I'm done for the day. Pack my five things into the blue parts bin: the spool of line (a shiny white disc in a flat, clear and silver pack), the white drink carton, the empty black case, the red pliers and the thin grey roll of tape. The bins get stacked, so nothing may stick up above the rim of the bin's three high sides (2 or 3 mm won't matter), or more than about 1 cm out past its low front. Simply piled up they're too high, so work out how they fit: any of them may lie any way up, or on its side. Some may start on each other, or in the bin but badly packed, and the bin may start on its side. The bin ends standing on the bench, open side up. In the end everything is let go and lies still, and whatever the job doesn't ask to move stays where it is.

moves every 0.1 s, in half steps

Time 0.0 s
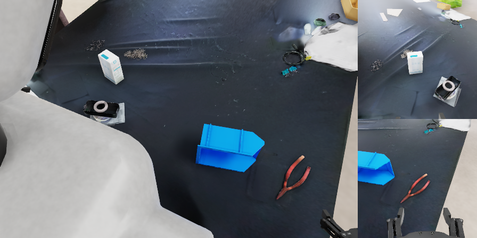C555 R582640282504557582600500496070e509617192 L390639372561556556568500426070e368614256

R497500503501500502500e500500500
R489500515507500506500e500500500
R477502532513500514500e499502503
R466506543518500523500e499502503
R457506553521500530500e499504503
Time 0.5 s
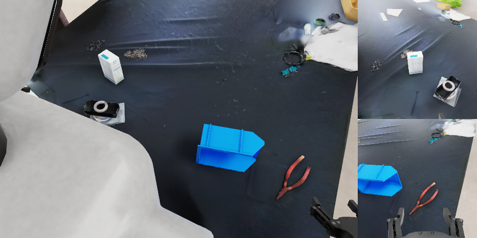C555 R577640289497547588599513496070e509617193 L390639372561556556568500426070e368614256

R451508560524500536500e500504504
R445508565527502543500e498504505
R440512564525504548500e496504506
R439516561523504553500e496506506
R436518560521504559500e496506506
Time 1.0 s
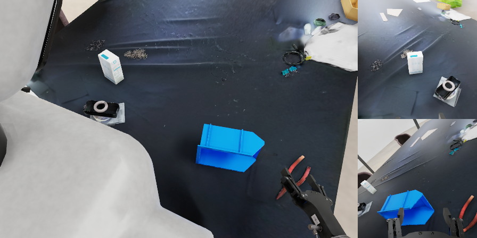C555 R563641305486521597584554501070e508618194 L390639372561556556568500426070e368614256

R437524555515506561500e496506506
R433528552511506563500e493504505
R431532547509504561500e496504506
R430536540504502561500e496506506
R430540534501502558500e496504506
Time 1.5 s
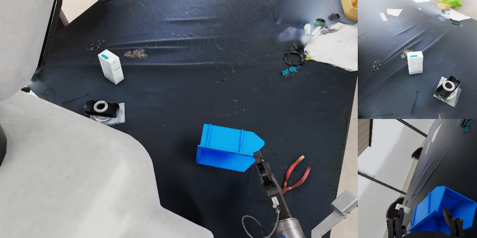C555 R547648317484504599542590503070e507619195 L390639372561556556568500426070e368614256

R430540530499500555500e495504504
R432538524497498549500e496504506
R441532521495498544500e495504504
R450526515495498535500e497502503
R461520510497498523500e499502503
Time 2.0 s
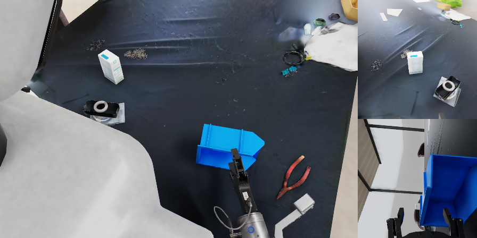C555 R532656322483500599505600501070e506620196 L390639372561556556568500426070e368614256

R475512506497498514500e499502503
R489504505501500506500e499502503
hold
hold
hold
hold
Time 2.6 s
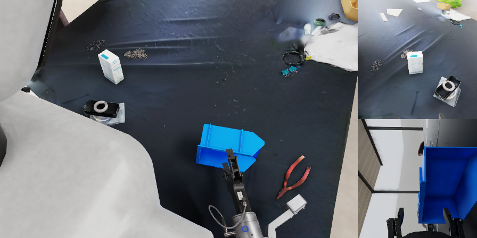C555 R530658323483500599500600500070e506620196 L390639372561556556568500426070e368614256

R500498504500500500462
R501498508500500500462
R500500511500500500474
R500500511500500500493
R500502511
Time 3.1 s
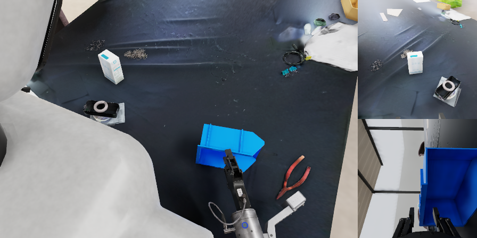C555 R530657325483500599500600500033e506621197 L390639372561556556568500426070e368614256

R502502510
R502502514
R502502519
R502500519
R502500519
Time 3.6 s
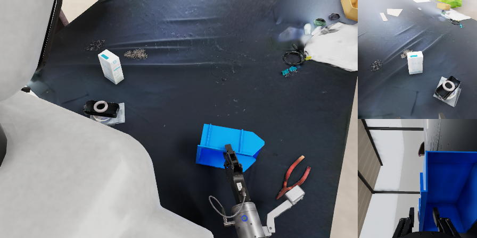C555 R531657329483500599500600500033e507623200 L390639372561556556568500426070e368614256

R501500517
R500500511
R501502508
R501502508
R501500508
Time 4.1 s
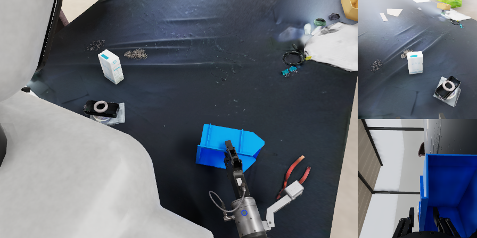C555 R531657331483500599500600500033e507624202 L390639372561556556568500426070e368614256

R500500504
R499502503498500501467
R498502501498500501467
R500500500500500500481
hold
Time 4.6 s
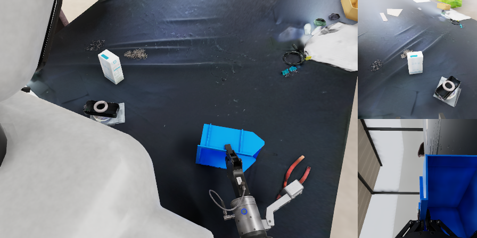C555 R531658332483500599500600500002e507624202 L390639372561556556568500426070e368614256

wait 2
R500488500
R500476500
R500470500
R499478498
R501490497
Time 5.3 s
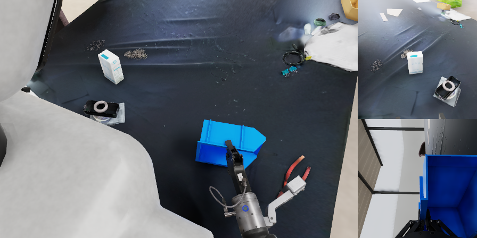C555 R531653332483500599500600500002e506624201 L390639372561556556568500426070e368614256

hold
hold
hold
R497498503502498499499e503502503
R482490519505492496499e510510513
R462476538511482489499e521518528
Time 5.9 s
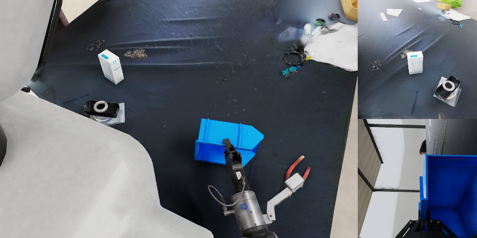C555 R528652334479498598502600502002e508625203 L390639372561556556568500426070e368614256

R444462552518472486499e532526545
R433456561521466482499e542532558
R420452567523460477499e550532572
R411450566525456472499e558530584
R408454561523452468499e563524593
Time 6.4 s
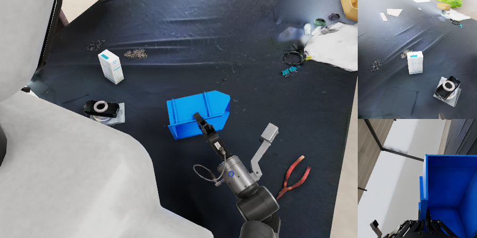C555 R507642348445489583517596523002e519631219 L390639372561556556568500426070e368614256

R413460550522448465499e569514601
R422470542520448461499e573504606
R439482535516450456499e574492608
R456494530511452454499e574480608
R479500526506456454499e571470605
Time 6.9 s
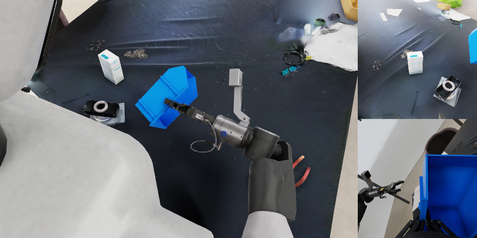C555 R489640356413508549534582546002e536631244 L390639372561556556568500426070e368614256

R502506525504462453499e567460597
R524506525502468454499e561452587
R539506525498476455499e556448576
R550502525495482458499e549448564
R552498521496488465499e540450553
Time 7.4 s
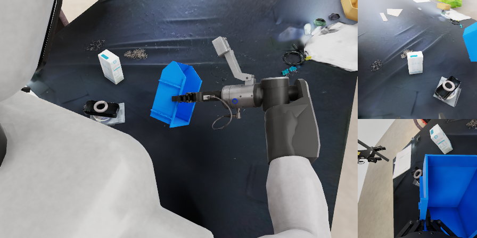C555 R496643360414544526550567555002e549620263 L390639372561556556568500426070e368614256

R550494520496492471499e532458541
R541496515497496477499e523466529
R527494512499498487499e513478516
R513498505e507490506
R505500502
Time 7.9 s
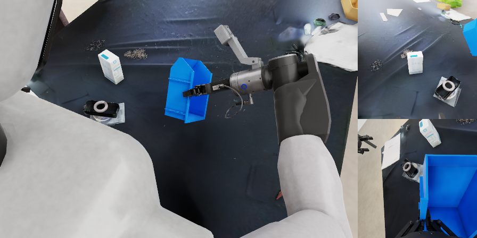C555 R502642363419555522557561555002e554614269 L390639372561556556568500426070e368614256

hold
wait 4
R498500501503498497499e500500500
R487502501507492491499e501494508
R473506503514482481499e503486518
R464508502520472470499e505478528
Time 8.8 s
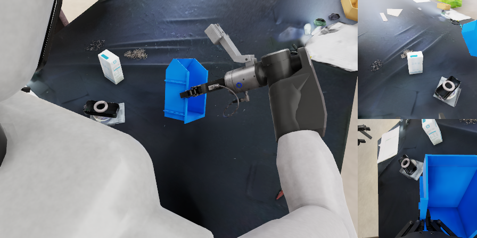C555 R500644363424562519558551564002e554611272 L390639372561556556568500426070e368614256

R456510504527464460499e504472535
R451510501531456456499e506464541
R452514499534448451499e506456545
R457516496538442447499e507450547
R464518491539438444499e507444547
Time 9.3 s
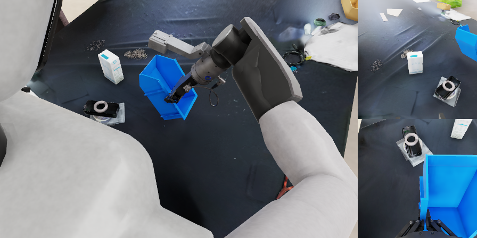C555 R490648363446583513539511592002e556603280 L390639372561556556568500426070e368614256

R476522490539434442499e506438545
R488526488536430441499e504434544
R502526484531430441499e503430542
R516526480528430443499e500428537
R529524481524430444499e500430530
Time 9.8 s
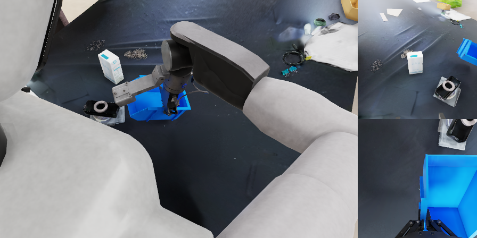C555 R490657358488597520466477591002e557585291 L390639372561556556568500426070e368614256

R540524481519434446499e498432527
R546522480512442451499e497436523
R551516483509448455499e494442518
R550512485505456461499e495448513
R544508486502464469499e496458510
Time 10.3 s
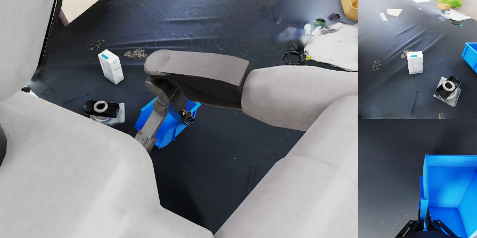C555 R503662353515595529422493563002e557571295 L390639372561556556568500426070e368614256

R535504491503474477499e496468506
R520502496503486486499e497482503
R504500500502494495499e497494503
hold
hold
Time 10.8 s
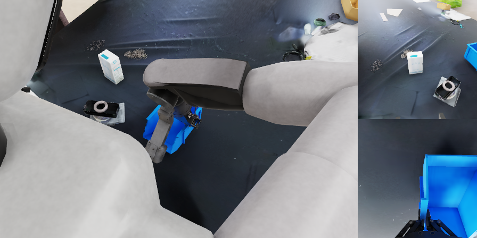C555 R507663352520593531417500556002e557567296 L390639372561556556568500426070e368614256

hold
hold
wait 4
R500508496498500501499
R501516493
R501524493e489488509
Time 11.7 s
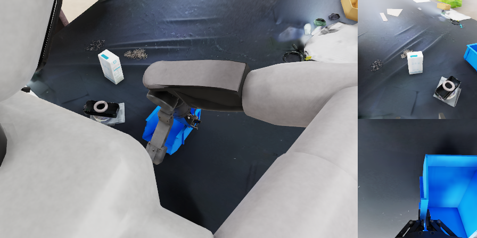C555 R506665351519593531416499555002e556567296 L390639372561556556568500426070e368614256

R502524495e486484513
R505512502
R503508501
R500508500
R499508498e489486509
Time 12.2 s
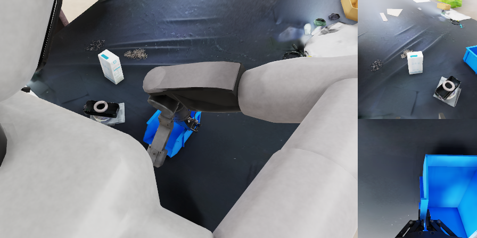C555 R506668351519593531416499555002e554565298 L390639372561556556568500426070e368614256

R501508497e489480509
R505500502499500498527
R503500501500500500527
R502500499500500500519
hold
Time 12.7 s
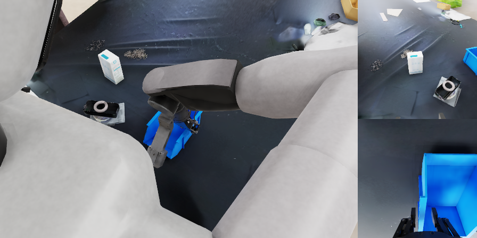C555 R506668351519593531416499554027e553563299 L390639372561556556568500426070e368614256

hold
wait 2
R500488500
R500476500
R498470501
R498470501
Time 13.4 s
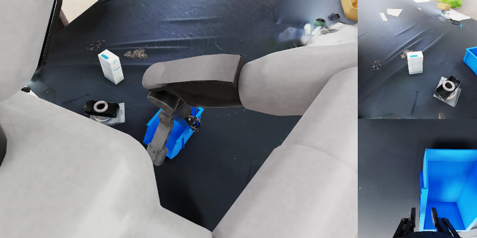C555 R507664351520593531416500555027e554561298 L390639372561556556568500426070e368614256

R498468501e494462501
R499480503e491466504
R499490507
hold
hold
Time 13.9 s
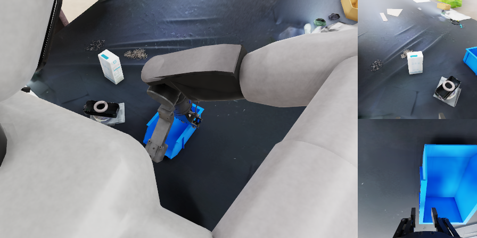C555 R507661351520593531416500555027e554556298 L390639372561556556568500426070e368614256

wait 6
R511500500e505500496
R533500497496504500500e519500483
R570502492492506501500e539500464
R602502485490508502500e556498443
R628502474488512503500e566498426
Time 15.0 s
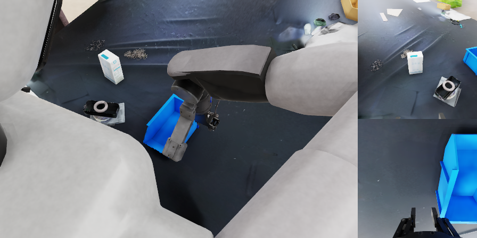C555 R521661348519595524418502557027e562556289 L390639372561556556568500426070e368614256

R641504459487514505500e570500409
R647504442486516508500e570504394
R645506423484516509500e564506384
R633508409486516513500e552508378
R618508400487516514500e541512376
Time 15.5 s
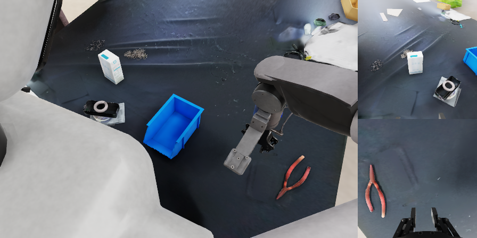C555 R555663330512599508424504565027e576557263 L390639372561556556568500426070e368614256

R600508397489516515500e528514382
R578510402491514515500e517514393
R558508410490512513500e508514412
R538506432494508511500e502512434
R521504458499506507500e500506459
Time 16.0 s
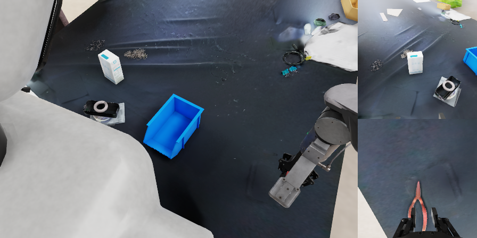C555 R570665309500600500430500571027e580560241 L390639372561556556568500426070e368614256

R510502483e499502483
R503500497
hold
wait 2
L505502502501502502500e499502503
L523504508502510506500e496504510
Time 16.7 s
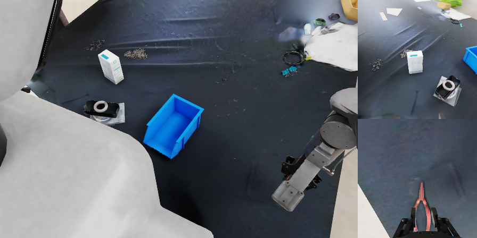C555 R571665308500600501431499572027e580560239 L391640373561557555567501426070e368614257

L547508515507520510500e491508525
L570510520512528517500e487510536
L590512523516538522500e484512548
L605512523522546526500e482512560
L616512518524552531500e479510568
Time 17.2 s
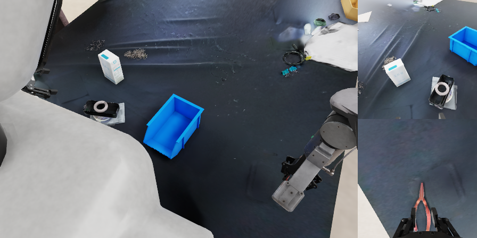C555 R571665308500600501431499572027e580560239 L411644377564563544538523411070e364616268

L620512512528558536500e478506577
L621512503533564538500e478502581
L615514495535566542500e480496585
L606516488538568545500e478490587
L592520481542572547500e479482589
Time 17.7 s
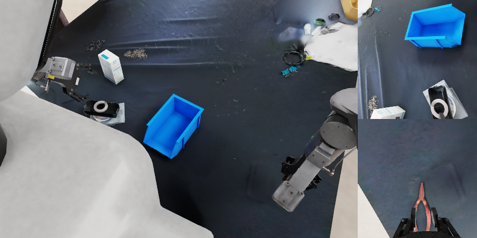C555 R571665308500600501431499572027e580560239 L438649377557577530470553421070e359615288

L572524476541572550500e480476587
L553526475541570550500e481470582
L534528477539568551500e483464577
L516530480536564550500e484458570
L496528486536560550500e485456561
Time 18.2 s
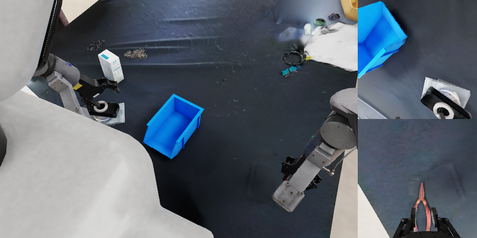C555 R571665308500600501431499572027e580560239 L446658372535588532413543478070e354607307

L483526490533556547500e485454552
L475522491527550543500e486456545
L469518498524542540500e490458537
L470512500521534534500e491464530
L470508502516528528500e492470523
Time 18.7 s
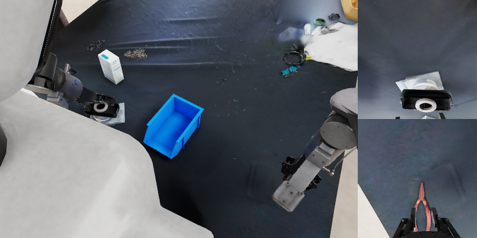C555 R571665308500600501431499572027e580560239 L438662372517589543403509521070e351597317

L477506501511520521500e495478515
L486502502505510513500e498486510
L496500500502504506500e500494504
hold
hold
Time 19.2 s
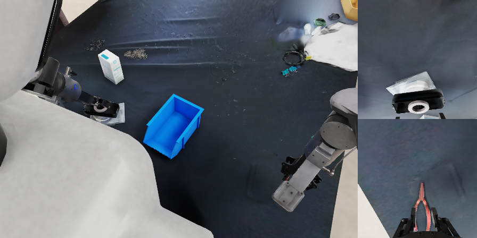C555 R571665308500600501431499572027e580560239 L436663372513588545404500528070e351595319

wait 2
L501510506500500500494
L502522510500500500494
L505528511499500498489
L507528510497500499492
L504524509498500501495
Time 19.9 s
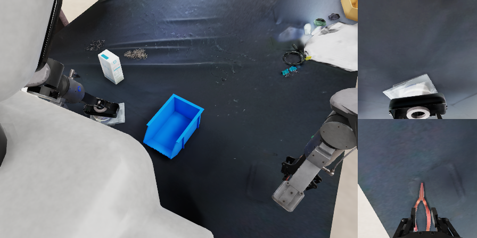C555 R571665308500600501431499572027e580560239 L436668375513588545404500529059e352597319

L505516507
L503512503e503498507
L503508501e501494508
L499504503
hold
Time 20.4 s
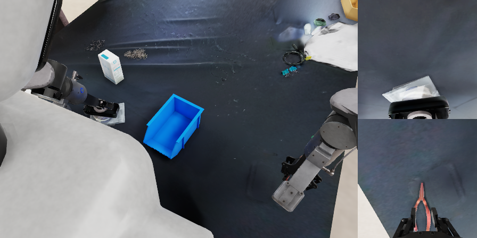C555 R571665308500600501431499572027e580560239 L437670375513588545404500529058e353598320

hold
L501502502500500500494
L501502502500500500494
L500500500500500500488
L502500499499500498488
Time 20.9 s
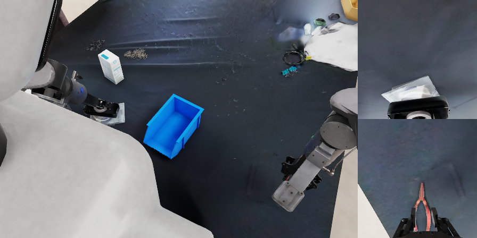C555 R571665308500600501431499572027e580560239 L437670376513588545404500529047e353598320

L502500499500500500488
L498500501500500500488
L500500500500500500488
L497500499500500500494
L498500501500500500494
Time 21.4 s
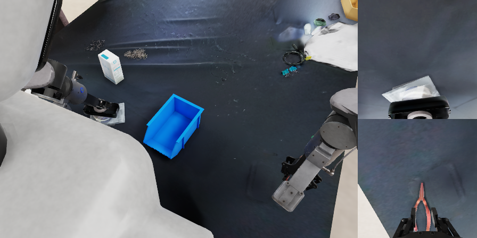C555 R571665308500600501431499572027e580560239 L437670376514588545404500529043e353598320

L500490500500500500494
L500476500500500500504
L501468502
L502466504
L502466504
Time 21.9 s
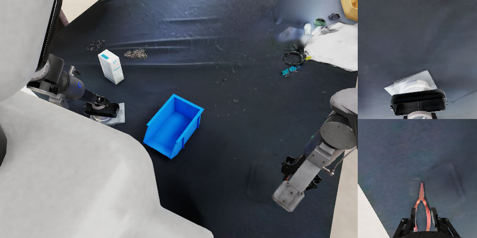C555 R571665308500600501431499572027e580560239 L437665375513589544404500528043e352596321

L500466504
L500466504e494472516
L502476504e495474515
L500476504
L501472502
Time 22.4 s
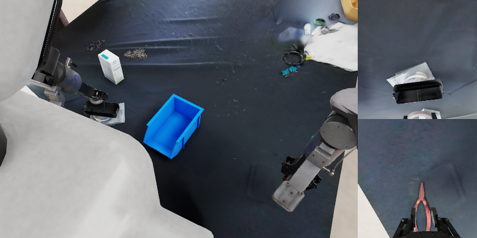C555 R571665308500600501431499572027e580560239 L437659375513589544404500529043e351591323

L502468504
L502472504
L500484504
L499492503e499486507
Le499488507
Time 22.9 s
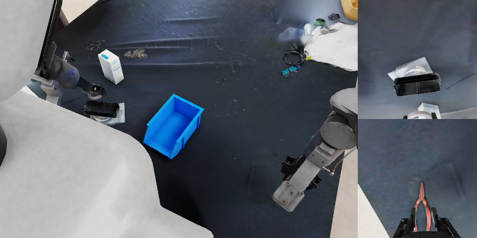C555 R571665308500600501431499572027e580560239 L437654376513588545404500528043e351589324

hold
hold
hold
L507502497e503502501
L520506491494500496500e508508508
L543512479489502489500e516518513
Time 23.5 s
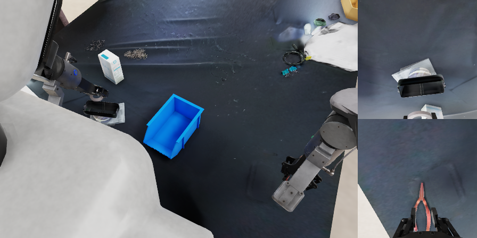C555 R571665308500600501431499572027e580560239 L440655374515589542404503529043e352589326

L563514473485502485500e526524520
L582516459478506483500e537528530
L601512451477508482500e548530541
L615506443475512482500e559526551
L620502434474516485500e569518560
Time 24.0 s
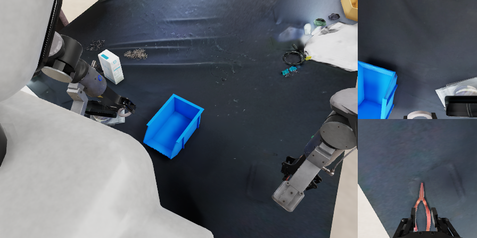C555 R571665308500600501431499572027e580560239 L463659360531593520408524532043e363595335

L621494431477520488500e578506567
L612492426478524494500e586494570
L599490425483524501500e593478571
L580492433487524505500e594460569
L561496444492524512500e595444564
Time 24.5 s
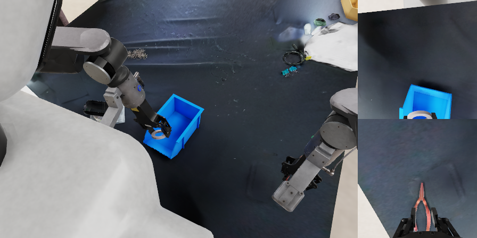C555 R571665308500600501431499572027e580560239 L488658340533594495416532544043e385591351

L539500464499520518500e593432556
L520504481504518520500e587422546
L504506500509514522500e580414535
L493506520512508523500e574412525
L486504534514504522500e565416514
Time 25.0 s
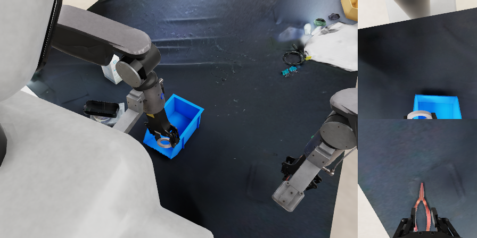C555 R571665308500600501431499572027e580560239 L490659336514599494417515554043e405572361

L482502545518502521500e553426506
L484500544516500517500e544438501
L487498536512498512500e532452497
L491498525509498507500e517470499
L497498512e508488499
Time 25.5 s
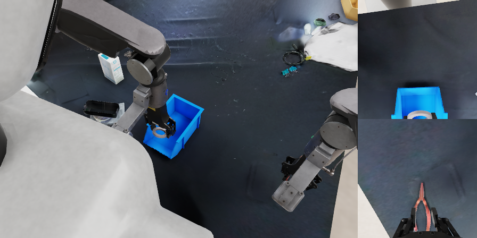C555 R571665308500600501431499572027e580560239 L487659344503600504416501555043e413560361

L500500504
hold
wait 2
L499512503
L499524503
L499532498
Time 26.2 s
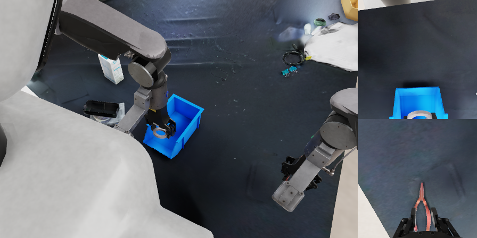C555 R571665308500600501431499572027e580560239 L487662344503600505416500555043e414560361

L498532496e519494498
L499532498e521492498
L498528505
L497526503
L497530499
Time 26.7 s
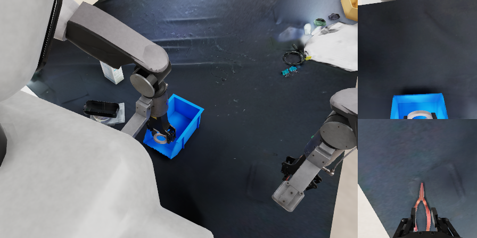C555 R571665308500600501431499572027e580560239 L487669344503600505416500555043e418562361

L499532498
L499532498
L498532496
L499532498
L499522498
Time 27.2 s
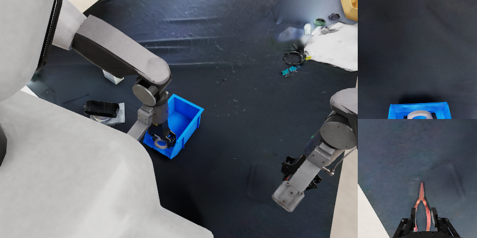C555 R571665308500600501431499572027e580560239 L487676344503600505416500555043e419566361

L499512498
L499510498
L499508498
L499506498
L500504500498500501514
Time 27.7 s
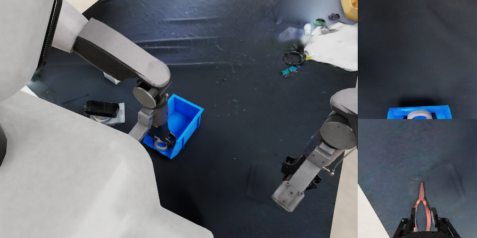C555 R571665308500600501431499572027e580560239 L487678344503600505416500555043e420567361

L500504500498500501505
hold
hold
hold
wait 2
L500488500
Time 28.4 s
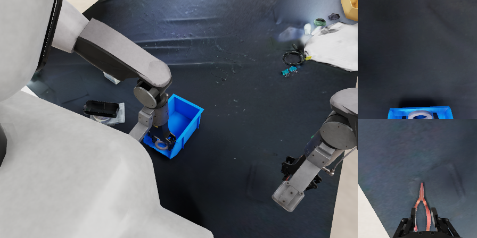C555 R571665308500600501431499572027e580560239 L487678344503600504416500555048e420567361

L500476500
L501468502
L502466504
L502466504
L502466504
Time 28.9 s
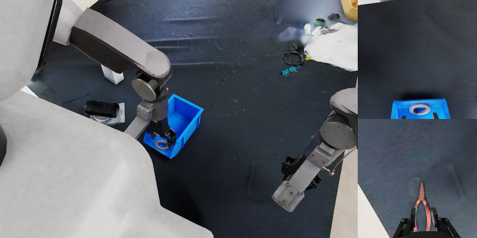C555 R571665308500600501431499572027e580560239 L487671343502600504416500555048e419563361

L500466504
L500478504
L502478506e502474499
L501472502e501470497
L502468506
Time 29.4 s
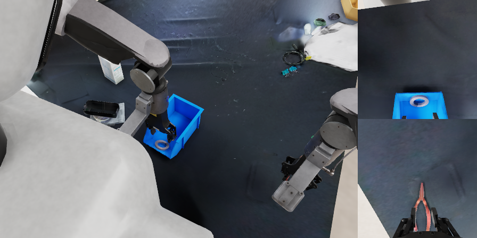C555 R571665308500600501431499572027e580560239 L487665344502600504416500555048e418558361

L499468503
L502466504
L502476504
L502488504
L499494503e503486497
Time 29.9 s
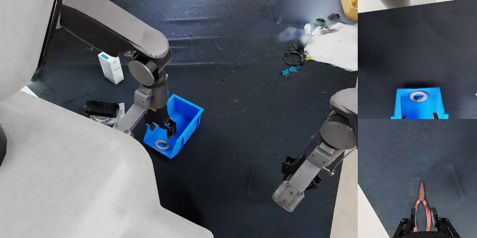C555 R571665308500600501431499572027e580560239 L487660344503600504416500555048e417555360

L499496503e504486498
hold
hold
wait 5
L495500509e492498501
L475500532502494499500e470498502
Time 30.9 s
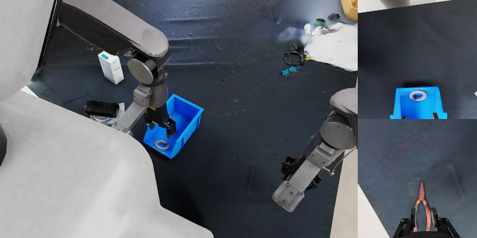C555 R571665308500600501431499572027e580560239 L486660345503600504416500554048e415553360

L448500566503486501500e438498502
L418500589501480502500e411500501
L393500600501476502500e390500492
L371502600500472500500e376502483
L357504589498472501500e372506470
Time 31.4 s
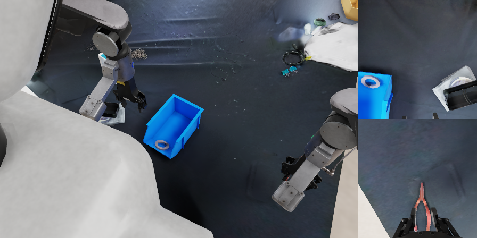C555 R571665308500600501431499572027e580560239 L461660367501600505408499539048e391553358

L350506570496472502500e374510460
L354510551496472500500e383514450
L365512531494474501500e397516446
L386512514494478501500e417516448
L412510507496482500500e438512457
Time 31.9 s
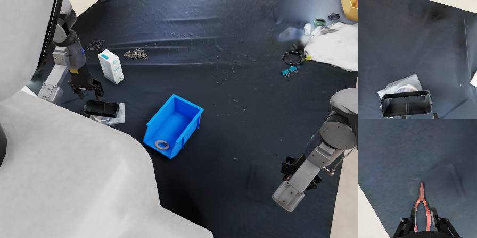C555 R571665308500600501431499572027e580560239 L428662377500600501402499519048e366556347

L446508501497488499500e461508471
L478504499e484502487
L493500499
hold
hold
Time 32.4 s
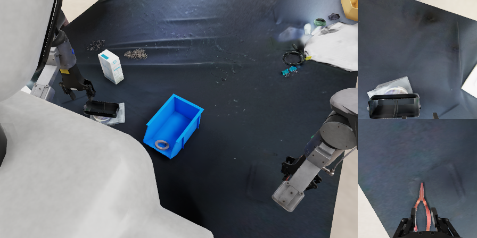C555 R571665308500600501431499572027e580560239 L424663377500600500401500515048e362557344

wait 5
L500508500500500500494
L500514500500500500494
L499518498498500501488
L500518500498502501488
L500524500501502502488e502522504
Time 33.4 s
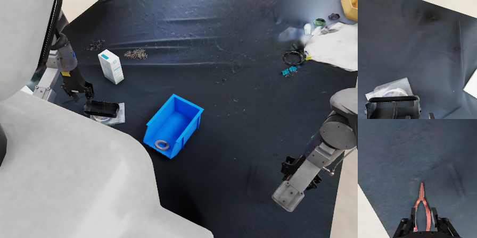C555 R571665308500600501431499572027e580560239 L424666377500600500401500516033e363558345

L499528498501500502488e501526502
L500528496498498501491
L499526498500498500495
L500522500
L499520498
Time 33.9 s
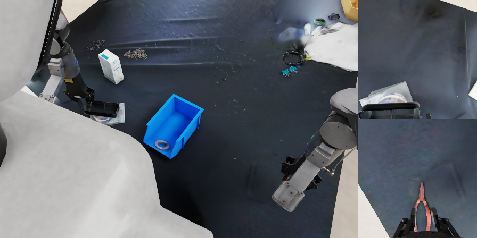C555 R571665308500600501431499572027e580560239 L424672377500600501401500515022e364562346

L499518498
L499514498
L499512498
L500508500
L500506500
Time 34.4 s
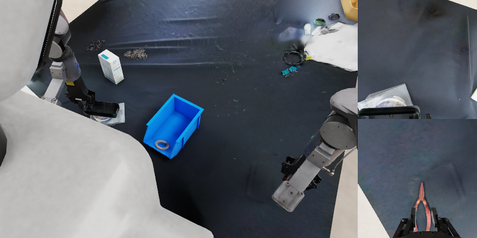C555 R571665308500600501431499572027e580560239 L424674377500600501401500515022e365563346

L500504500498502501494
L501504497498502501494
L502502499500500500489
L501502497500500500490
L501502497500500500492
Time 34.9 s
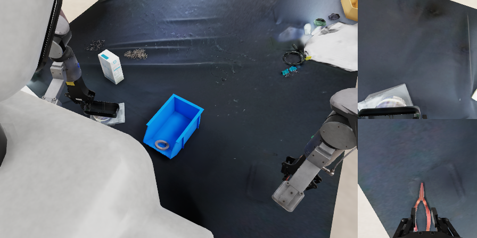C555 R571665308500600501431499572027e580560239 L424675377500600500401500516007e365563347

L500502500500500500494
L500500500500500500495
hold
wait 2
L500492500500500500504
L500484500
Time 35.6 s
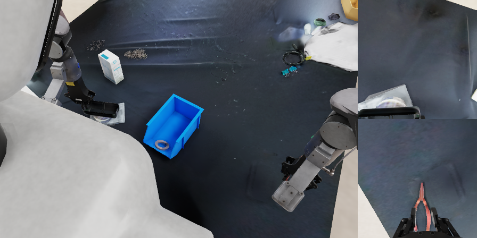C555 R571665308500600501431499572027e580560239 L423674376500600500401500516002e365562346

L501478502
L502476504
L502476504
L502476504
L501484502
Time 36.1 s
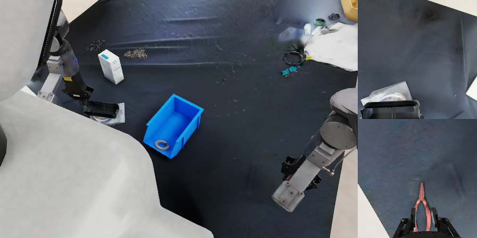C555 R571665308500600501431499572027e580560239 L423669377500600500401500516000e363561345

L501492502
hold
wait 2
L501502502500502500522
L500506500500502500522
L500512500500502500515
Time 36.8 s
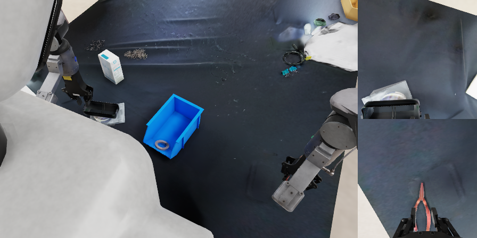C555 R571665308500600501431499572027e580560239 L424669377500600500401500517019e363561345

L499514498
L499514498
L499514498
L500514500
L498512501
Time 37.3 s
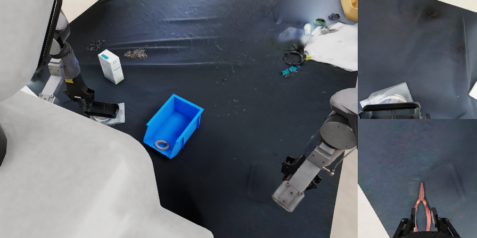C555 R571665308500600501431499572027e580560239 L424672377500600500402500517020e364562346

L497512499
L499512498
L499512498
L499512498
L497512499
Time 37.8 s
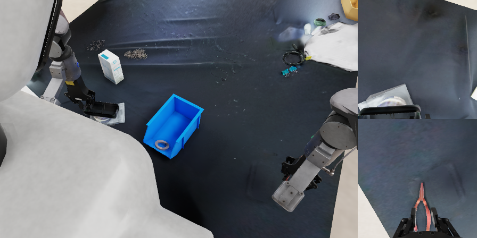C555 R571665308500600501431499572027e580560239 L424674376500600500402500517020e365563346

L498510501
L498510501
L499512498e500512500
L499510498e497510499
L499506498
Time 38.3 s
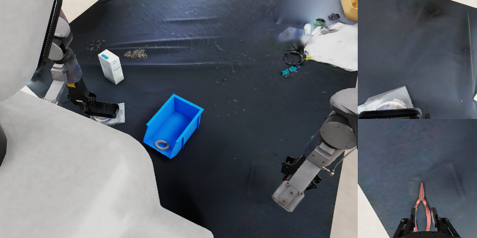C555 R571665308500600501431499572027e580560239 L424676376500600500402500518020e365564347

L496504502
L496504502500498500494
L498502501500498500494
L500502500500500500489
L500500500500500500491
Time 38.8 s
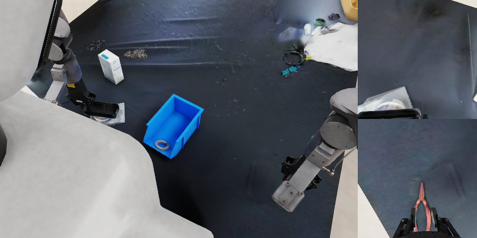C555 R571665308500600501431499572027e580560239 L424676376500600500401500517009e365564347

L500500500500500500493
L500500500500500500495
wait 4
L500500500500500500504
hold
hold
hold
L500492500
L500484500
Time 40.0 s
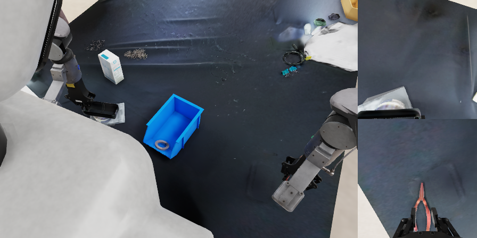C555 R571665308500600501431499572027e580560239 L423676376500600500401500517003e365564346

L501478502
L503476501
L503476501
L503476501
L503486503
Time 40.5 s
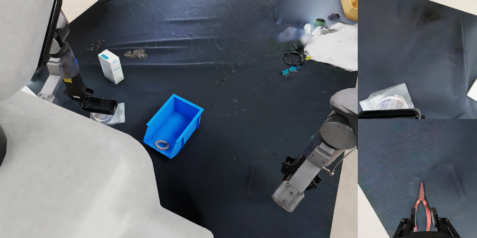C555 R571665308500600501431499572027e580560239 L423671376500600500401500517003e363563345

L503494503
hold
hold
L510498509e510498509
L536502533501498502500e542498532
L574504556499496503500e583500556
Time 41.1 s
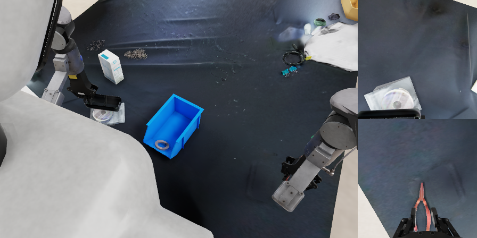C555 R571665308500600501431499572027e580560239 L428671380499600499401500515003e369562349

L607504568501496502500e614502564
L624502562e625504558
L620500547502498499500e613506541
L585500527e577504524
L535502511e532502508
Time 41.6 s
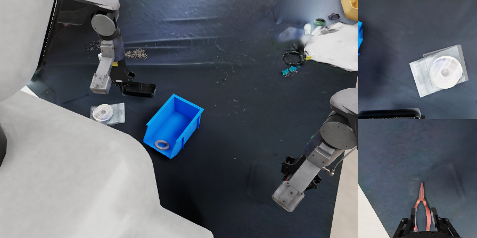C555 R571665308500600501431499572027e580560239 L454670392500600500401500513003e393563360

L505504502
hold
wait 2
L500512500
L500524500
L501530497
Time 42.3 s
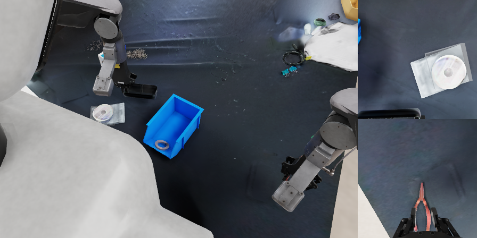C555 R571665308500600501431499572027e580560239 L454673392500600500401500513003e394565360

L499530498
L499528498
L499526498
L499524498
L499516498
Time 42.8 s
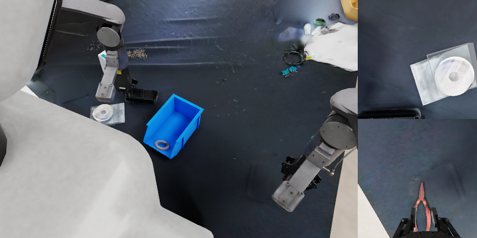C555 R571665308500600501431499572027e580560239 L454679392500600500401500513003e396568360

L499510498
L499510498
L499508498
L499506498
L500504500500500500514
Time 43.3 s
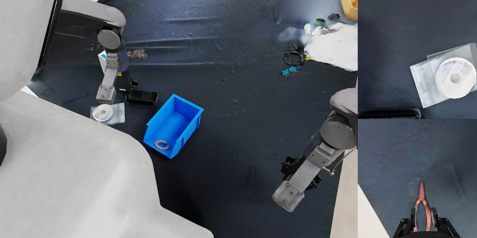C555 R571665308500600501431499572027e580560239 L454681392500600500401500513004e397569360

L499502498500500500512
L499502498500500500509
hold
hold
hold
hold
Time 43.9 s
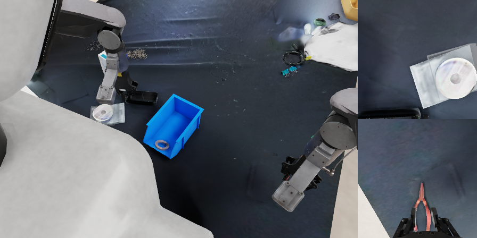C555 R571665308500600501431499572027e580560239 L454681392500600500401500513014e397568360

L500488500500500500540
L500476500500500500540
L500468504502500499540
L500466504501500497525
L502466504499500498513
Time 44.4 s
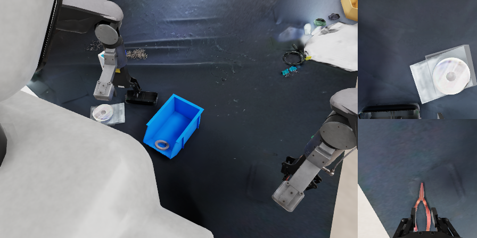C555 R571665308500600501431499572027e580560239 L454676392500600500401500513067e395566360

L502478504
L502490504
L500496500
L501496502
L501496502
L499496503
hold
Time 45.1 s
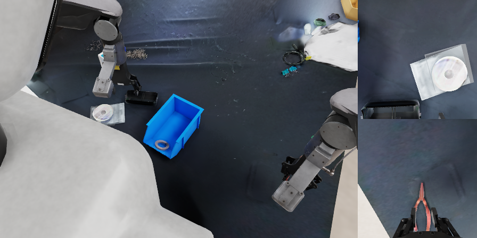C555 R571665308500600501431499572027e580560239 L454674392500600500401500513069e393564360

hold
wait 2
L462500483490496502500e481492495
L398500443471490504500e442480486
L379500436469488504500e432478479
L432500468486492504500e462488488
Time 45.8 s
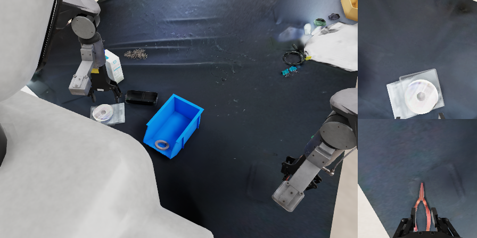C555 R571665308500600501431499572027e580560239 L438673383499599484400500507069e385562357

L486498493
hold
hold
hold
L500512496
L499524492
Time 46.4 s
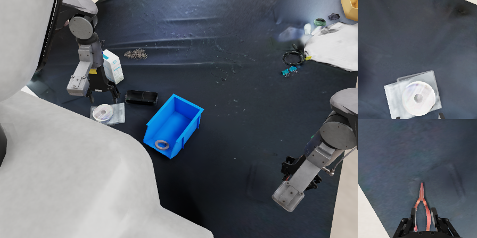C555 R571665308500600501431499572027e580560239 L437674382499599484400500506069e384562357

L498532486
L497526488
L498520486e492522497
L497520484e490524496
L499516477
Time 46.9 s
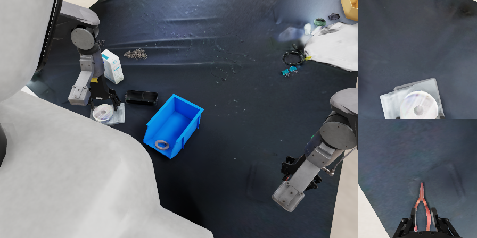C555 R571665308500600501431499572027e580560239 L437680379498599484400500507069e383566357

L497510473
L500504478
L500504485
L499504492
L498504494
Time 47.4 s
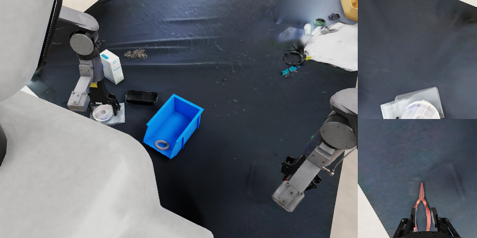C555 R571665308500600501431499572027e580560239 L437680375499599484400500507069e382566356

L497502497498500501460
L497502497498500501460
L497502499500500500460
L497502499500500500460
L497502499500500500460
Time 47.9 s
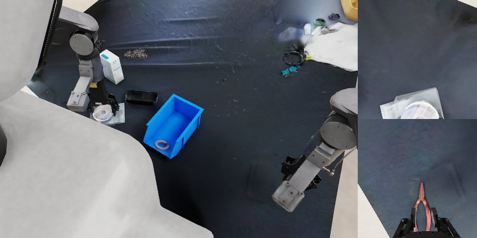C555 R571665308500600501431499572027e580560239 L437681375499599483400500507062e382566356

L499490498
L499478498
L501468502
L504466505
L504466505
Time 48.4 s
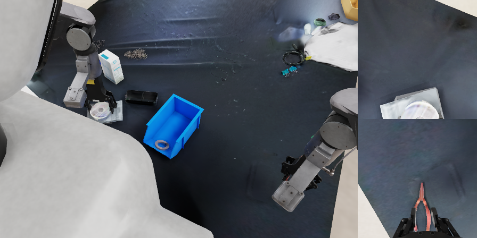C555 R571665308500600501431499572027e580560239 L436676374498598483400499507062e380564355

L506466504
L506464504
L505474502
L504474505
L503470503
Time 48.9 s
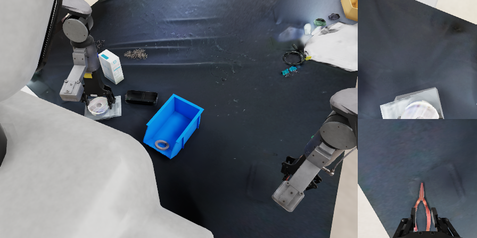C555 R571665308500600501431499572027e580560239 L436669374498598483400499507062e378561354

L504466505
L505470502
L506482504
L506490504
L503494503
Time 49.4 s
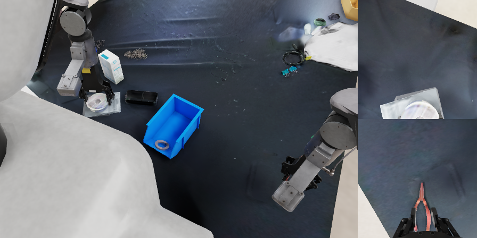C555 R571665308500600501431499572027e580560239 L436665374498599483400500507062e376559354

L503494503
L503496503
L503496503
L503496501
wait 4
L508500499499498498490e503500501
L533496495498492494490e514498507
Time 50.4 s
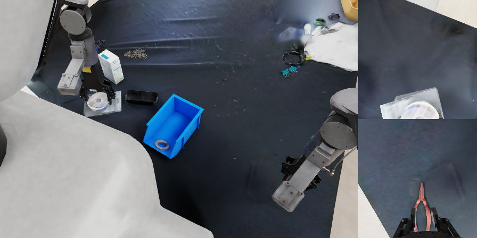C555 R571665308500600501431499572027e580560239 L438664374500598482400501505062e377559354

L567492493499484492490e530494513
L594490491498476490490e545490520
L613488485497472488490e557486521
L620486481496466491490e566484522
L623484478495462493490e573482519
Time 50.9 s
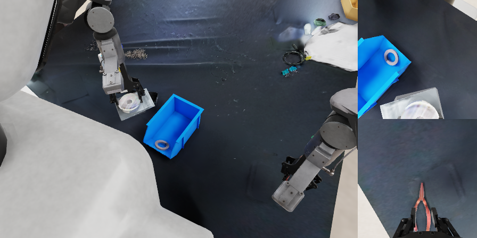C555 R571665308500600501431499572027e580560239 L465661370515597480403510476062e390556358

L619486478497462497490e579482517
L607490476498462501490e581480511
L593494474498462505490e581480507
L575498472499464509490e579482501
L560502472501468513490e573484497
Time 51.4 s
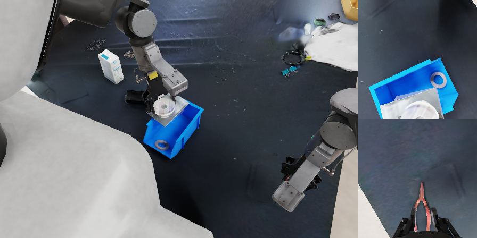C555 R571665308500600501431499572027e580560239 L490659363519597484419506442062e408551360

L541506474502474514490e566486496
L530506479503478512490e554488494
L518504486502484510490e541490494
L508504492503492507490e526494495
L503502501e512498497
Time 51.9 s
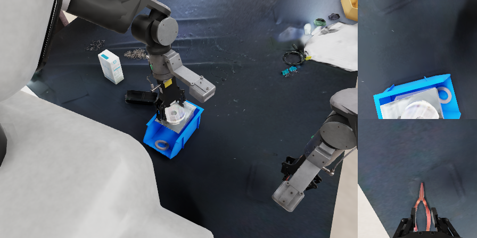C555 R571665308500600501431499572027e580560239 L495659358512598487428500430062e419549359

L500502500
hold
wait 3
L500514500
L501526502
L500532500
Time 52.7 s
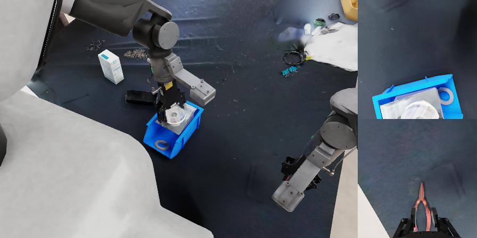C555 R571665308500600501431499572027e580560239 L496662358512599488428500430062e420551359

L500528500
L500528500e496532506
L500530500e496536506
L498532496
L498532501
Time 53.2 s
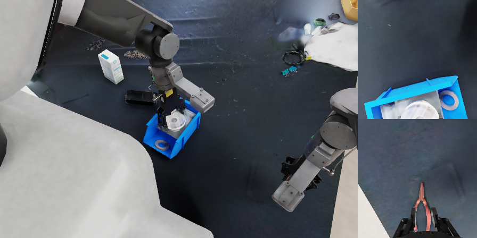C555 R571665308500600501431499572027e580560239 L496669358512599488428500430062e421557360

L500532500
L499532498
L499532498
L497524499e496528502
L497524499e496528502
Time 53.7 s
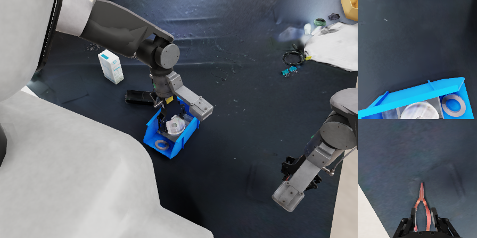C555 R571665308500600501431499572027e580560239 L496676358512599488428500431062e422562360

L499526498
L500522500
L500514500
L500508500
L500506500
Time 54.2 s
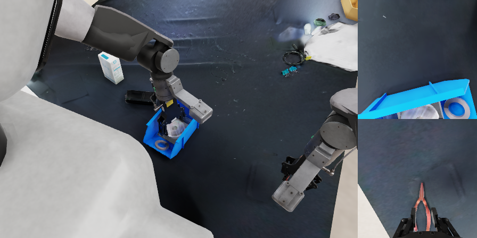C555 R571665308500600501431499572027e580560239 L496679358512598488428500430062e422565360

L500506500500500500514
L498504501500500500508
L498502501500500500507
hold
hold
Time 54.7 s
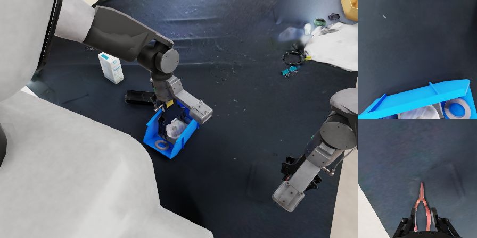C555 R571665308500600501431499572027e580560239 L496680358512598488428500430069e422565360

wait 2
L500490500
L500478500
L501468502
L501466502
L501466502e486488502
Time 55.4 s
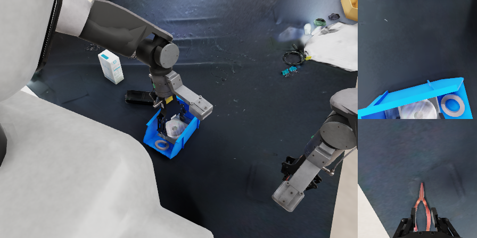C555 R571665308500600501431499572027e580560239 L495675358512599488428500430069e421562360

L503466501e486488502
L504468500
L503468501
L501466502
L501466502
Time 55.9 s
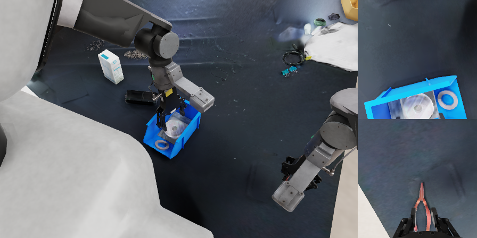C555 R571665308500600501431499572027e580560239 L495667358512599488428500430069e418559361

L503466501
L503466501
L501466502
L501468502
L500480500
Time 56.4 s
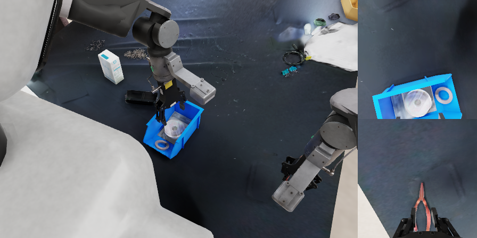C555 R571665308500600501431499572027e580560239 L495660358512599488428500430069e417554360

L502490499
L500496500
L500496500
L502496499
L502496499
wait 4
L498496510499498494500e483500501
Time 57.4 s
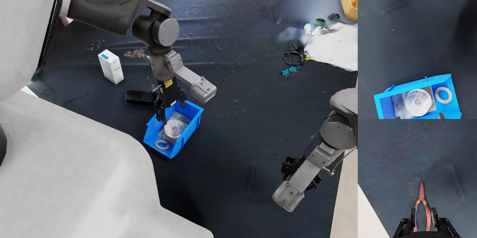C555 R571665308500600501431499572027e580560239 L496659358513598488428501430069e414554360

L494486533503496477500e441498503
L491470556506490458500e395500499
L485454561507484449500e372502489
L483446553506484452500e379504482
L485458532503488466500e419504482
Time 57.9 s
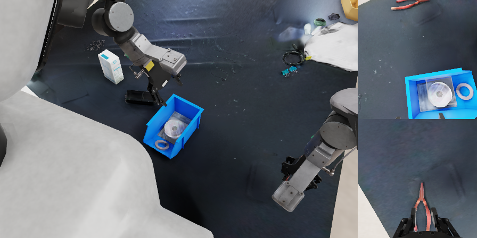C555 R571665308500600501431499572027e580560239 L495649371549587496441529425069e392554359

L490482513501494487500e466502491
L496498500
hold
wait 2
L500502500498496494500e493506499
L498504501488486483500e473518494
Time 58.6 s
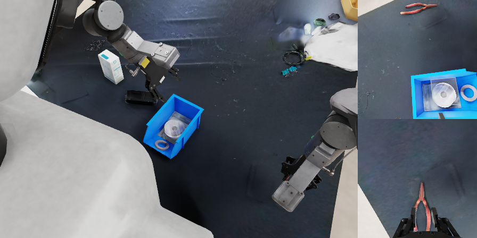C555 R571665308500600501431499572027e580560239 L495647372555583496447532422069e386556357

L490506507476472469500e448536485
L474506526469454459500e425548471
L452502555468436451500e408552458
L416500584469422448500e401548442
L368508608471410452500e400540429
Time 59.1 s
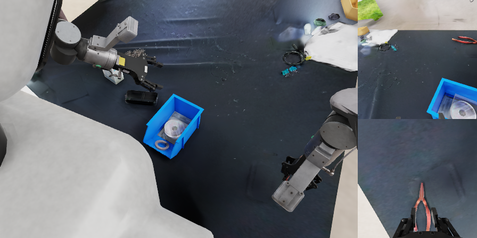C555 R571665308500600501431499572027e580560239 L483645386583552518509520402069e367565347

L322520619476404460500e407528420
L292528610483404470500e420514419
L286532584487414479500e436502427
L316528552491434489500e453496442
L380522525494458496500e473496462
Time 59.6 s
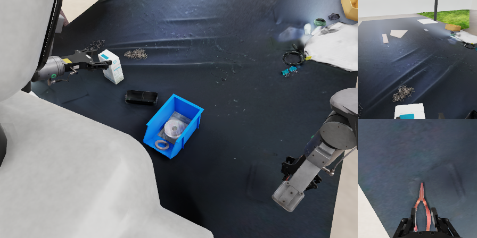C555 R571665308500600501431499572027e580560239 L436650410560540569575501434069e350568331

L452510505497484499500e489498485
L493502499
hold
hold
hold
L500512500
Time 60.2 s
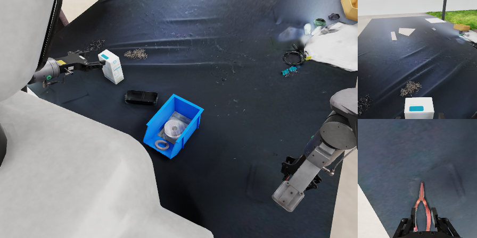C555 R571665308500600501431499572027e580560239 L432650410558540571577500437069e349568329

L500524500
L499534498
L498536496
L499536498
L499528498
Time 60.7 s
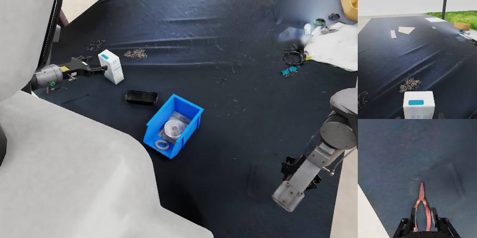C555 R571665308500600501431499572027e580560239 L433657410558540571577500437069e352571333

L499526498
L500528500
L504528505
L509522511
L513516514
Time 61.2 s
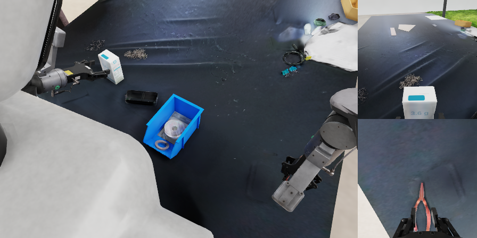C555 R571665308500600501431499572027e580560239 L434662412558540571578500437069e356573337

L515514515
L515512515
L514510513
L512508512
L508506508
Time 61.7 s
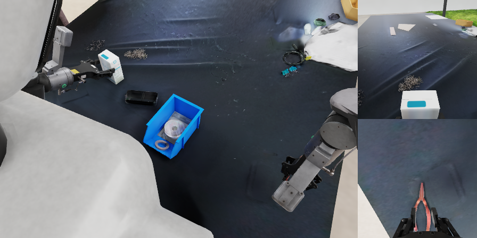C555 R571665308500600501431499572027e580560239 L437664415558540571578500437069e359575340

L506504504
L506504504
L504504505
L503504503
L503504501500500500460
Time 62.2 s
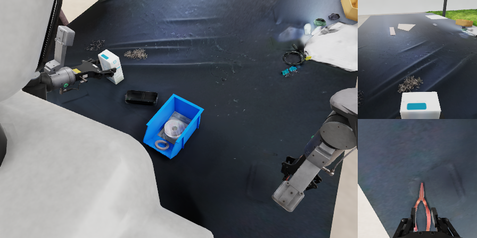C555 R571665308500600501431499572027e580560239 L437665416558540571578500437069e360576341

L502502499500500500460
L500502500500500500460
L500502500500500500460
L500502500500500500460
L500494500
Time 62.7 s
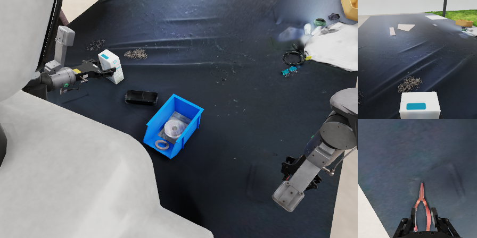C555 R571665308500600501431499572027e580560239 L438665416558540571578500437062e360576341

L500486500
L500478500
L499474503
L500472504
L500472504
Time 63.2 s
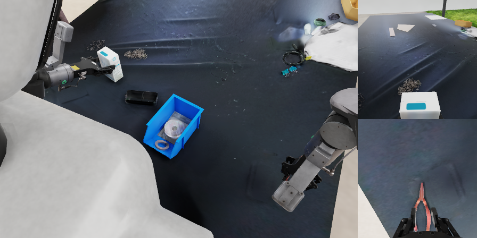C555 R571665308500600501431499572027e580560239 L438661416558541571577500437062e358574339

L500480504
L499490503
L499496503
L499496503
L499496503
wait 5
L517496495501506502490e501498502
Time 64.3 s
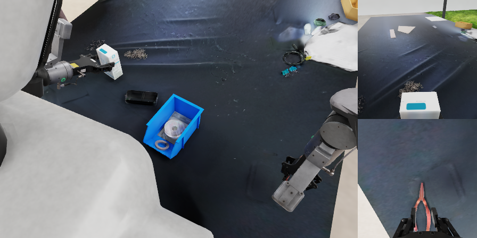C555 R571665308500600501431499572027e580560239 L438659416558540571577501436062e357572339

L562482478503524503490e508494509
L616466455508548508490e518488521
L652454429513566514490e527480528
L659448409518576521490e534472533
L643452396521582530490e536462535
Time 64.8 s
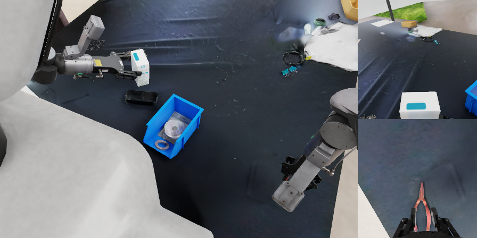C555 R571665308500600501431499572027e580560239 L469651399581546537532517407062e363568344

L609462397528580540490e540454533
L570472414534574544490e539446529
L536480437535564546490e538442523
L507486466536552548490e533442516
L491486489533540542490e528448510
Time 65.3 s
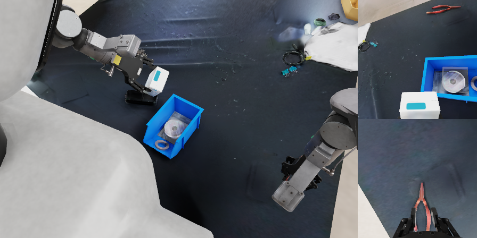C555 R571665308500600501431499572027e580560239 L480646382567573508463543417062e371555350

L486486502527526532490e519458505
L489490505517514519490e512474502
L498496501508506508490e507488501
hold
L498504496
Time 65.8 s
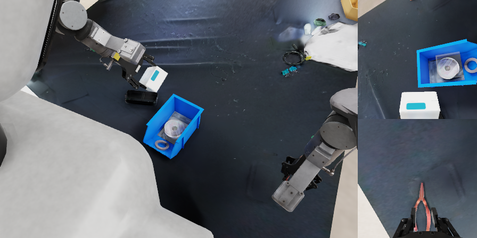C555 R571665308500600501431499572027e580560239 L478645382559580511451546426062e374550351

L499502498
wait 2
L508500492501506502490e508496503
L523496473510524509490e527486512
L541494448521546519490e554472519
L553492425531566526490e579458523
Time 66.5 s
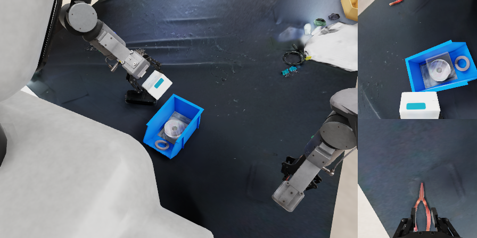C555 R571665308500600501431499572027e580560239 L482645377554584507436547439062e379547353

L554492418540578533490e598448521
L545496422547584539490e611440511
L537496434551584539490e619438499
L529494451553580538490e616440488
L524490464554574536490e608448478
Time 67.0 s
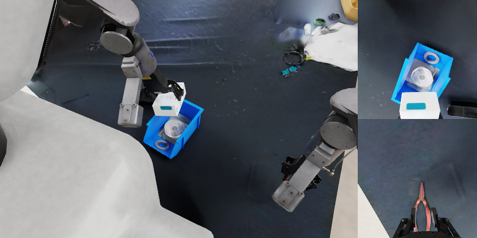C555 R571665308500600501431499572027e580560239 L492644360528594519406522527062e408532354

L522488475549562529490e593458474
L517490484537546521490e570468475
L511492491523528512490e542482482
L505496496509510505490e518492492
hold
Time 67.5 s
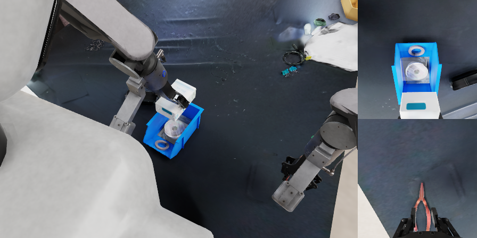C555 R571665308500600501431499572027e580560239 L495642357523591534417501555062e422526350

hold
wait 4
L500512500
L500524500
L497532499
L497534499e496544526
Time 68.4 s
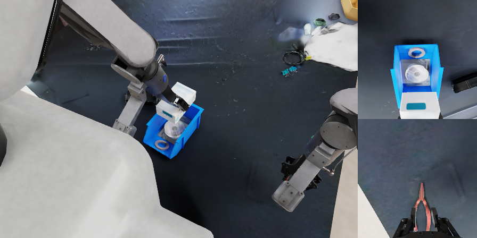C555 R571665308500600501431499572027e580560239 L495645357523591534417500555062e423528350

L498534501e490552528
L498534496
L499532498
L499522498
L497522499e492538517
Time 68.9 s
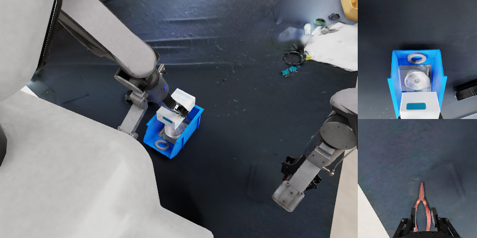C555 R571665308500600501431499572027e580560239 L495652358523591534417500556062e423537355

L500528500e489546520
L498534494
L498532496
L498532501
L497534499e495544513
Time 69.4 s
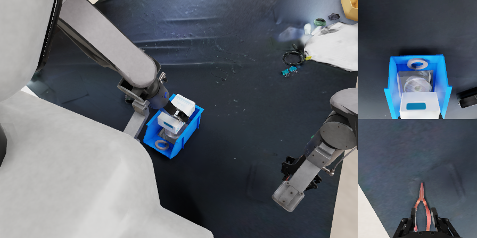C555 R571665308500600501431499572027e580560239 L495659358523591534417500556062e423544357

L497534499e490548513
L496524495
L497520497
L500524500
L497522499e492534508
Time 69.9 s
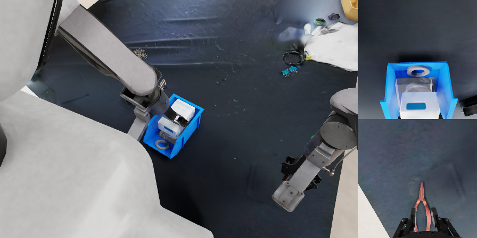C555 R571665308500600501431499572027e580560239 L495665358523591534417500556062e423551359

L497516497e488532507
L497512499
L500508500
L498504501500500500514
L499502498500500500507e493510503
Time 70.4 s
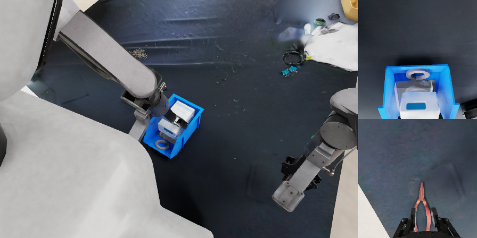C555 R571665308500600501431499572027e580560239 L495667358523591534417500556065e421555360

L499502498498500501505e493510503
L497504497
L498502501
hold
L498494501
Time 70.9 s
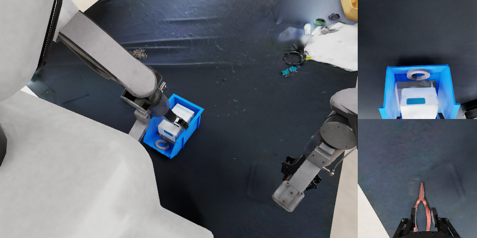C555 R571665308500600501431499572027e580560239 L495667357523591533417500556067e421556360

L498486501
L500478500
L502476499
L506476498
L508476494e494500501
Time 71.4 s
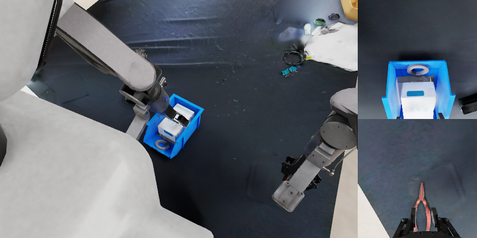C555 R571665308500600501431499572027e580560239 L495662357522592534417500555067e420554360

L515484489502500499494e504506500
L522496484500500500494
L524502479498502501491
L525500483500502500494
L523500484500502500491
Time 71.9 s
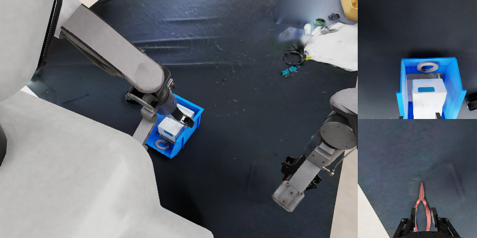C555 R571665308500600501431499572027e580560239 L500661354523591534417500555057e423555359

L524500481500500500494
L525500483500500500491
L526500480500502500494
L523500484500502500492
L524500481500500500494
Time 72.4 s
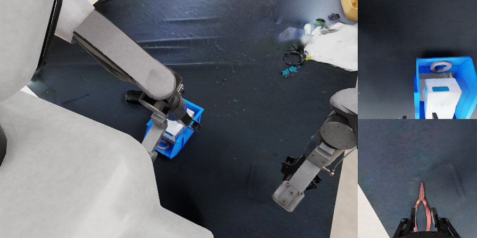C555 R571665308500600501431499572027e580560239 L506661350523591534417500555045e429556358

L520506485500500500494
L516512487
L508522492
L505528496
L501532497
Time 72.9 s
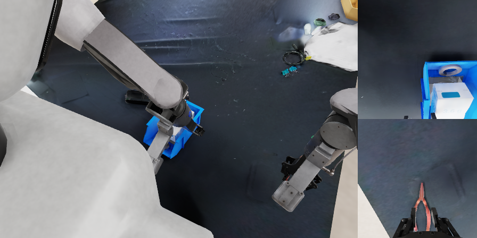C555 R571665308500600501431499572027e580560239 L509665349523591534417500555041e432559357

L501526497
L494520501
L491514504
L486508508
L482504510
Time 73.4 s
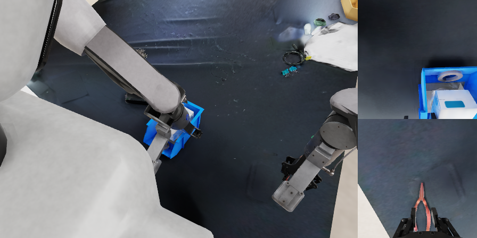C555 R571665308500600501431499572027e580560239 L507669350523591534417500556040e432562358

L481502510
L481498512e475504508
L488498507e481504506
L494500501
L503492492
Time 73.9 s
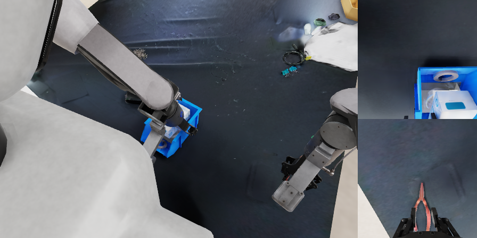C555 R571665308500600501431499572027e580560239 L504669352523591534417500555040e428561359

L509484490
L510474493
L507470495
L504468498
L502468499
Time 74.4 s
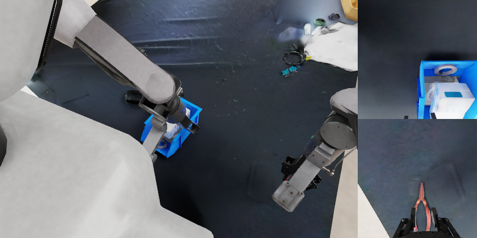C555 R571665308500600501431499572027e580560239 L505663351522591534417500555040e428559359

L503466501
L502474499
L501488502
L500496500
Le504490498
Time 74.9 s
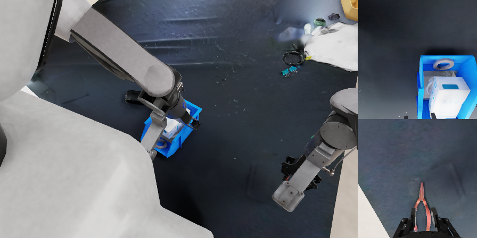C555 R571665308500600501431499572027e580560239 L505659351523591534417500555040e427556359

Le504490498
hold
hold
hold
L484496509503498501500e486498504
L446488541511492500500e450498510
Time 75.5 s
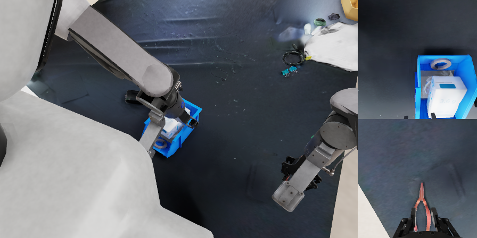C555 R571665308500600501431499572027e580560239 L504659351522591535417499555040e427555359

L405476569519486498500e409498515
L380470571520482500500e387500511
L390470553516480497500e393500504
L426478531510486498500e428500498
L467492510504494498500e467500499
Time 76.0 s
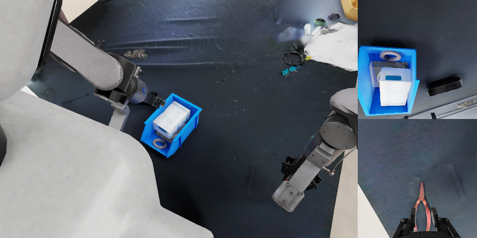C555 R571665308500600501431499572027e580560239 L481652366518584551410493543040e404556361

L490498502
L496500502
hold
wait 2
L482522540502486495500e478518500
L425576621508460483500e434560493
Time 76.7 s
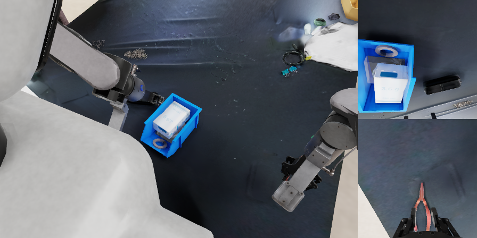C555 R571665308500600501431499572027e580560239 L478654373519581555407497536040e400558360

L345626672516442482500e397588483
L326620633515452494500e412572477
L399566549505478502500e460534487
L475518506
hold
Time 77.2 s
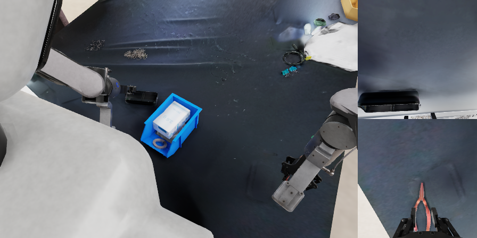C555 R571665308500600501431499572027e580560239 L454671394508575565401500512040e386569358

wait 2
L502512499500500500494
L501522502500500500494
L500526500500502500488
L500524500501500502488
L499524498499500503492
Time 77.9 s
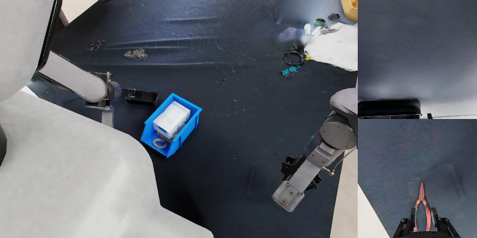C555 R571665308500600501431499572027e580560239 L455676395508575566401500512026e388572358

L499520498e496524495
L498514501e491522495
L496512500
L498510501
L500508500
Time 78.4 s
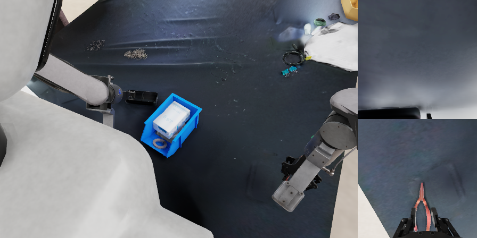C555 R571665308500600501431499572027e580560239 L454679395508576565401500512025e388575357

L502504499
L502502499502500499494
L502500499502500499494
L499502498500500500488
L499502498498500501489
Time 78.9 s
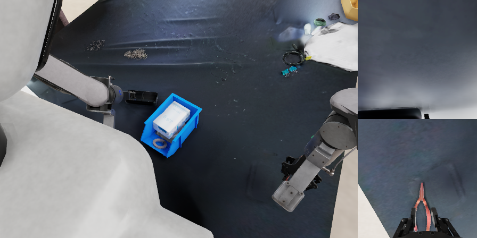C555 R571665308500600501431499572027e580560239 L455680395508575565401500512014e388576357

L499502498500500500491
L501498502502500499493
L500500500500500500495
L499502498498500501496
hold
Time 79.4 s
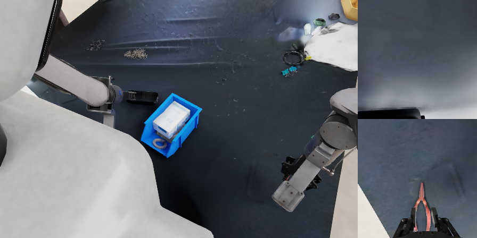C555 R571665308500600501431499572027e580560239 L455679395508575565401500512002e388576357

hold
hold
L500492500500500500504
L500484500
L499478503
L500476504
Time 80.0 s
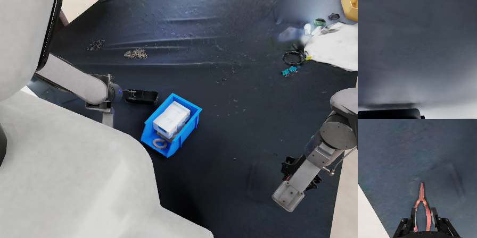C555 R571665308500600501431499572027e580560239 L455677394508576565401500512002e387574357

L500474504
L500474504
L500482504
L502490504
L502494504
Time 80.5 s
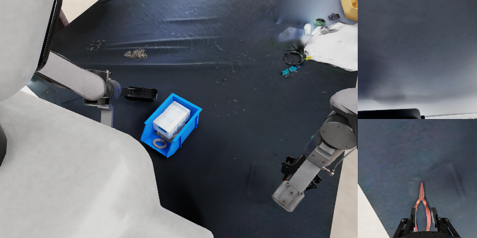C555 R571665308500600501431499572027e580560239 L455674394508576565401500512002e386572357

L500496504
L500496504
L500496504
L502496504
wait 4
L497498499498498501500e497498499
L492498497494494501500e495496498
L486496493486488502500e490494498
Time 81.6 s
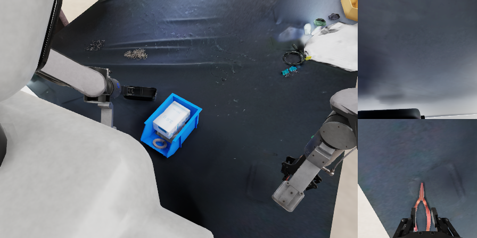C555 R571665308500600501431499572027e580560239 L453674394505578562400500508002e385572357

L484490487477484501500e485490495
L488482481473482498500e480488493
L491474473470480495500e477488492
L500468463465482493500e476486490
L511458459462486492500e476486490
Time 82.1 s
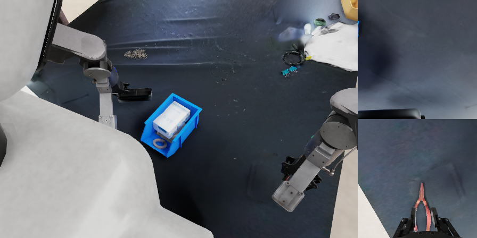C555 R571665308500600501431499572027e580560239 L451669385498593536400501492002e379569355

L520448455462488488500e476486490
L526440454465490484500e476486489
L527436456467496484500e476488489
L530436459471500484500e478490490
L527440467479500485500e483492490
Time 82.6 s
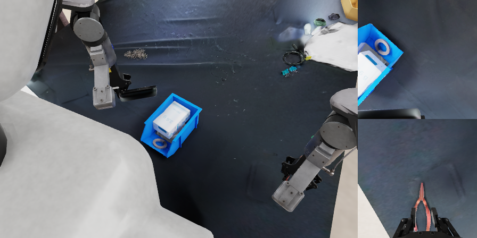C555 R571665308500600501431499572027e580560239 L457654372510599505402510485002e374566352

L522452475484500487500e486494493
L512472486490500491500e491496495
L503490497e497498497
hold
hold
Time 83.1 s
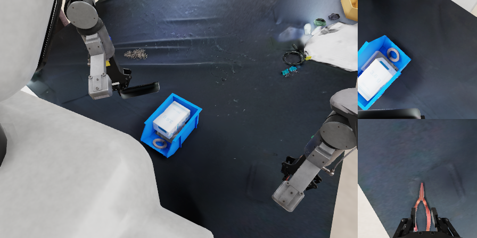C555 R571665308500600501431499572027e580560239 L459649369515599499402514485002e372565351

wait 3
L507504491497498497500e503502501
L523512466485492491500e503512501
L541524437470484485500e505526502
L555532416459476480500e506540499
L567532406451470477500e506548499
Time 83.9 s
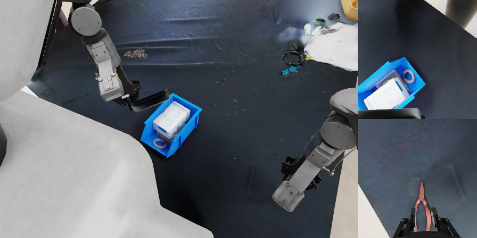C555 R571665308500600501431499572027e580560239 L470652356530593479409522466002e373571351

L572526404447462477500e505554496
L568522415444456480500e503556492
L560520427445456484500e502556488
L549522447452458490500e501552487
L539520459459464496500e501544487
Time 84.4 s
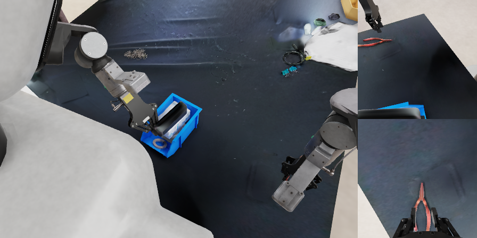C555 R571665308500600501431499572027e580560239 L486656338557571458434509426002e373583349

L527518471467472499500e502534488
L514512483480482500500e499522492
L505508491494494501500e498510496
L502502495
L500500496
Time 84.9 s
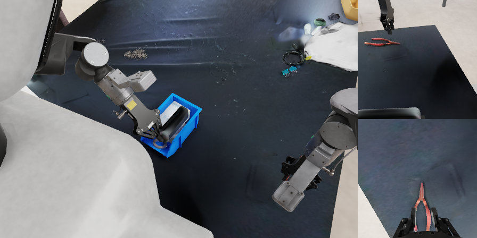C555 R571665308500600501431499572027e580560239 L489658336562565456442500418002e373587347

L500500496
L500500496
L500500496
L500500496
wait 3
L500512500
L498524501
L496530502
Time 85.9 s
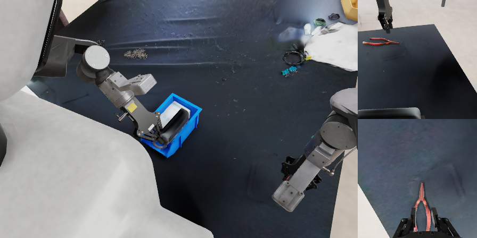C555 R571665308500600501431499572027e580560239 L489661335562565456442500419002e374588347

L498532501
L500532500
L498532501
L497532499
L498530501
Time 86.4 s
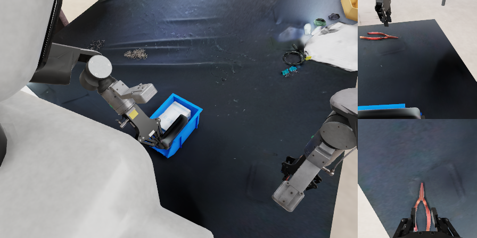C555 R571665308500600501431499572027e580560239 L489668335562565456442500419002e375591347

L498530501
L499530503
L500522500
L498516501
L498510501
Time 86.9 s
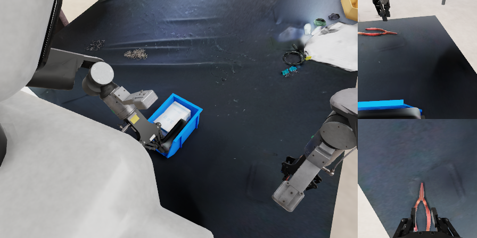C555 R571665308500600501431499572027e580560239 L489673335562565456442500419002e377593347

L499506503
L501504502500498500514
L501504502500498500511
L498502501500500500508
hold
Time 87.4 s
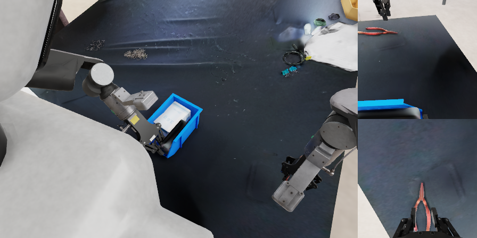C555 R571665308500600501431499572027e580560239 L489673335562565456442500419012e377593347

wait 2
L493492505
L487482510
L482476514
L488482514
L491482510
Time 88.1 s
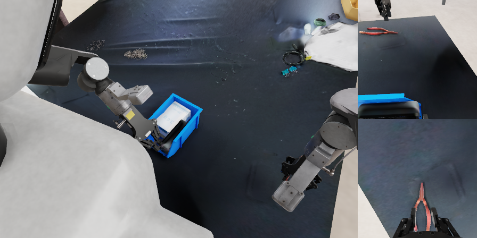C555 R571665308500600501431499572027e580560239 L486670337562565456442500419012e374591346

L492478508
L494472507
L498468505
L499466503
L500468504
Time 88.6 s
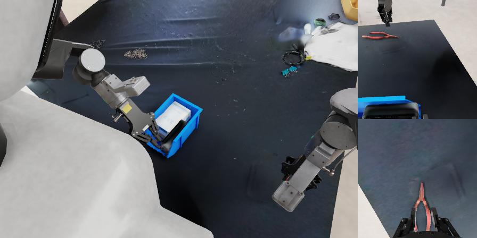C555 R571665308500600501431499572027e580560239 L485664338562565456442500419012e372588346

L498468505
L497468503
L499472503
L501484502
L501492502
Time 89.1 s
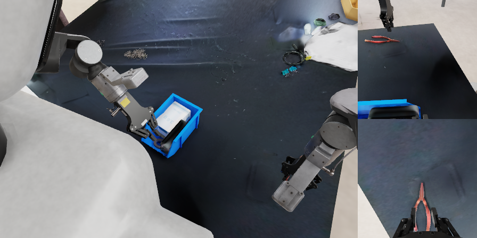C555 R571665308500600501431499572027e580560239 L484658338562565456442500419012e370585346

hold
hold
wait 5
L487502536497490499500e488500492
L448502624495466498500e462496473
L382504719495440498500e436488451
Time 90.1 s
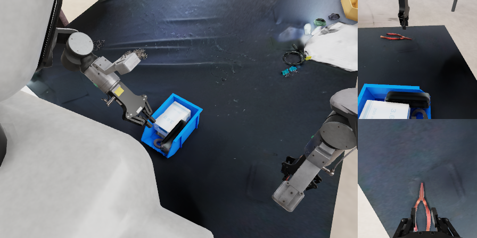C555 R571665308500600501431499572027e580560239 L478657354569562464455499411012e366585343

L318498762501428497500e425478441
L372500659502456499500e454484463
L372492624504464500500e465482469
L390482599506470498500e471484473
L419494569503478503500e480486483
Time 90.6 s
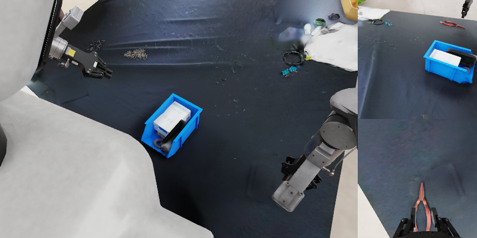C555 R571665308500600501431499572027e580560239 L445653394579562495492502400012e354580334

L484502509
L500504496
L501504497
L502504499
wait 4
R500512500
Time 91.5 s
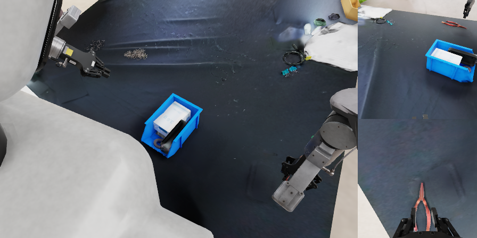C555 R571665308500600501431499572027e580560239 L444654394579562495493501400012e354580333

R499524498
R500530496
R498532496
R498532496
R498532494e501522508
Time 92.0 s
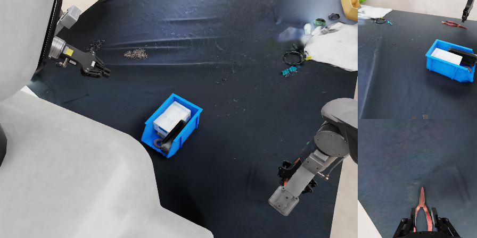C555 R571672308500600501431499572027e580561242 L444654394579562495493501400012e354580333

R498532496e501524508
R498522494
R498522496
R499522503
R498524501
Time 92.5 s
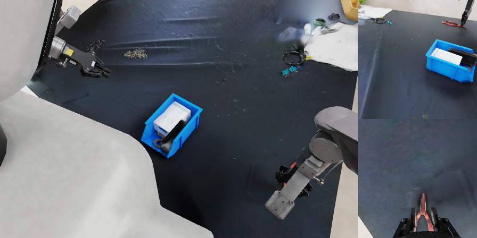C555 R571678308500600501431499572027e580565244 L444654394579562495493501400012e354580333

R499524498
R498520496
R498516496
R499512498
R500510500
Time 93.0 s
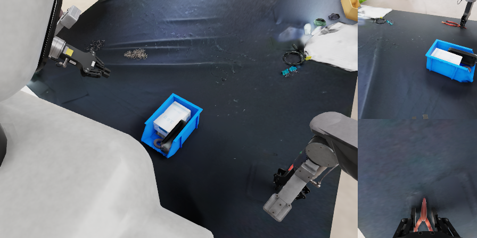C555 R571682307500600501431499572027e580566246 L444654394579562495493501400012e354580333

R500506500
R499506498497500499484
R499508498497500499484
R499506498500500500479e499510498
R499504498500500500487e499508494
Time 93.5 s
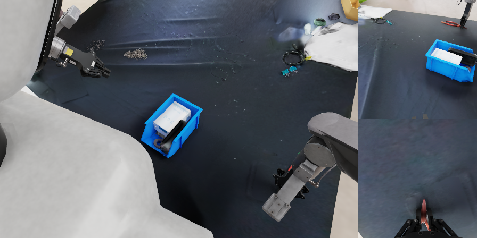C555 R571683308500600500431500572010e580567246 L444654394579562495493501400012e354580333

R499502498500500500491
R499500498498500501491
R499500498498500501491
R499492498
R498484501
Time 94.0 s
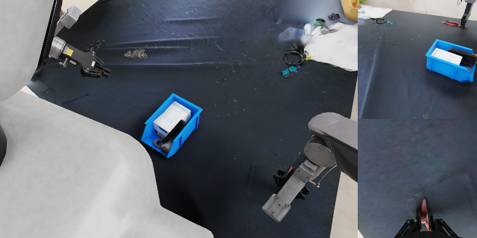C555 R571682307500600499431501572010e580567246 L444654394579562495493501400012e354580333

R499478503
R502476504
R502476504
R502476504
R502484504
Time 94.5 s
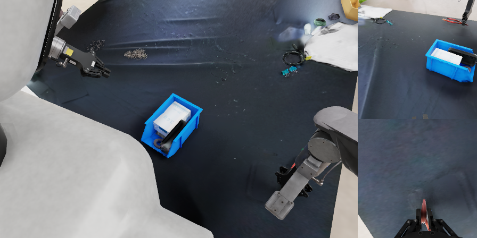C555 R571677307500600499431501572010e580565243 L444654394579562495493501400012e354580333

R502492504
R500496504
R500496504
hold
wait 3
R495498509e500500504
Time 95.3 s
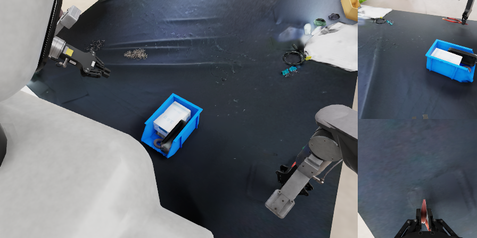C555 R570676308500600499431500572010e580565245 L444654394579562495493501400012e354580333

R483492531502498499491e499498524
R462488559506494498491e497496549
R439478587506490498491e493494575
R414470604506488498491e484494596
R390466614507486497491e474492609
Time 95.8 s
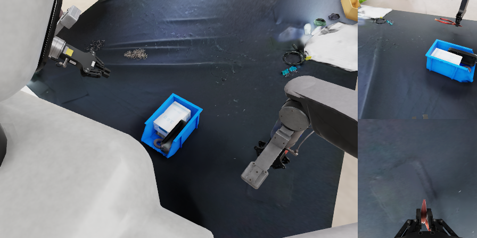C555 R556671326501600503427499568010e577564260 L444654394579562495493501400012e354580333

R366462609506484499491e461490619
R344460599504484500491e448488622
R333460582502482499491e435488619
R323462560500482500491e424488613
R325464538498484501491e419488600
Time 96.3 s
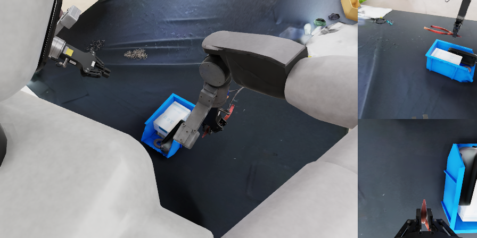C555 R520663346501600505420498560010e565561287 L444654394579562495493501400012e354580333

R333468517496484502491e417488585
R352472500496484502491e421490570
R378478489497488499491e431492553
R409484486497492499491e447494538
R445492489497494499491e466498521
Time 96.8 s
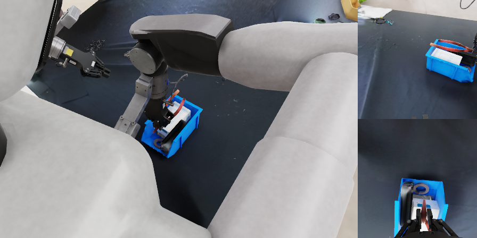C555 R484656345500600501414499551010e547559303 L444654394579562495493501400012e354580333

R481496497e486498508
hold
hold
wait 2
R500514500
R500526500
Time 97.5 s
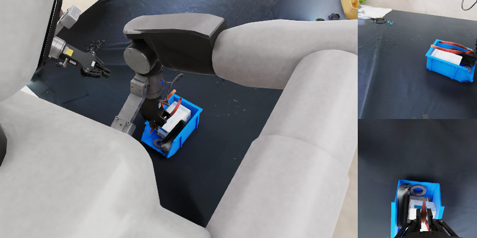C555 R483657345500600501413500550010e545559305 L444654394579562495493501400012e354580333

R499532498
R498532496499500503491e488496507
R499532498e486494508
R504526500
R502524499
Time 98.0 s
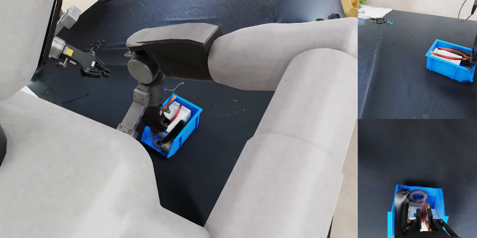C555 R483664345499600501414499550010e543560306 L444654394579562495493501400012e354580333

R499524498498500501491
R499520498
R497514499
R499510498
R499508498
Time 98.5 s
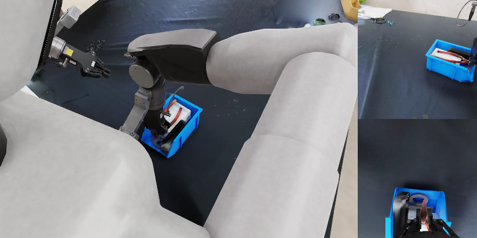C555 R483667345499600500414499551010e542562306 L444654394579562495493501400012e354580333

R499506498500500500515
R497504499500500500515
R497502499500500500512
hold
hold
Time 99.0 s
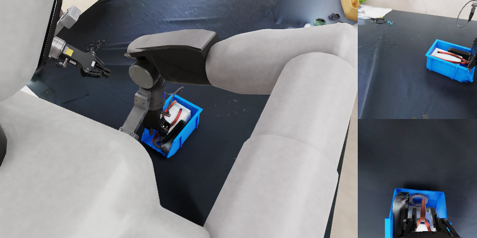C555 R483667345499600500414499551023e542562306 L444654394579562495493501400012e354580333

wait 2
R500490500
R500478500
R501468502
R503466503
R503466503e501468497
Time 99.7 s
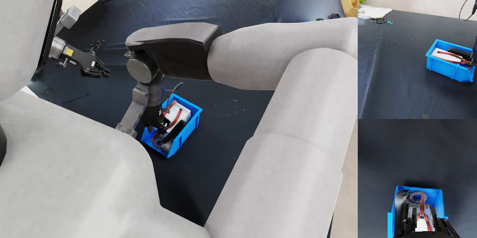C555 R482662344499600499414499551023e543559306 L444654394579562495493501400012e354580333

R503474503e497470499
R504486505
hold
hold
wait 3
R512500503e507500497
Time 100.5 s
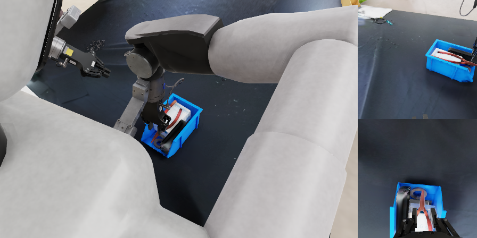C555 R483659345499600500414499550023e544556305 L444654394579562495493501400012e354580333

R546500515499508503500e528496484
R596496531502518506500e554490464
R641492536503526507500e578484443
R673488529504530509500e588484426
R689486515505534511500e592484409
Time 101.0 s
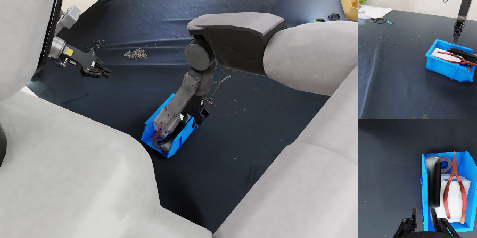C555 R512658350491600502424492564023e558553293 L444654394579562495493501400012e354580333

R690486497505536513500e586488396
R680486480506536515500e576494392
R661486464507534517500e563498393
R632488459506530515500e548500404
R597492463505522511500e531504424
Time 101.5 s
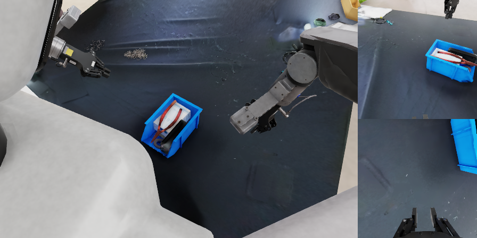C555 R549655343479597510445479581023e574552269 L444654394579562495493501400012e354580333

R558496478503514507500e517504454
R527498491502506504500e507502480
R508498499
hold
hold
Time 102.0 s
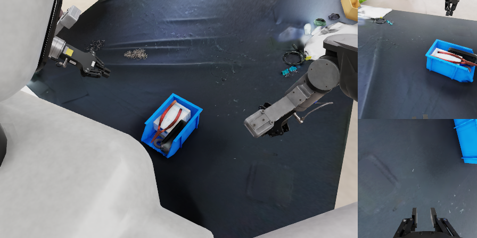C555 R554655341477596512449477583023e576552264 L444654394579562495493501400012e354580333

hold
hold
hold
hold
hold
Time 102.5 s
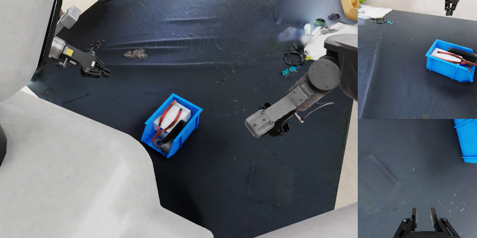C555 R555655341477596512449477583023e576552264 L444654394579562495493501400012e354580333

hold
hold
hold
hold
hold
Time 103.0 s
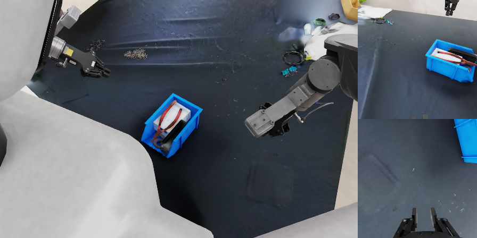C555 R555655341477596512449477583023e576552264 L444654394579562495493501400012e354580333

done
